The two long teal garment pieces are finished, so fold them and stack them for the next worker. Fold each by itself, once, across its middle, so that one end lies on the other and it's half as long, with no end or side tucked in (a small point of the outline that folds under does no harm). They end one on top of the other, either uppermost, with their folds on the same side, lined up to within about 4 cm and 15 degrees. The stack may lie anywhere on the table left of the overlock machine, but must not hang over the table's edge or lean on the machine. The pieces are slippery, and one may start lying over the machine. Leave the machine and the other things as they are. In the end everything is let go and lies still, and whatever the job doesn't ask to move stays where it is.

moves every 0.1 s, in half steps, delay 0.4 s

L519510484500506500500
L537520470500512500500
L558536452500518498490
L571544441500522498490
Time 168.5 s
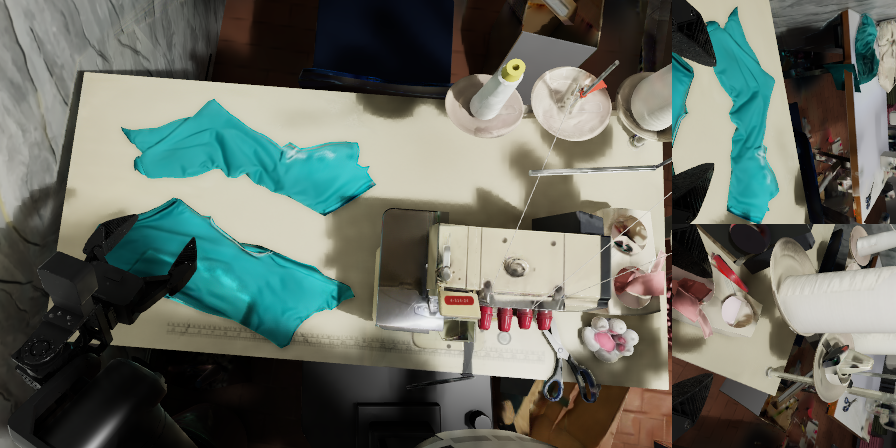C582 R657666251466557575591500542092e627649141 L437669275529559576593500464093e467658165

L576550435498522498485e528476411
L580550432498524500490e517464406
L579554426498526500488
L582552430498524498491
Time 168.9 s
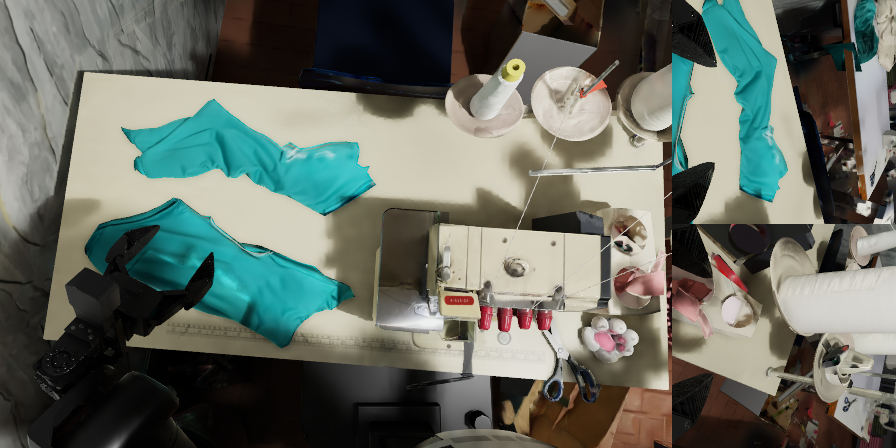C582 R657666251466557575591500542092e627649141 L446674269537558573589501454089e472657158

L582552430498524498488e507454427
L584552430498524498491e491446427
L578556428496524498488
L576550435498524498492
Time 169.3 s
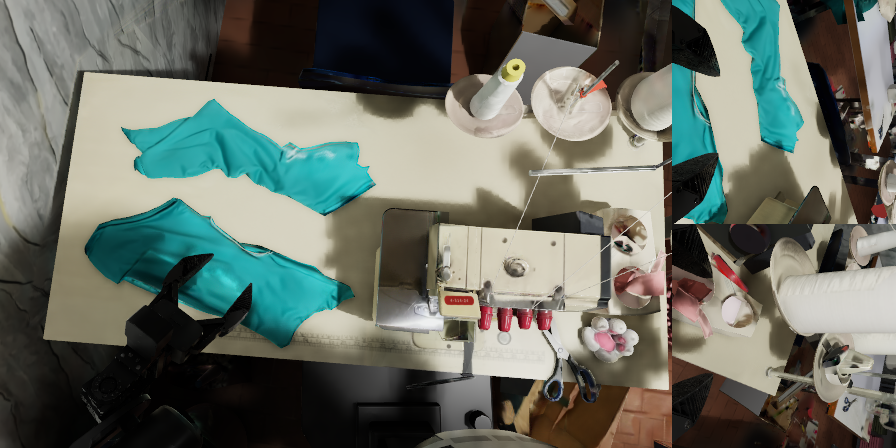C582 R657666251466557575591500542092e627649141 L462683256549558565579502439075e477652142

L563542446498520498491e479458464
L554536453498516498494e463456467
L542528458496514500494
L535522467496510498500
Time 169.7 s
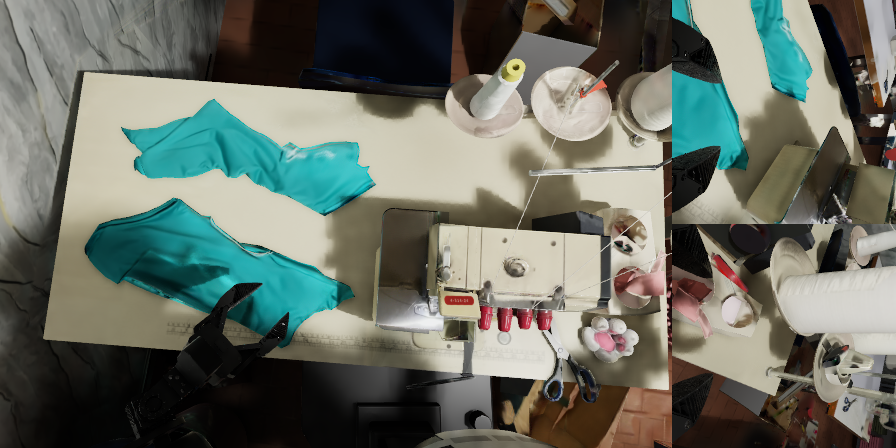C582 R657666251466557575591500542092e627649141 L479693243560557556567502426062e478643130

L517512484e475482492
L506506495e474484496
L502502496
hold
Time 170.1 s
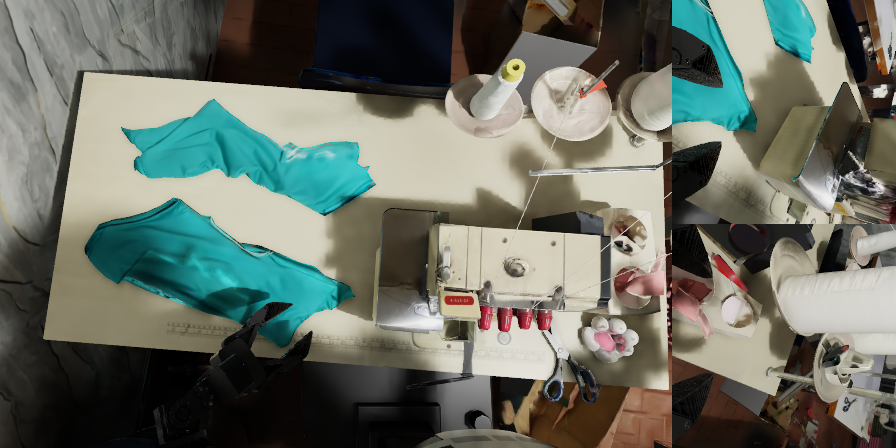C582 R657666251466557575591500542092e627649141 L489699234566558549559500419054e475637125

hold
hold
L500516500
L500534500
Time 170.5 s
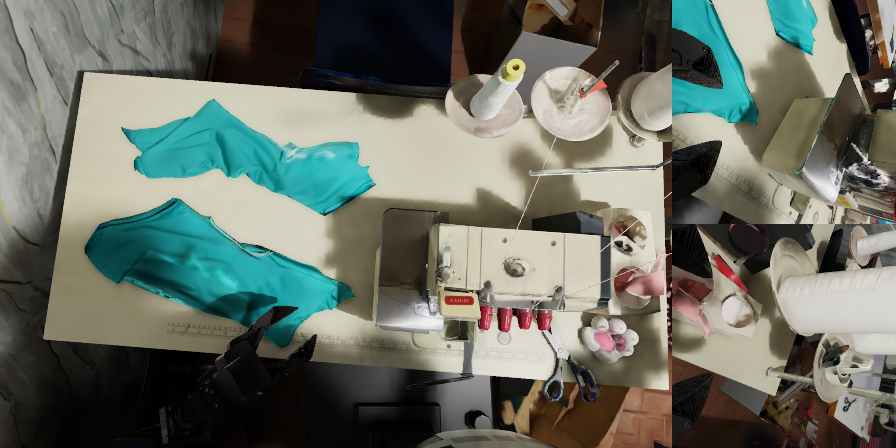C582 R657666251466557575591500542092e627649141 L490700233567558547558500419053e472635124

L500544500e467496511
L500544500e459492512
L501538492
L502530496
L500514502502500500460
L500506502502500500460e488496503
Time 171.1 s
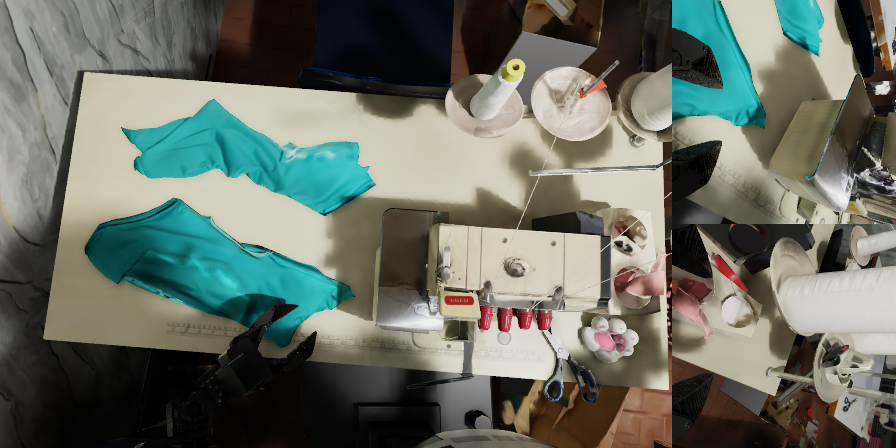C582 R657666251466557575591500542092e627649141 L490706234566557548559501419053e469635125

L500502502500500500460e488496501
L502502498498502500474
L500500498500500500486
L500500498500500500492
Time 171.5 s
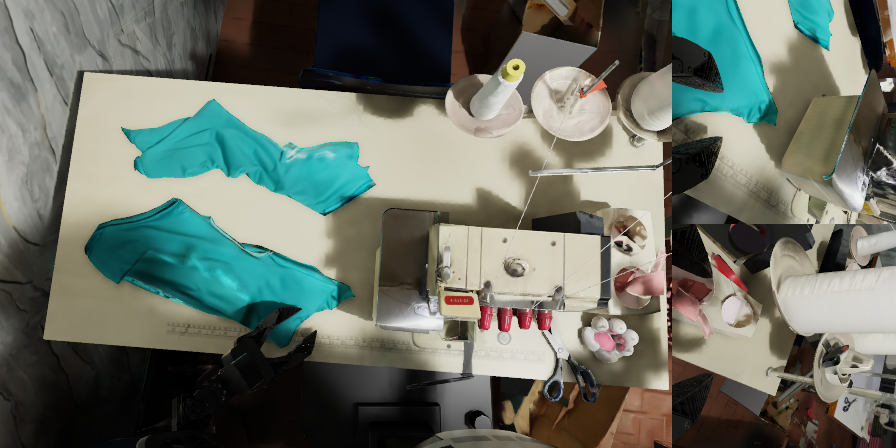C582 R657666251466557575591500542092e627649141 L490711233567557548558500419036e466636127

L500500500500500500492
L500500500500500500492
hold
hold
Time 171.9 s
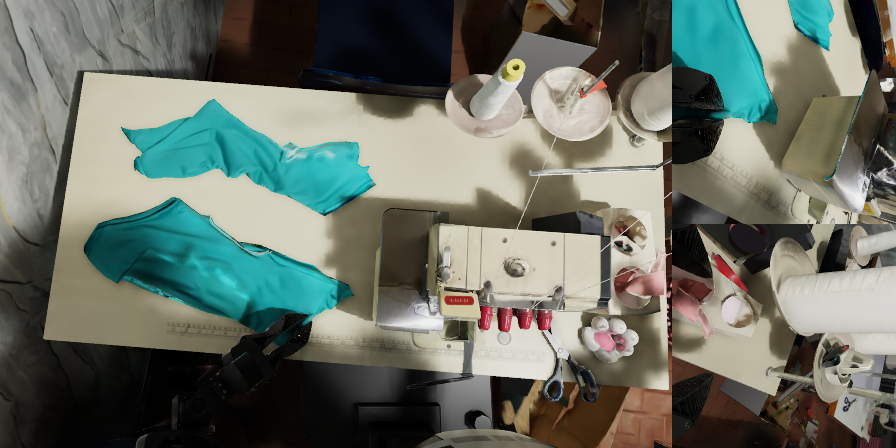C582 R657666251466557575591500542092e627649141 L490711233567557548558500418009e465635127

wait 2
L496470502511498491492
L493440507524496482492
L479422512526484479492
L472410521526476477492e510476475
L467400531526472479492e504470474
L465402533523472484492
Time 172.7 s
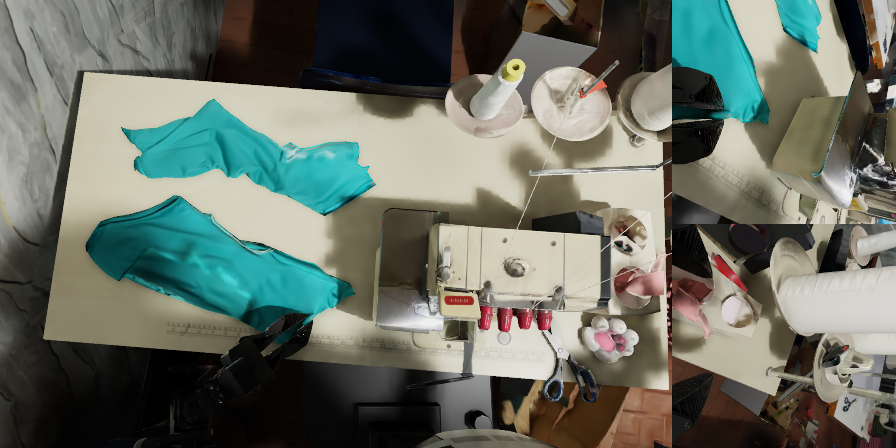C582 R657666251466557575591500542092e627649141 L490706234569551551558503419009e466634126

L462400540521468484492
L458402542518464482492e512476479
L452408547514460481492e504468478
L454414547508460481492
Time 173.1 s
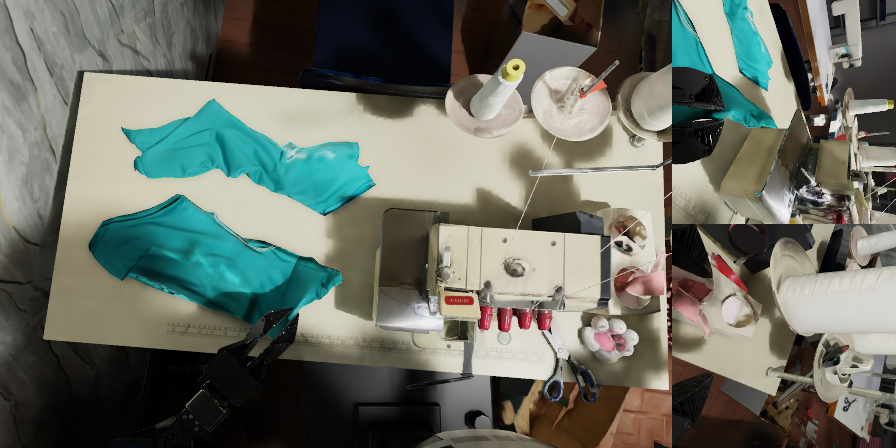C582 R657666251466557575591500542092e627649141 L484687239565528571572507431009e469631122

L444422545504460480492
L436428544504462478492e493482493
L429448537502472476492e458480502
L431466531498486474492
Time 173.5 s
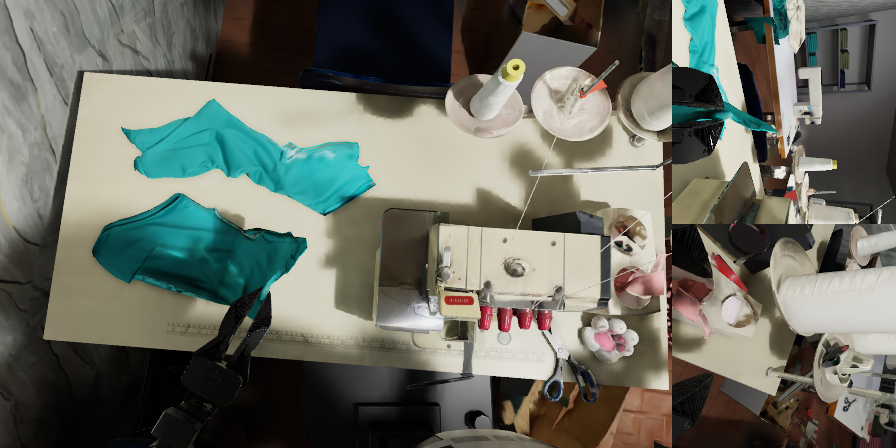C582 R657666251466557575591500542092e627649141 L474668249544512589590502455009e472627118

L420484526494490474492
L414492522496490474492
L409508517495492472492
L411518514495496470492e448504529
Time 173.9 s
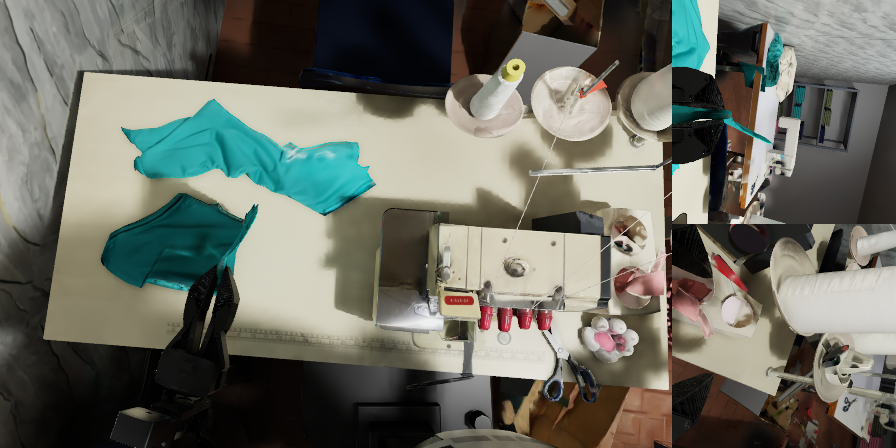C582 R657666251466557575591500542092e627649141 L460655257522504597596485479009e470624117

L413530512493498473492e451508533
L417538510494498474492
L417544510496498476492
L421548512498498476492
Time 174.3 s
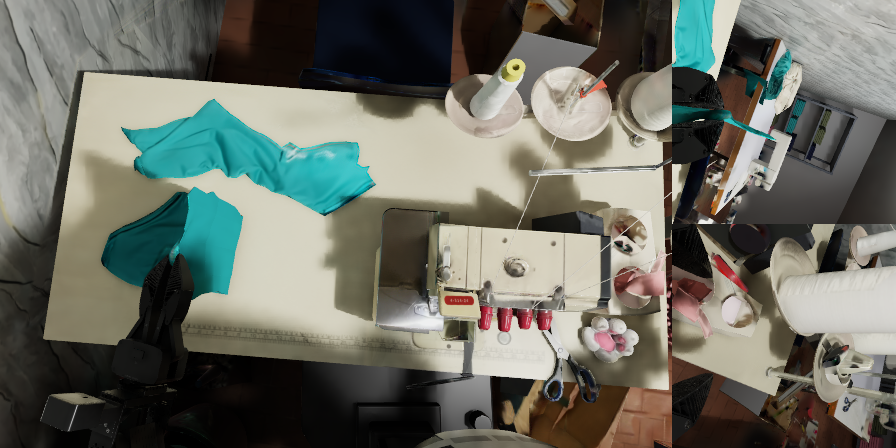C582 R657666251466557575591500542092e627649141 L443655261517504598592463485009e462625121

L425554511496498474492
L429560511496500474492
L434566508496500478492
L440572508496498482492
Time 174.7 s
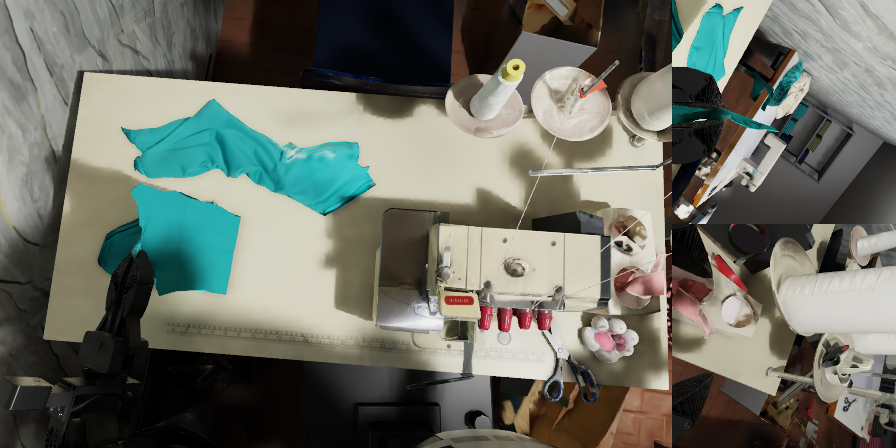C582 R657666251466557575591500542092e627649141 L426664263517504598582445488009e453627129

L449578509497498484492e484538566
L453580509498500484492
L455574508497498486492
L455570510493496493492
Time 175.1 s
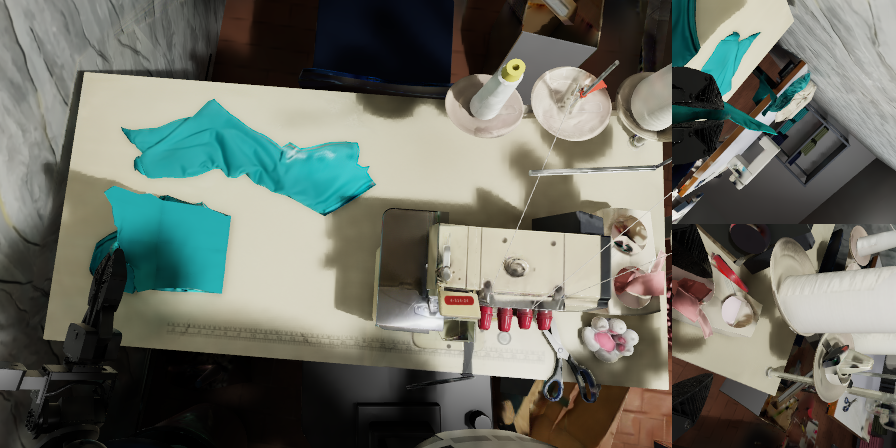C582 R657666251466557575591500542092e627649141 L413676264518504598572431490009e446632140

L463552510496496496492
L469540507496496498492
L482522504
L494506505
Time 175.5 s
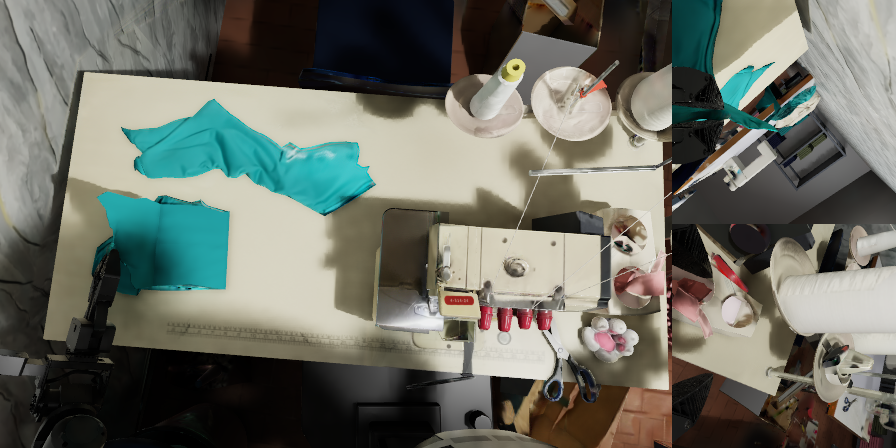C582 R657666251466557575591500542092e627649141 L403692265518504598564424492009e443638153

hold
hold
hold
L500498502500500500524
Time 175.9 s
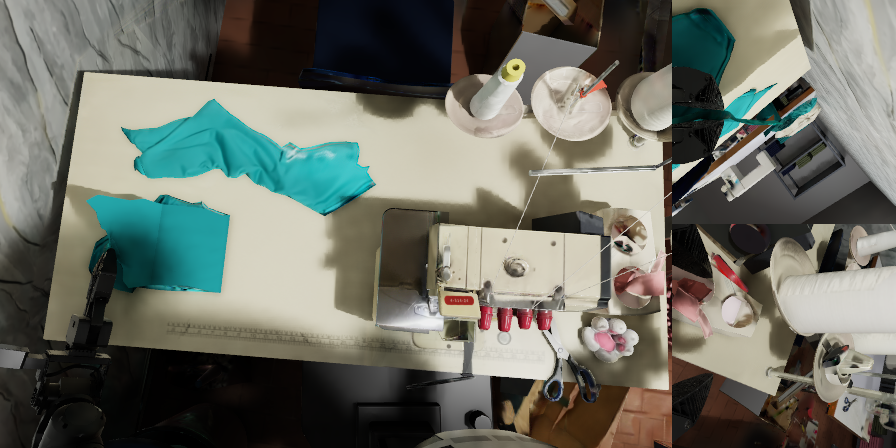C582 R657666251466557575591500542092e627649141 L398699266516507599563423495009e441640161

L500498502500500500524
L500498500500500500520
L500498500500500500509
hold
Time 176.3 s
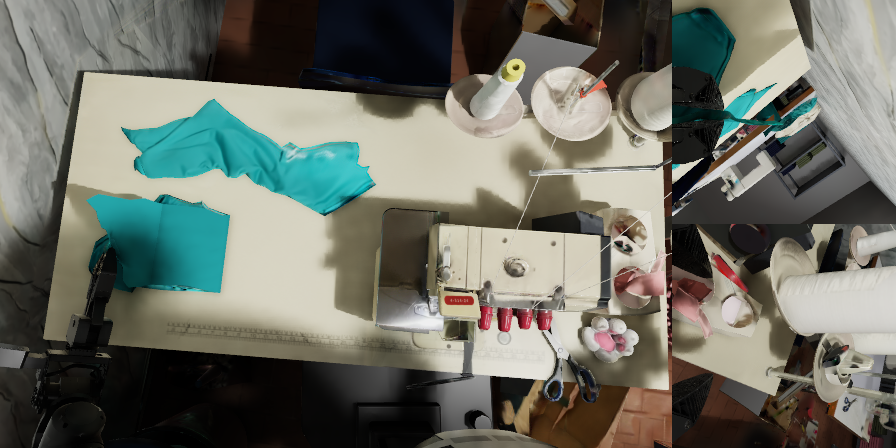C582 R657666251466557575591500542092e627649141 L399699266516507599563423495010e441640161

hold
hold
hold
L497478488495496507500
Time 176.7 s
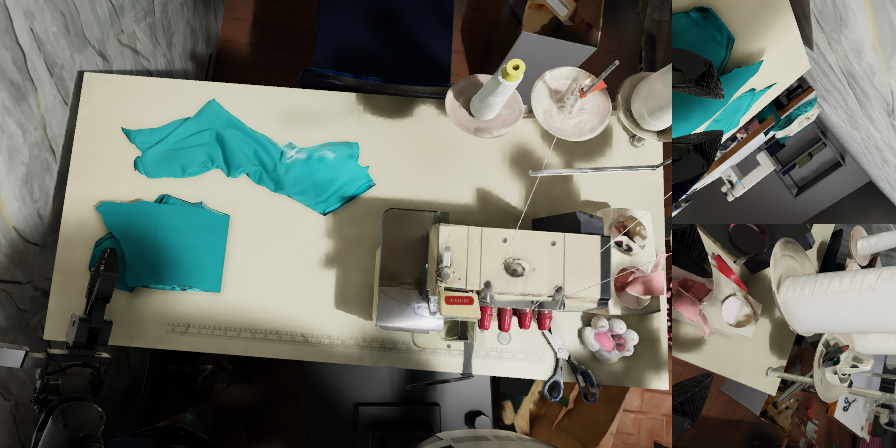C582 R657666251466557575591500542092e627649141 L399699266516507599563423495031e441640161

L494458476487492515500
L499448486482488524505
L500450504477486528505
L507472550477486530507
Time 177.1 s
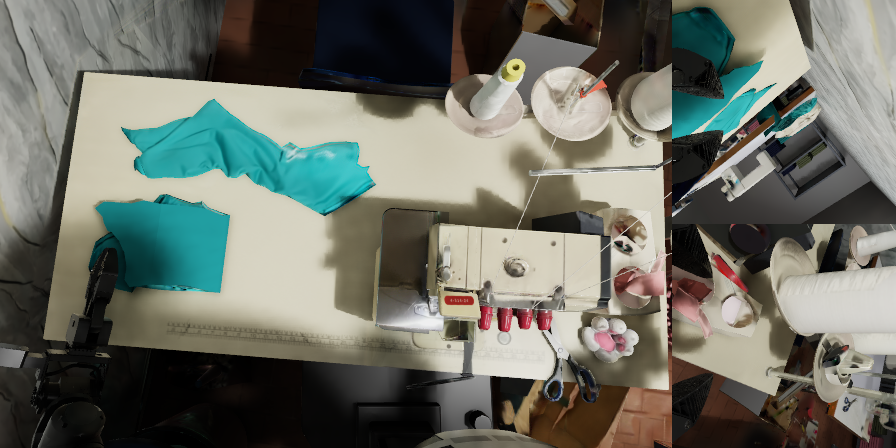C582 R657666251466557575591500542092e627649141 L398698266515508599564423496032e441639159

L508500588475484533505
L516514609477486530506
L517510617479488530505e492536569
L515514617477486528506e494538585
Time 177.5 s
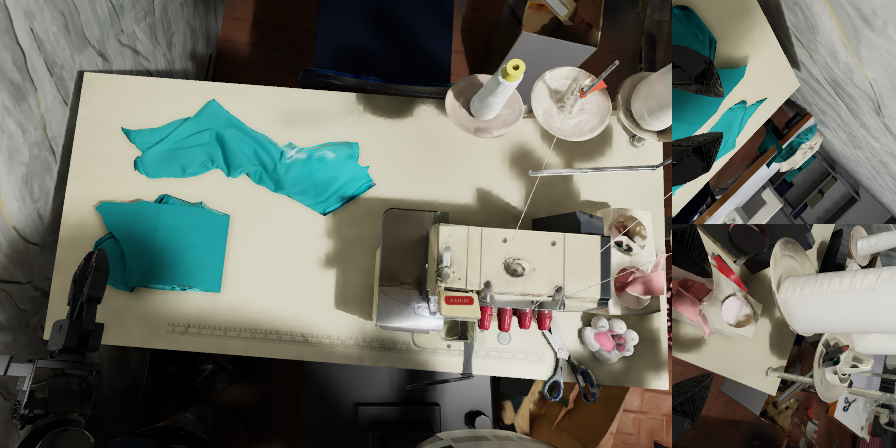C582 R657666251466557575591500542092e627649141 L396691266501525597576437516036e442633146

L515510619477486528505
L517510615479488528506
L514512607478488526500
L512516589482490522505
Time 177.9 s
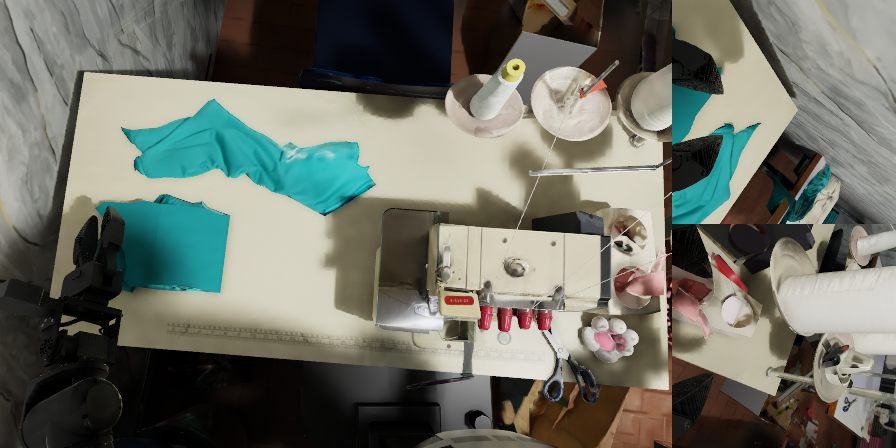C582 R657666251466557575591500542092e627649141 L396695285481543588585462537042e441636155

L510508581486492519500e521522598
L506510560487492513500e524518580
L511506551491494509500
L504504526497496506500
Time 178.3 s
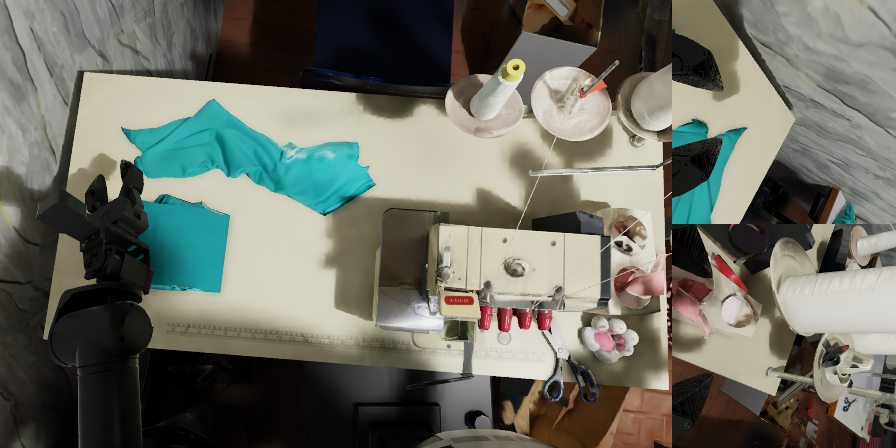C582 R657666251466557575591500542092e627649141 L397698306462551577585487551048e440641175

L507504511
L502506500
L502504500
hold
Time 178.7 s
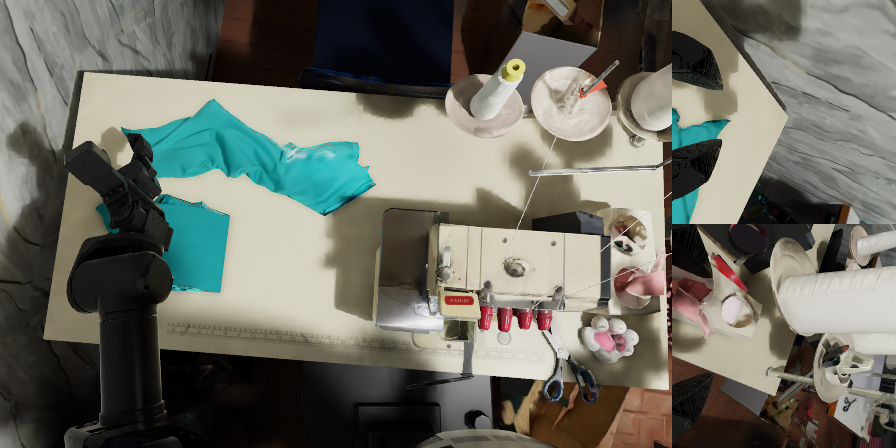C582 R657666251466557575591500542092e627649141 L398699317453553571583500556050e443644190

hold
L500518502
L498536502498502500500
L500548502
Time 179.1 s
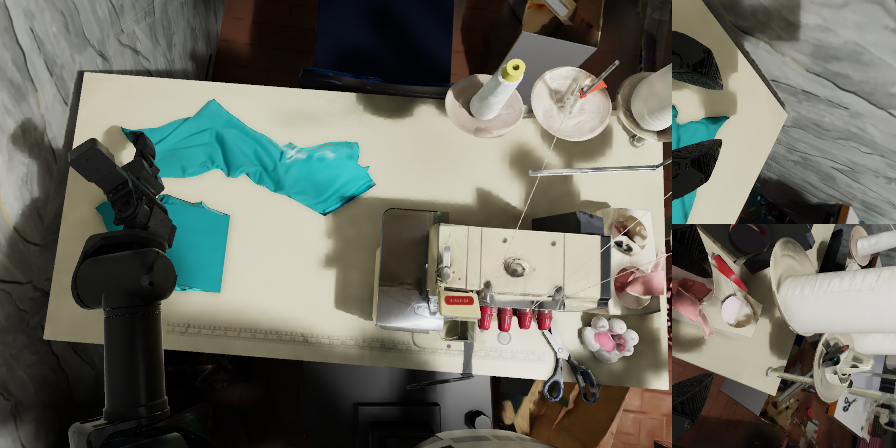C582 R657666251466557575591500542092e627649141 L398700318452553570583500556050e443644191

L498546502
L500540502
L500534502500502498500
L500516502500502498460
L500504500500500500460
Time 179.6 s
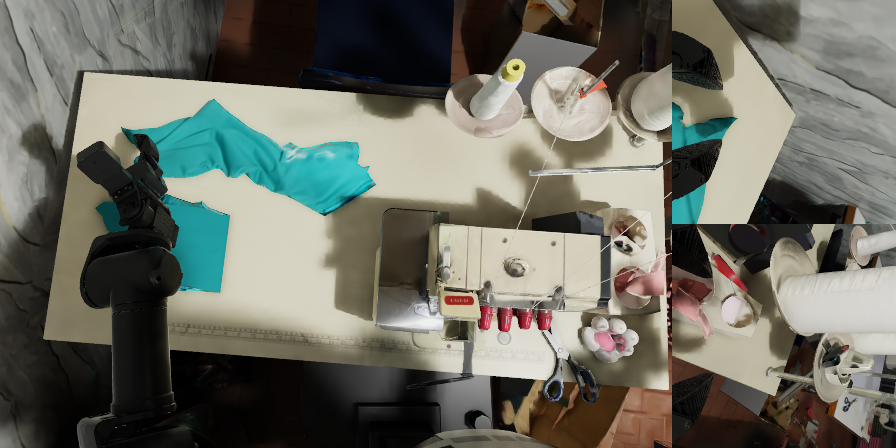C582 R657666251466557575591500542092e627649141 L397706318453553571583501555050e445645193

L500500500500500500460
L502500500500500500475
L502502500500500500489
L502502500500500500492
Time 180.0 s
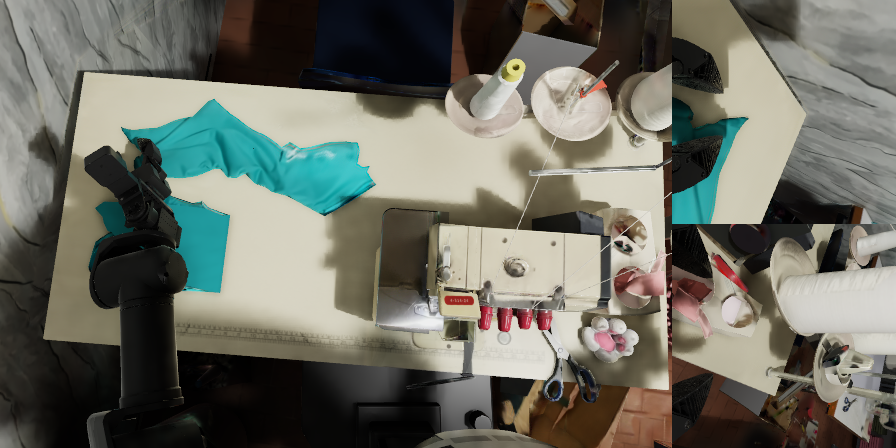C582 R657666251466557575591500542092e627649141 L397712319454553571584500555034e447646195

L502500500500500500492
L500500500500500500492
hold
hold
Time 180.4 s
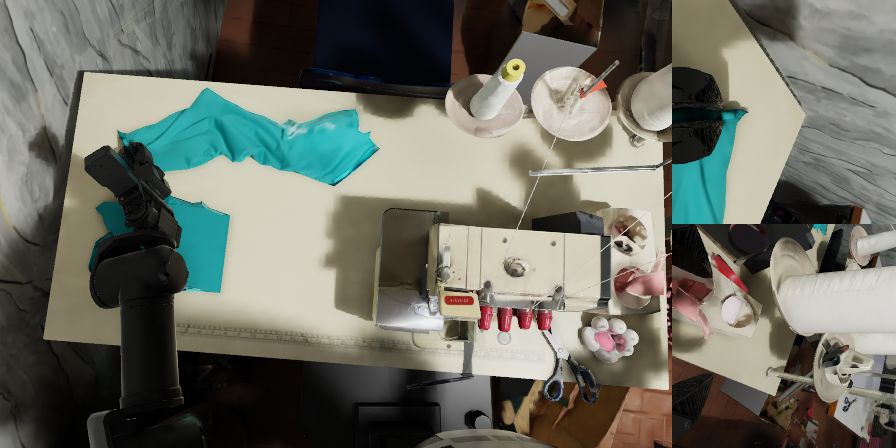C582 R657666251466557575591500542092e627649141 L397711319453553571584500555009e447646195

hold
hold
L508472499516504502492
L514442497533506505492
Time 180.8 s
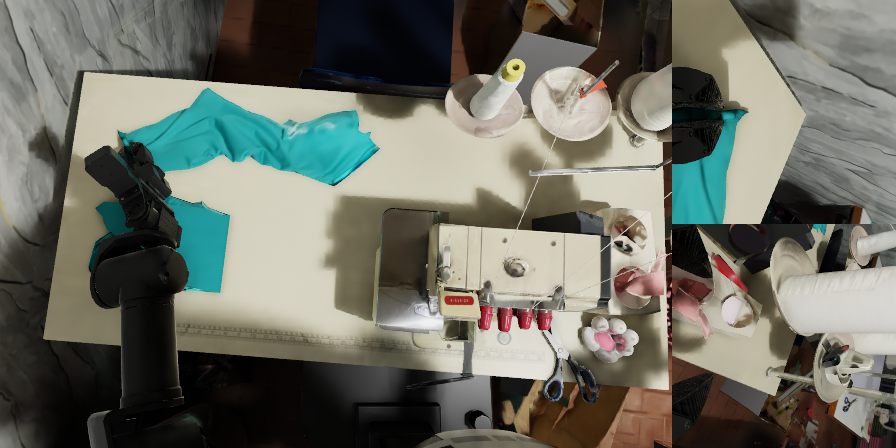C582 R657666251466557575591500542092e627649141 L397712319453553571584500555009e447646194

L521432486541508506492
L526426481545510508492
L537420470537510509492
L545416464527510509492
L553406463527512509492e514504430
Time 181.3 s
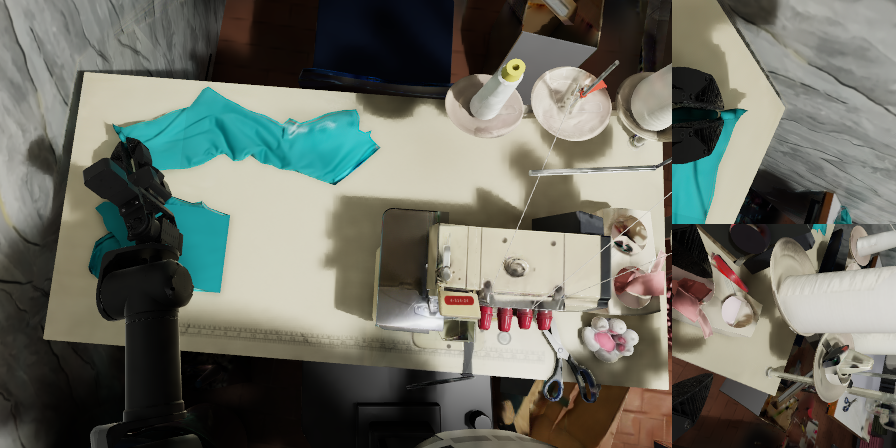C582 R657666251466557575591500542092e627649141 L399703319455539580585494552009e447648188

L557410461527514509492e522506434
L556416451527512509492
L553418447527512509492
L544438432521510506492
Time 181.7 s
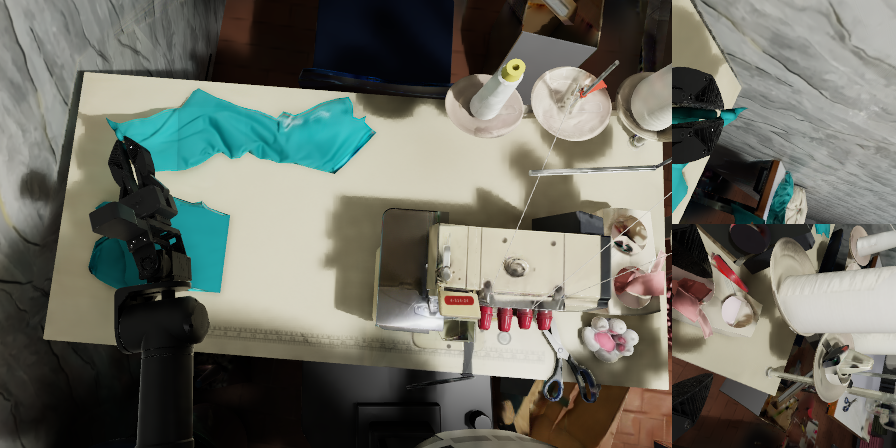C582 R657666251466557575591500542092e627649141 L408685314460514590590487542009e450650175

L532454419515506505492
L519474408506502503492
L509488407e526476415
L503496403e532474419
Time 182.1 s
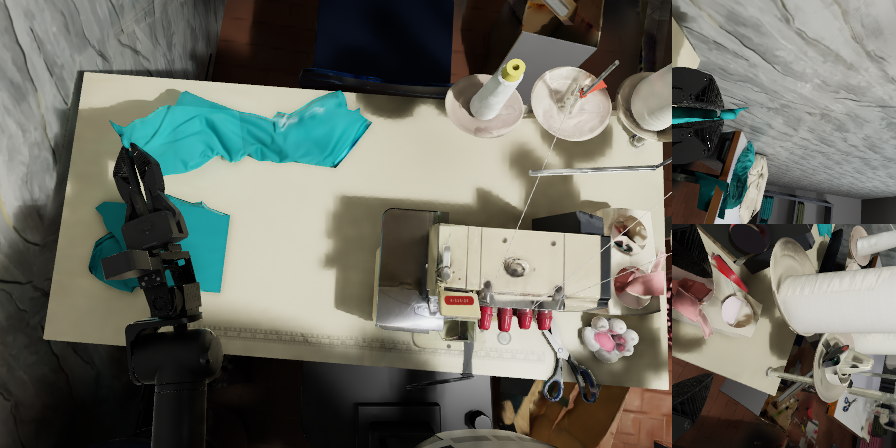C582 R657666251466557575591500542092e627649141 L419667304468493595594486531009e453650161

L497498402
L491506404
L487512407
L463534423487492495492
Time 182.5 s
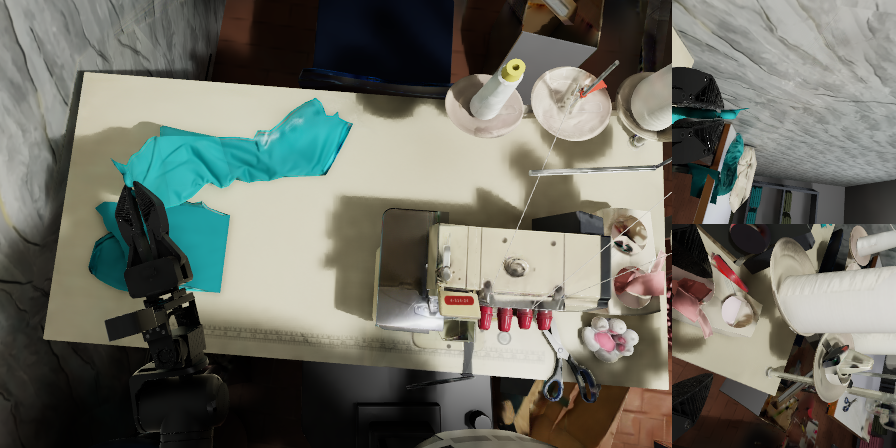C582 R657666251466557575591500542092e627649141 L423662286470488595595487528009e457645146

L440554439477484490492
L427560471473480491492e495482486
L419568496471478491492e485498509
L416566508473478489492
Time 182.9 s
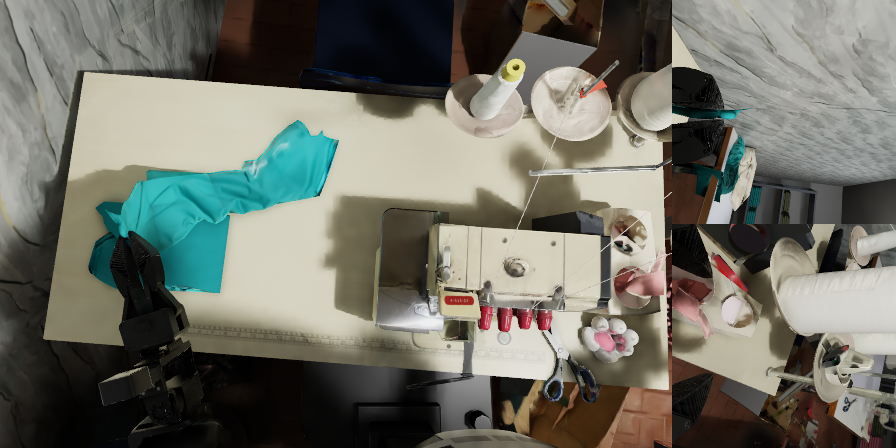C582 R657666251466557575591500542092e627649141 L421664268469490595595486529009e461639133

L419568514473480489492
L431574511469484491492
L445578509467486491492
L455568508469492493492e472510539
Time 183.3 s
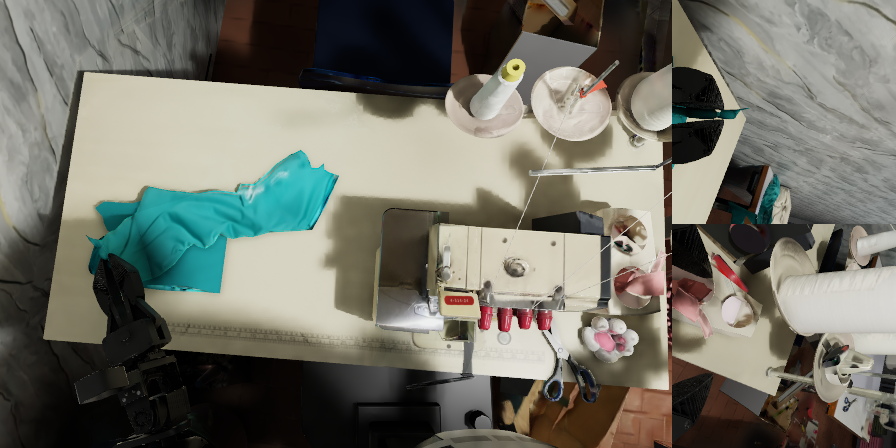C582 R657666251466557575591500542092e627649141 L406679262455512588588486546009e459635131

L465560511471496493492e472508539
L471548507477496494492
L479534508484498496492
L488520503490498497492
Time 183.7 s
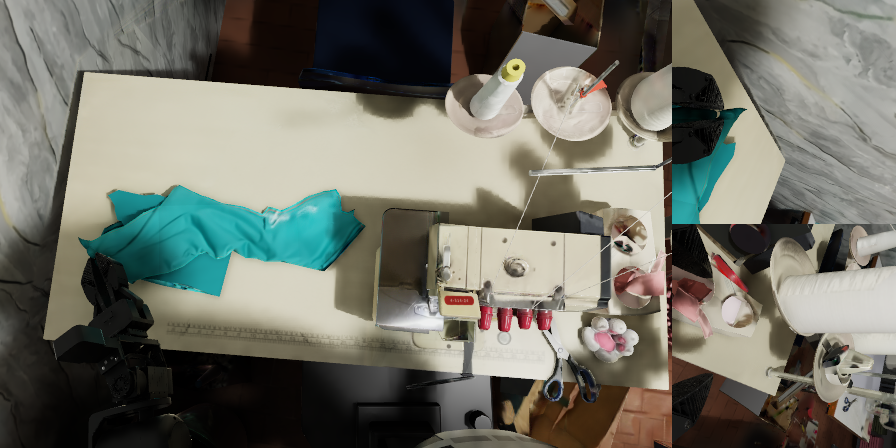C582 R657666251466557575591500542092e627649141 L393696262447536577580492559009e452636138

L496504504
L500498504
hold
hold
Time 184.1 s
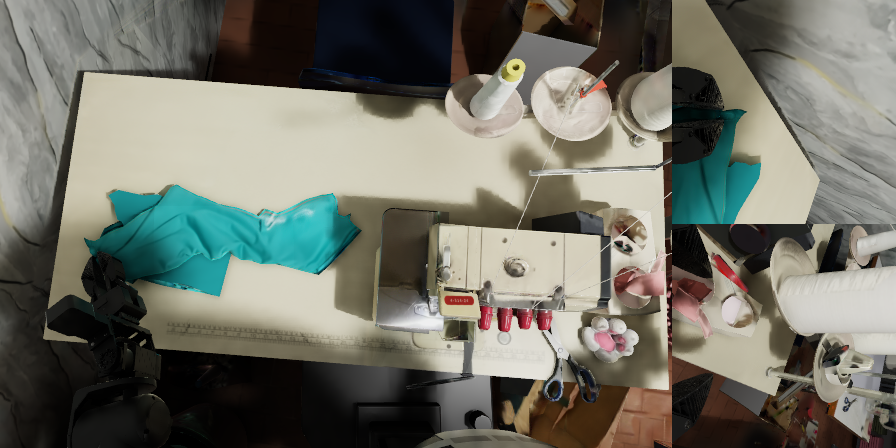C582 R657666251466557575591500542092e627649141 L388706263447550569579498562009e447637144

hold
L498498502500500500524
L498498500500500500524
L500498500500500500520
L500500500500500500509
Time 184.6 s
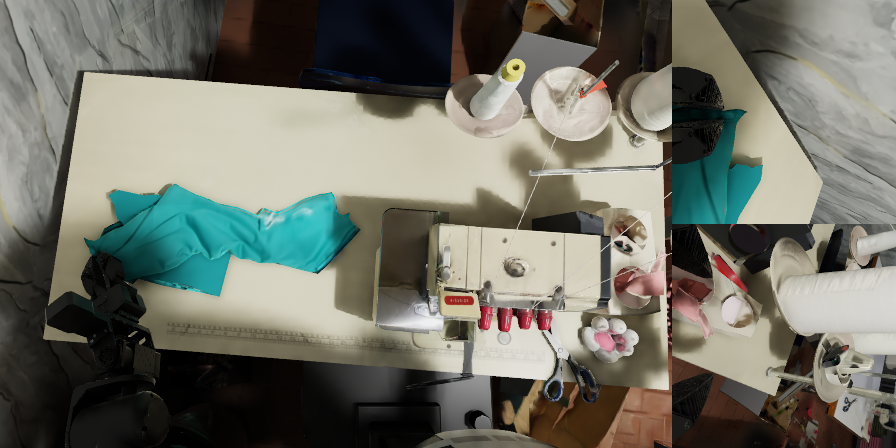C582 R657666251466557575591500542092e627649141 L388706263447550568579499562009e447637144

hold
hold
hold
hold
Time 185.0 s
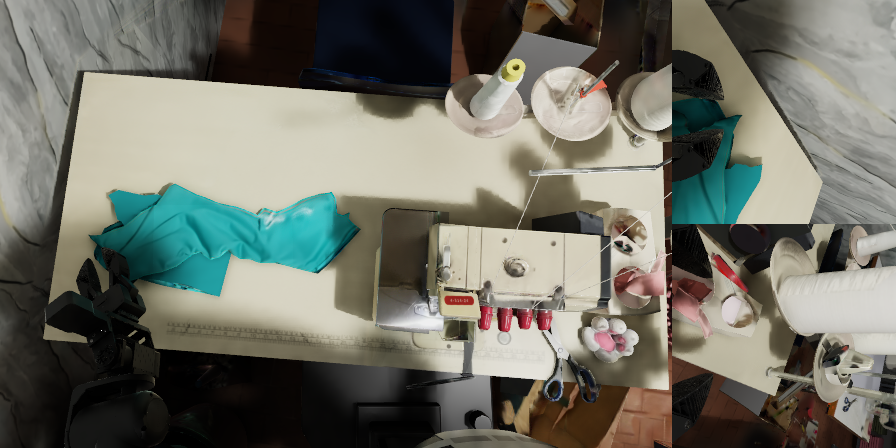C582 R657666251466557575591500542092e627649141 L388706264447550568579499562030e447637144

L509474489500510500500
L518448480500520500500
L552442479498532502505
L585448484496540502505
L610470494496542502506
L619482501496540502500e507472471
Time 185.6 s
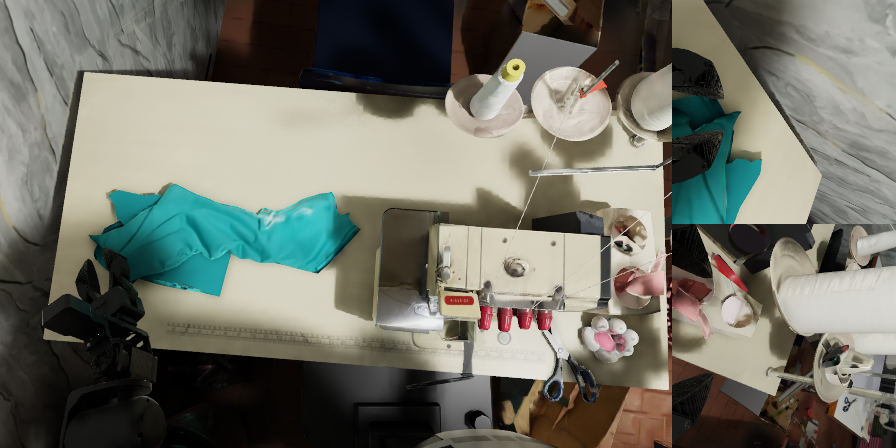C582 R657666251466557575591500542092e627649141 L390703263451550571582498558032e446634142

L627492504496540500505e508482479
L623490504498540500500
L625494504496540500505
L627496506496540500500
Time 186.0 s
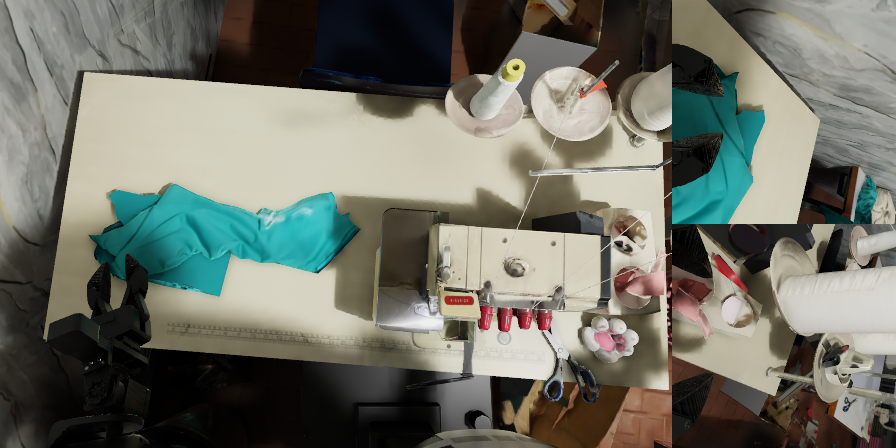C582 R657666251466557575591500542092e627649141 L408694261472551581594500533037e444622133

L629500508496540500505e489494509
L627506508496540500500e487504515
L626508512498540498505
L626512514498542500500
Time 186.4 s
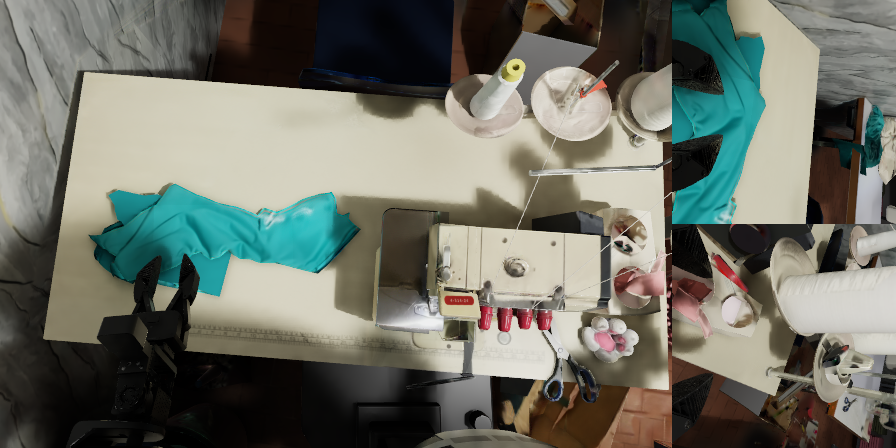C582 R657666251466557575591500542092e627649141 L433692263496553585600501504041e443618131

L626518514498542500505
L628520514498542500500e475526557
L624520512496540500505e480532560
L618518513498538498500
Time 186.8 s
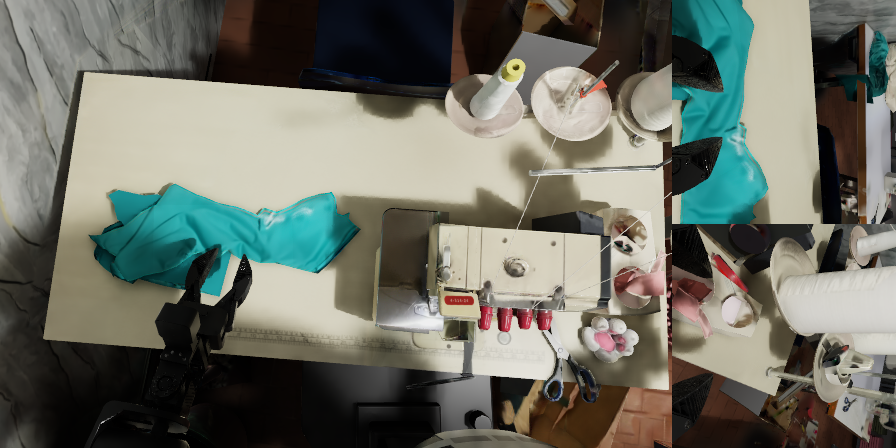C582 R657666251466557575591500542092e627649141 L459693265520555581597501475046e439618136

L602512512500532500500
L585516510498528500500
L567512508498522500500
L549508507498516500500
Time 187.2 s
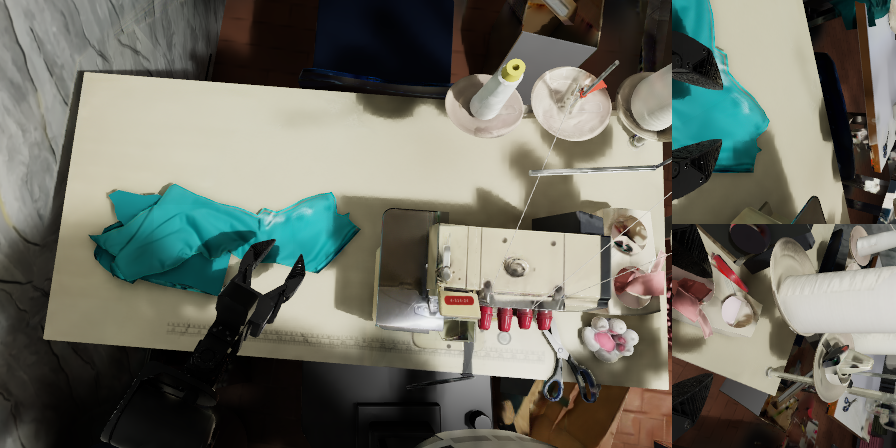C582 R657666251466557575591500542092e627649141 L484697267542557571586501448051e434622147

L526504502500508500500
L506502501e506510501
hold
hold
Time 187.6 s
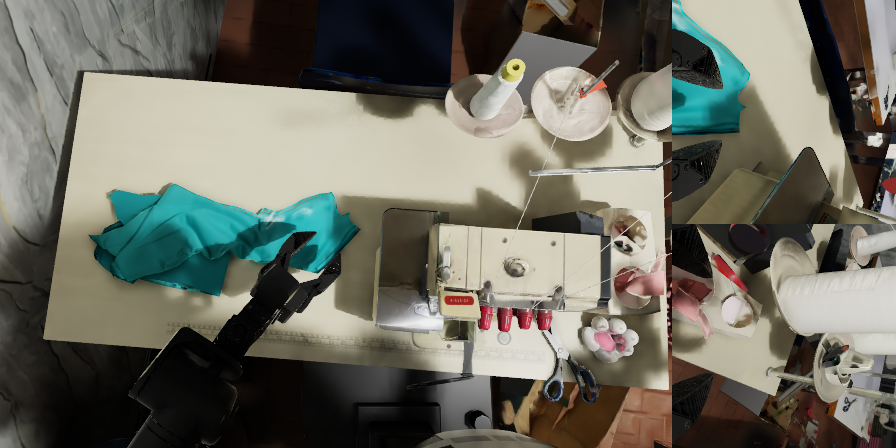C582 R657666251466557575591500542092e627649141 L501700269555557561575500434052e431626158

hold
hold
L500518500
L500536500498502500500
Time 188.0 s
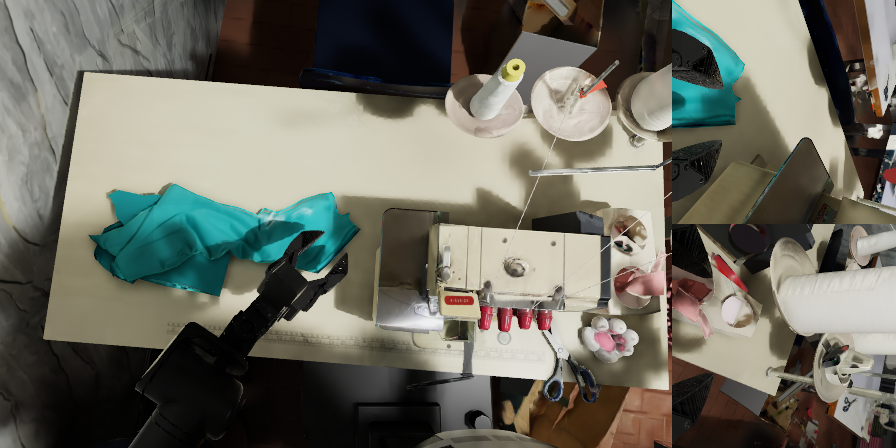C582 R657666251466557575591500542092e627649141 L503700269556557560573500432052e431627160

L502544498
L500542500
L502536498
L502530498
L502516498500502500460
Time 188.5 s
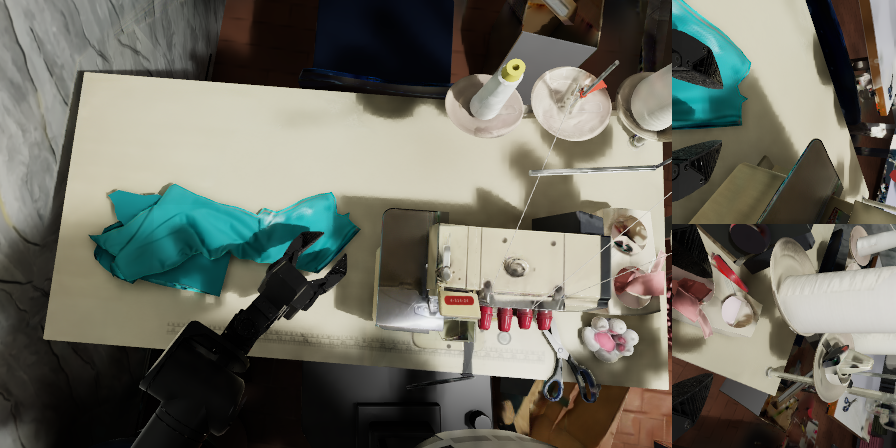C582 R657666251466557575591500542092e627649141 L502705269556558559573500431052e432629160

L502506498500502500460
L500500502502500500460
L500500500500500500473
L502502498500500500486
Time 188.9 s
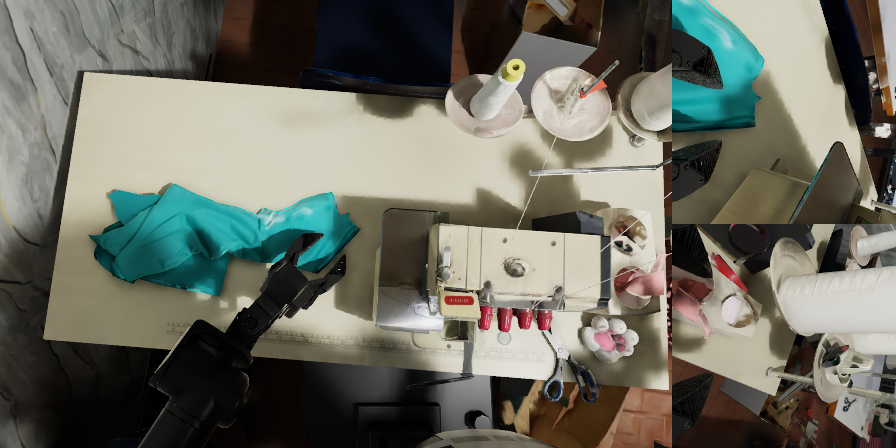C582 R657666251466557575591500542092e627649141 L502711269556558559572500431049e434632161

L502500498500500500491
L502500500500500500491
L500500500500500500491
hold
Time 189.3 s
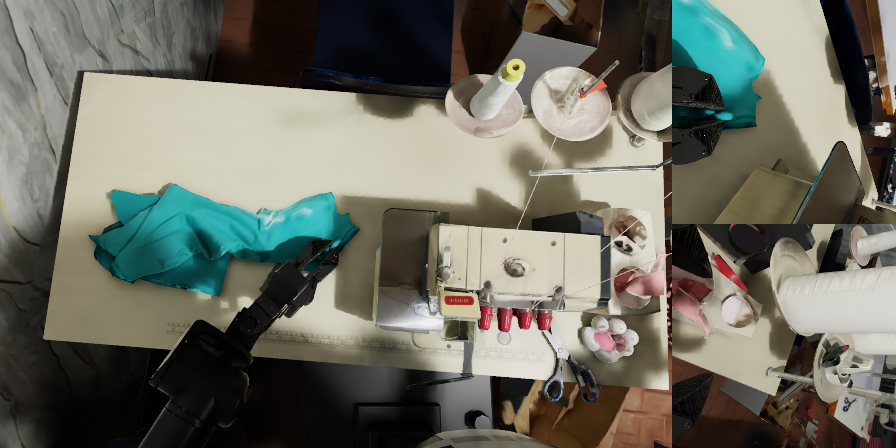C582 R657666251466557575591500542092e627649141 L502711269557558559572500431010e435633161

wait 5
L498474500517496492491
L494446499535494487491
L481438488537490484491
L473428487537486482491
L462416483533482483491
L454410478531480485491
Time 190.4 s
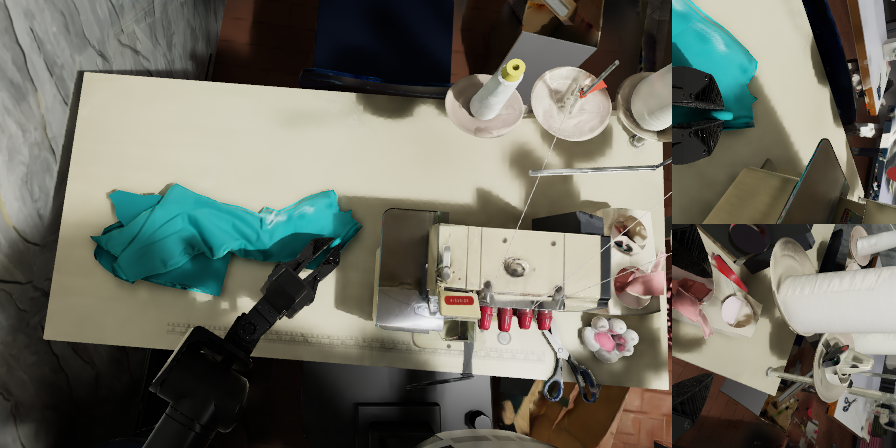C582 R657666251466557575591500542092e627649141 L503706270558549565573504432010e436632157

L450404477531480485491e544492432
L452402476531480483491e552498435
L444404477526478481491
L439408476520478482491
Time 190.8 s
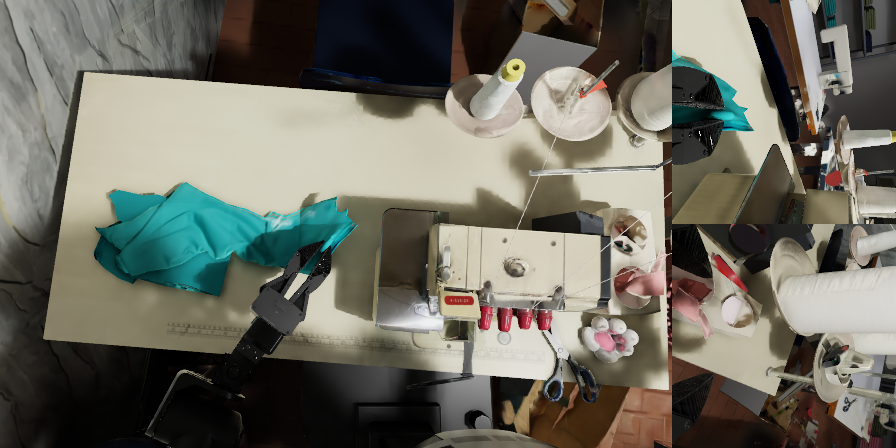C582 R657666251466557575591500542092e627649141 L497689267555522580580512442010e441631145

L435410474514476481491
L433412472512474477491e537470446
L427424475510476475491e534472455
L420432479508478475491
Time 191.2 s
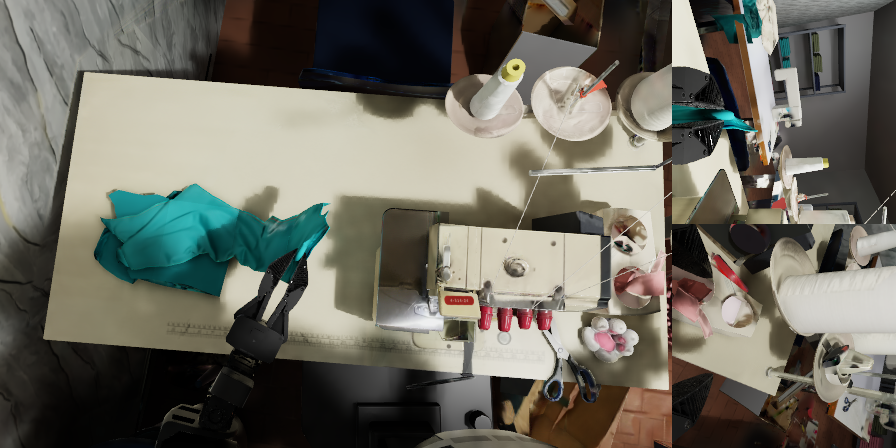C582 R657666251466557575591500542092e627649141 L487669263544498590589511457010e449629133

L418448488502486476491
L419462494498490474491
L420478500496492474491e487474495
L418486504498492474491e492484499
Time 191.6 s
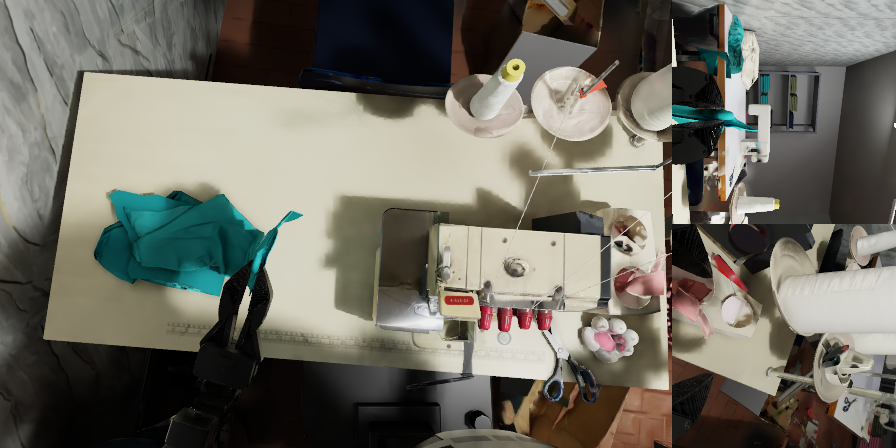C582 R657666251466557575591500542092e627649141 L472652258525485596597497474009e454623125

L415500510497488472491
L417514514495486472491
L421524515495488472491
L421528517495490472491
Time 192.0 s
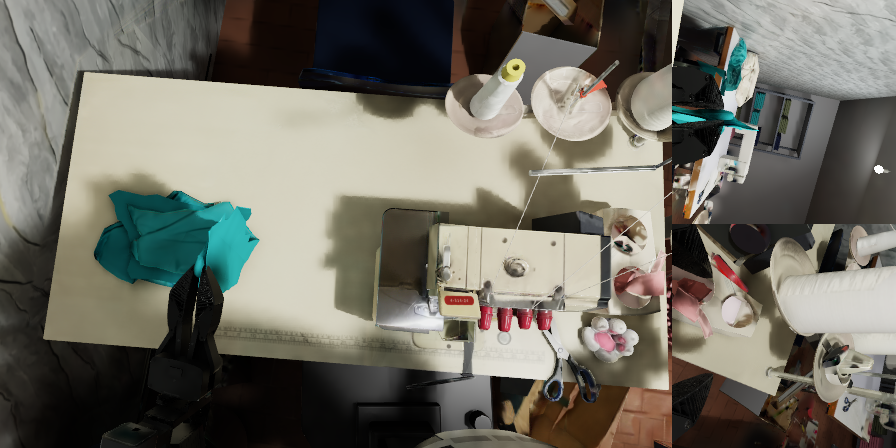C582 R657666251466557575591500542092e627649141 L454646257513482598596477483009e452617123

L425536517498494474491e494524519
L427540517500498478491e494530523
L423546517500498478491
L427548517500500478491
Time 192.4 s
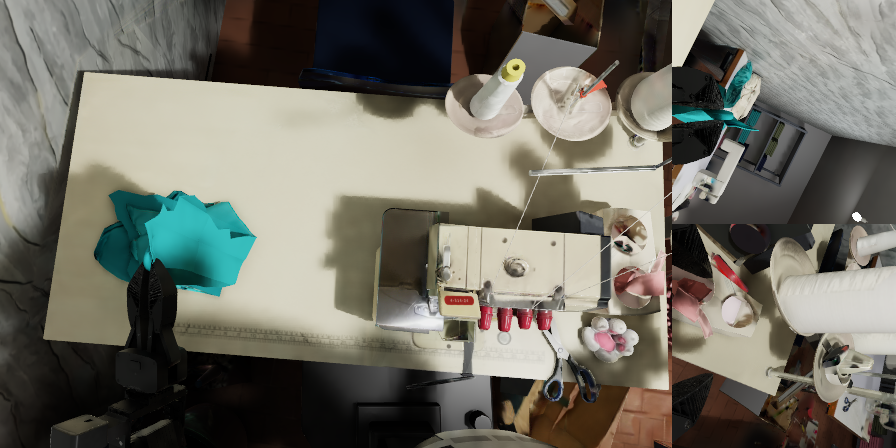C582 R657666251466557575591500542092e627649141 L437650259500485599589455493009e449617125

L435554516500500478491
L437562516498500480491
L447570513498500482491
L451572513499498486491e502548544
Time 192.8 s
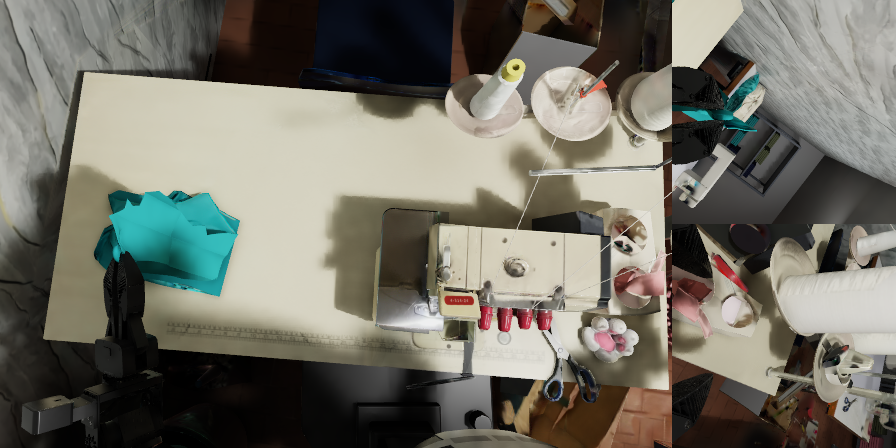C582 R657666251466557575591500542092e627649141 L422659262496486599579439495009e447622130

L453576512497498486491e506548544
L449574511497496486491
L449570509489490489491
L453566510483488492491
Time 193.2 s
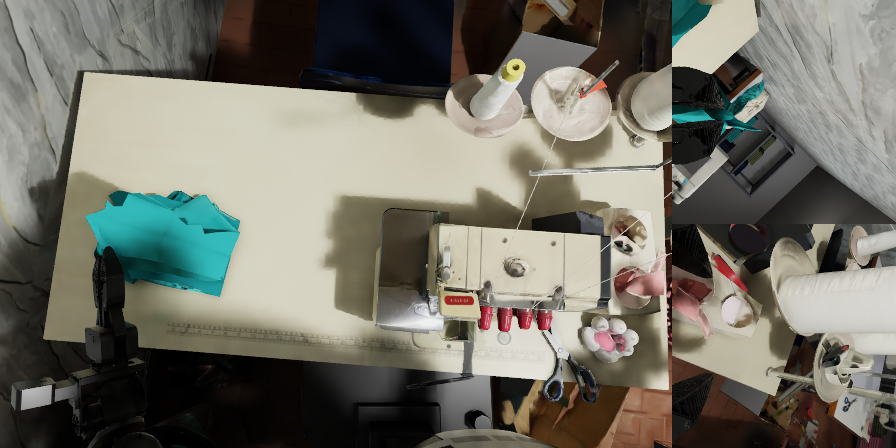C582 R657666251466557575591500542092e627649141 L410673265494488599569428495009e444628138

L465546511485490493491
L471536509489492495491
L484516505
L494504503
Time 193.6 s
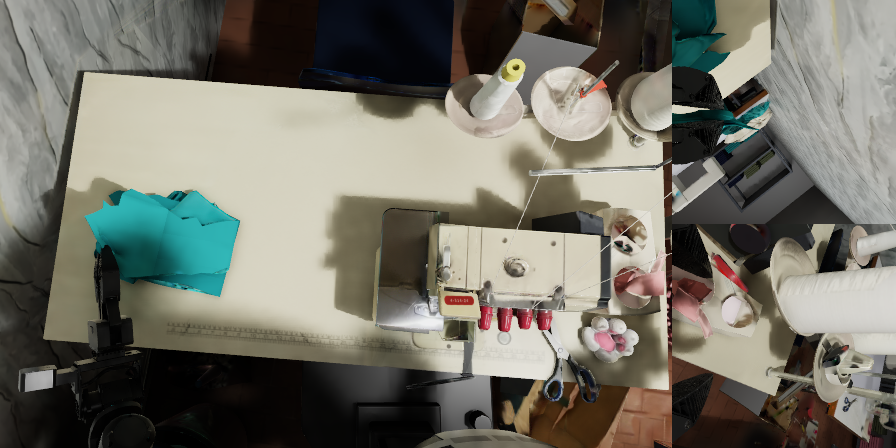C582 R657666251466557575591500542092e627649141 L401688266489495599562422503009e444635146

hold
hold
hold
hold
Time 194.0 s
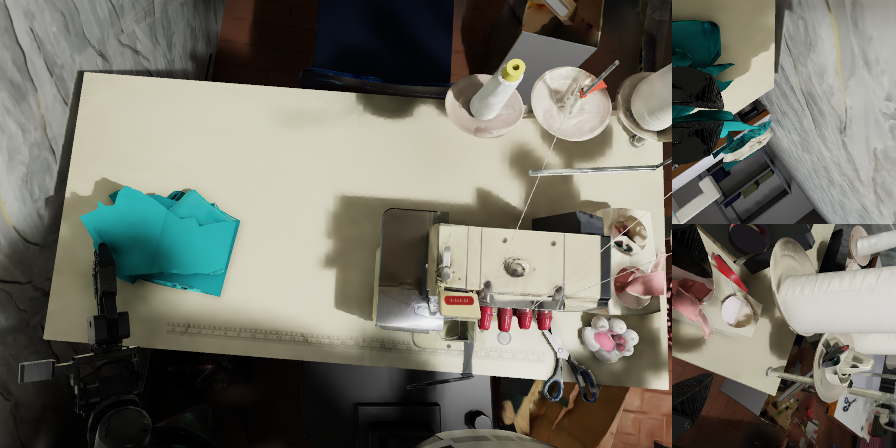C582 R657666251466557575591500542092e627649141 L396695267484502599559420511009e443637149

hold
hold
hold
hold
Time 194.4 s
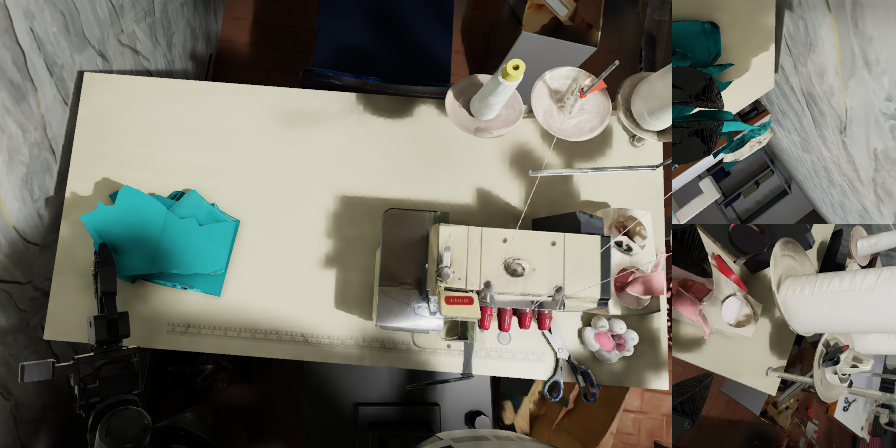C582 R657666251466557575591500542092e627649141 L396695268484502599559420511009e443637149

hold
hold
hold
hold
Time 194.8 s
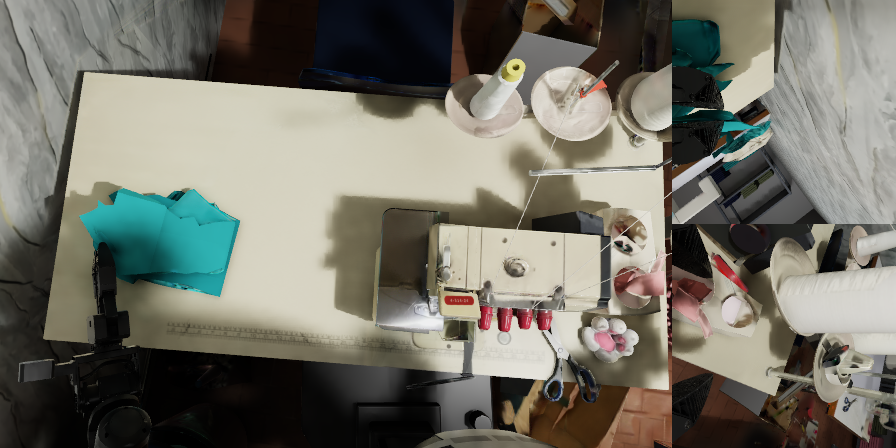C582 R657666251466557575591500542092e627649141 L396694268484502599559420511009e443637149

hold
hold
hold
L500500500500500500517
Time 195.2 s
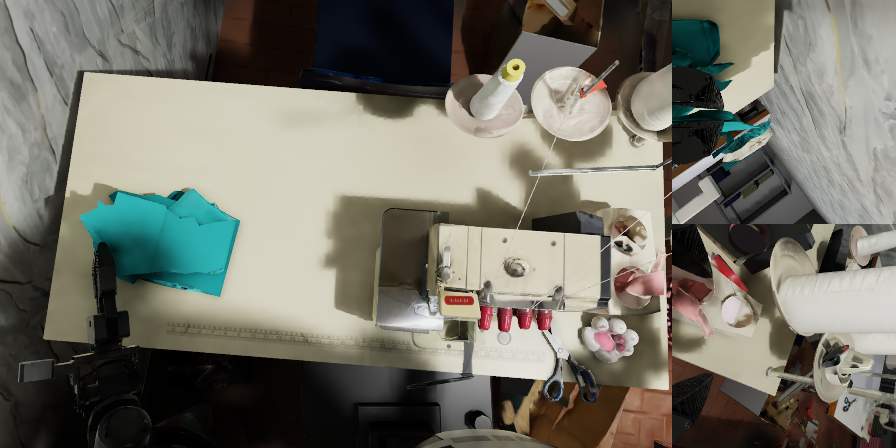C582 R657666251466557575591500542092e627649141 L396694268484502599559420511009e443637149

L500500500500500500517
L500500500500500500515
L500500500500500500507
hold
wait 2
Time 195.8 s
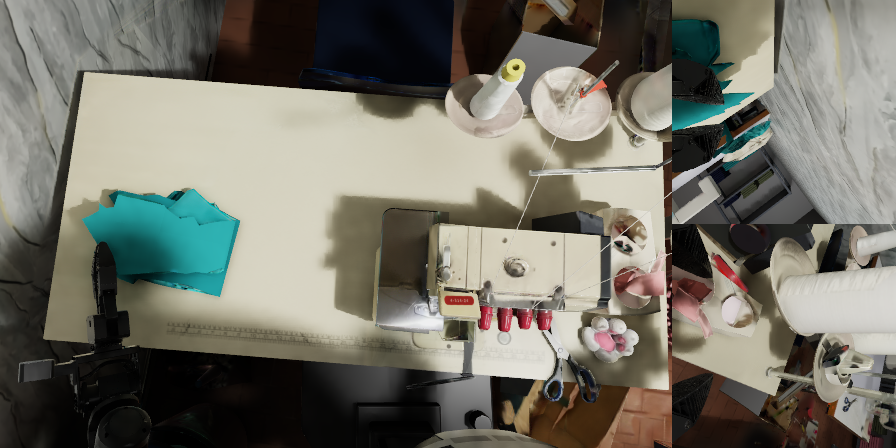C582 R657666251466557575591500542092e627649141 L396694268484502599559420511021e443637149

hold
L504494474
L507486447
L511472421
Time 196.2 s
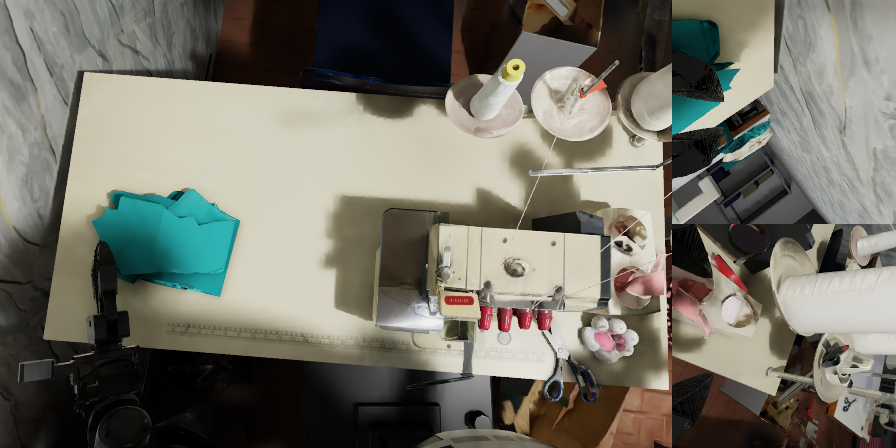C582 R657666251466557575591500542092e627649141 L396694268484502599559420511025e443636149

L514460410
L512454418
L510454431
L507460449e524466452
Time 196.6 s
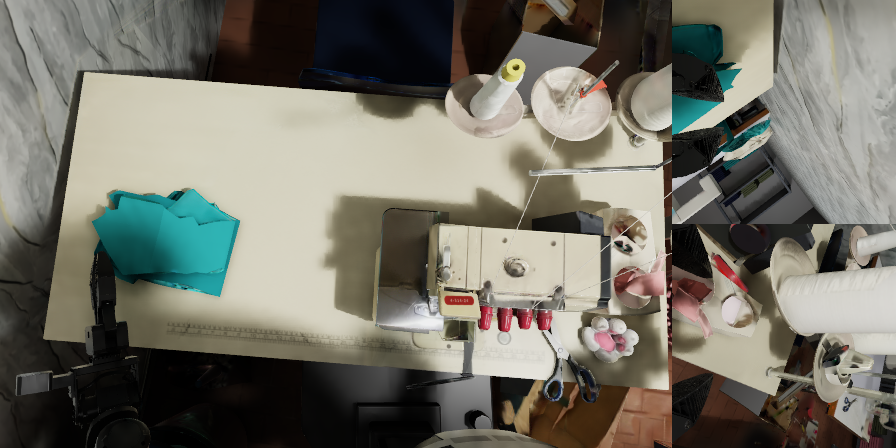C582 R657666251466557575591500542092e627649141 L397692261484502599559420511025e444633144

L506468461e523476464
L502482480
L501494492
hold
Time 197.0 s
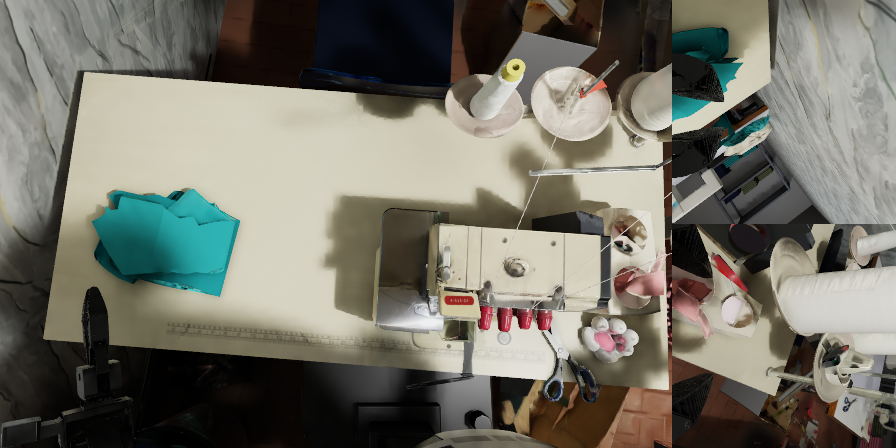C582 R657666251466557575591500542092e627649141 L400683247484502599559420511025e447624131

hold
hold
hold
hold
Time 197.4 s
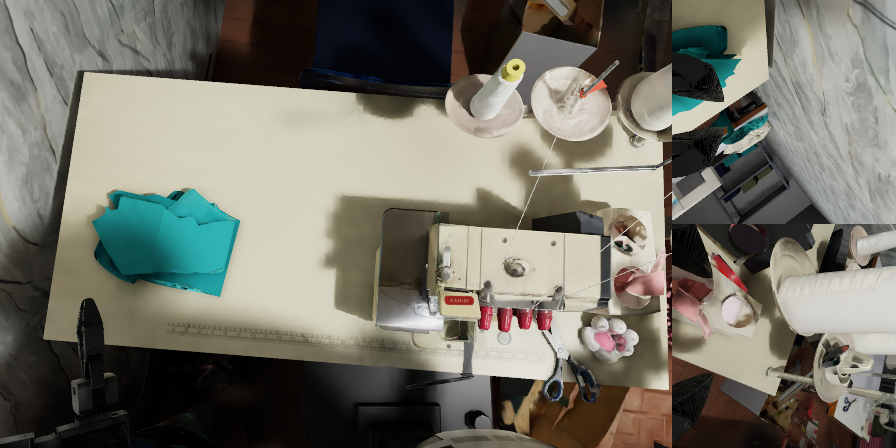C582 R657666251466557575591500542092e627649141 L400680243484502599559420511025e449621127

hold
hold
hold
hold
hold
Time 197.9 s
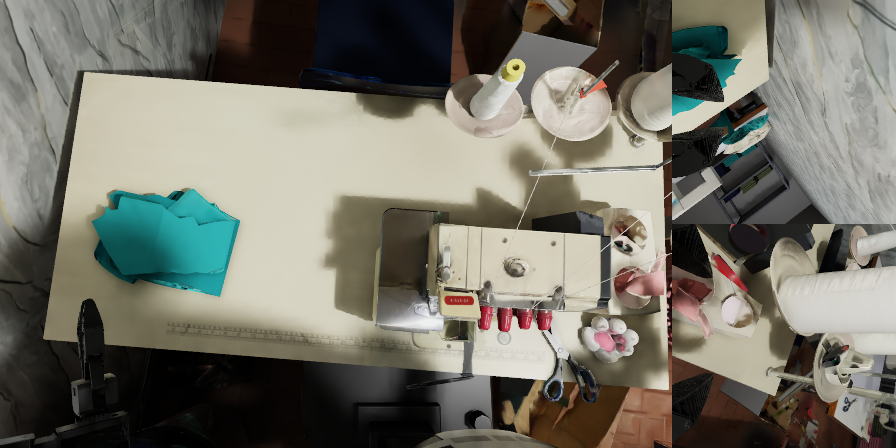C582 R657666251466557575591500542092e627649141 L400680243484502599559420511025e449621127

hold
hold
hold
hold
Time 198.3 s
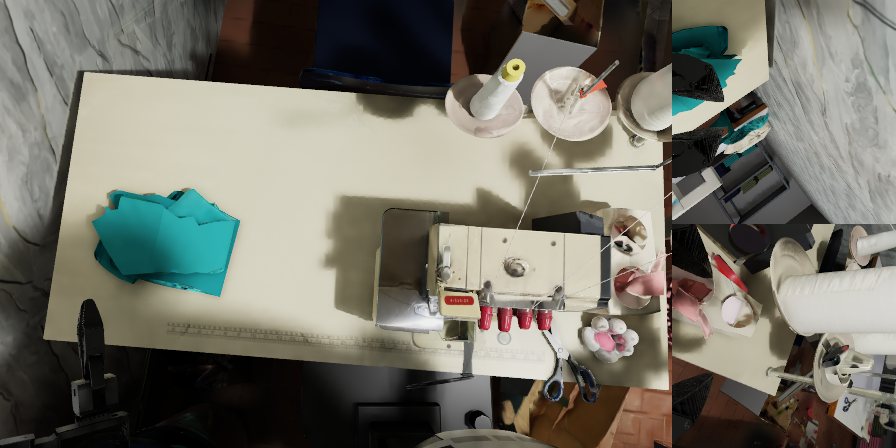C582 R657666251466557575591500542092e627649141 L400680243484502599559420511025e449621127

hold
hold
hold
hold
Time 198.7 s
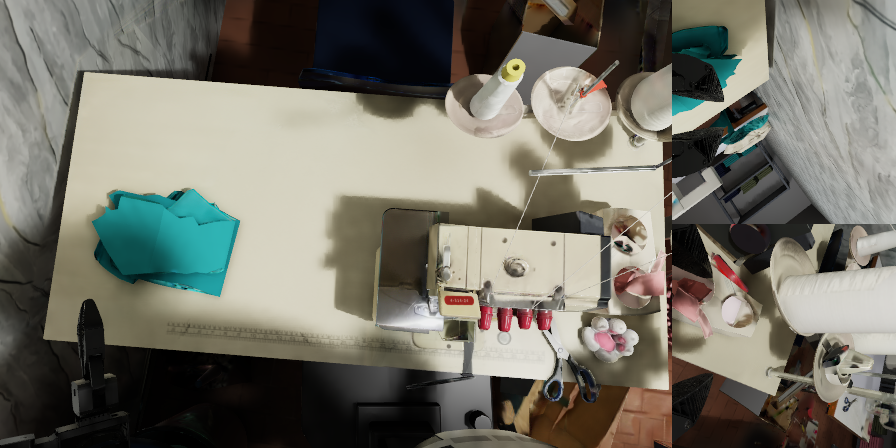C582 R657666251466557575591500542092e627649141 L400680243484502599559420511025e449621127

done
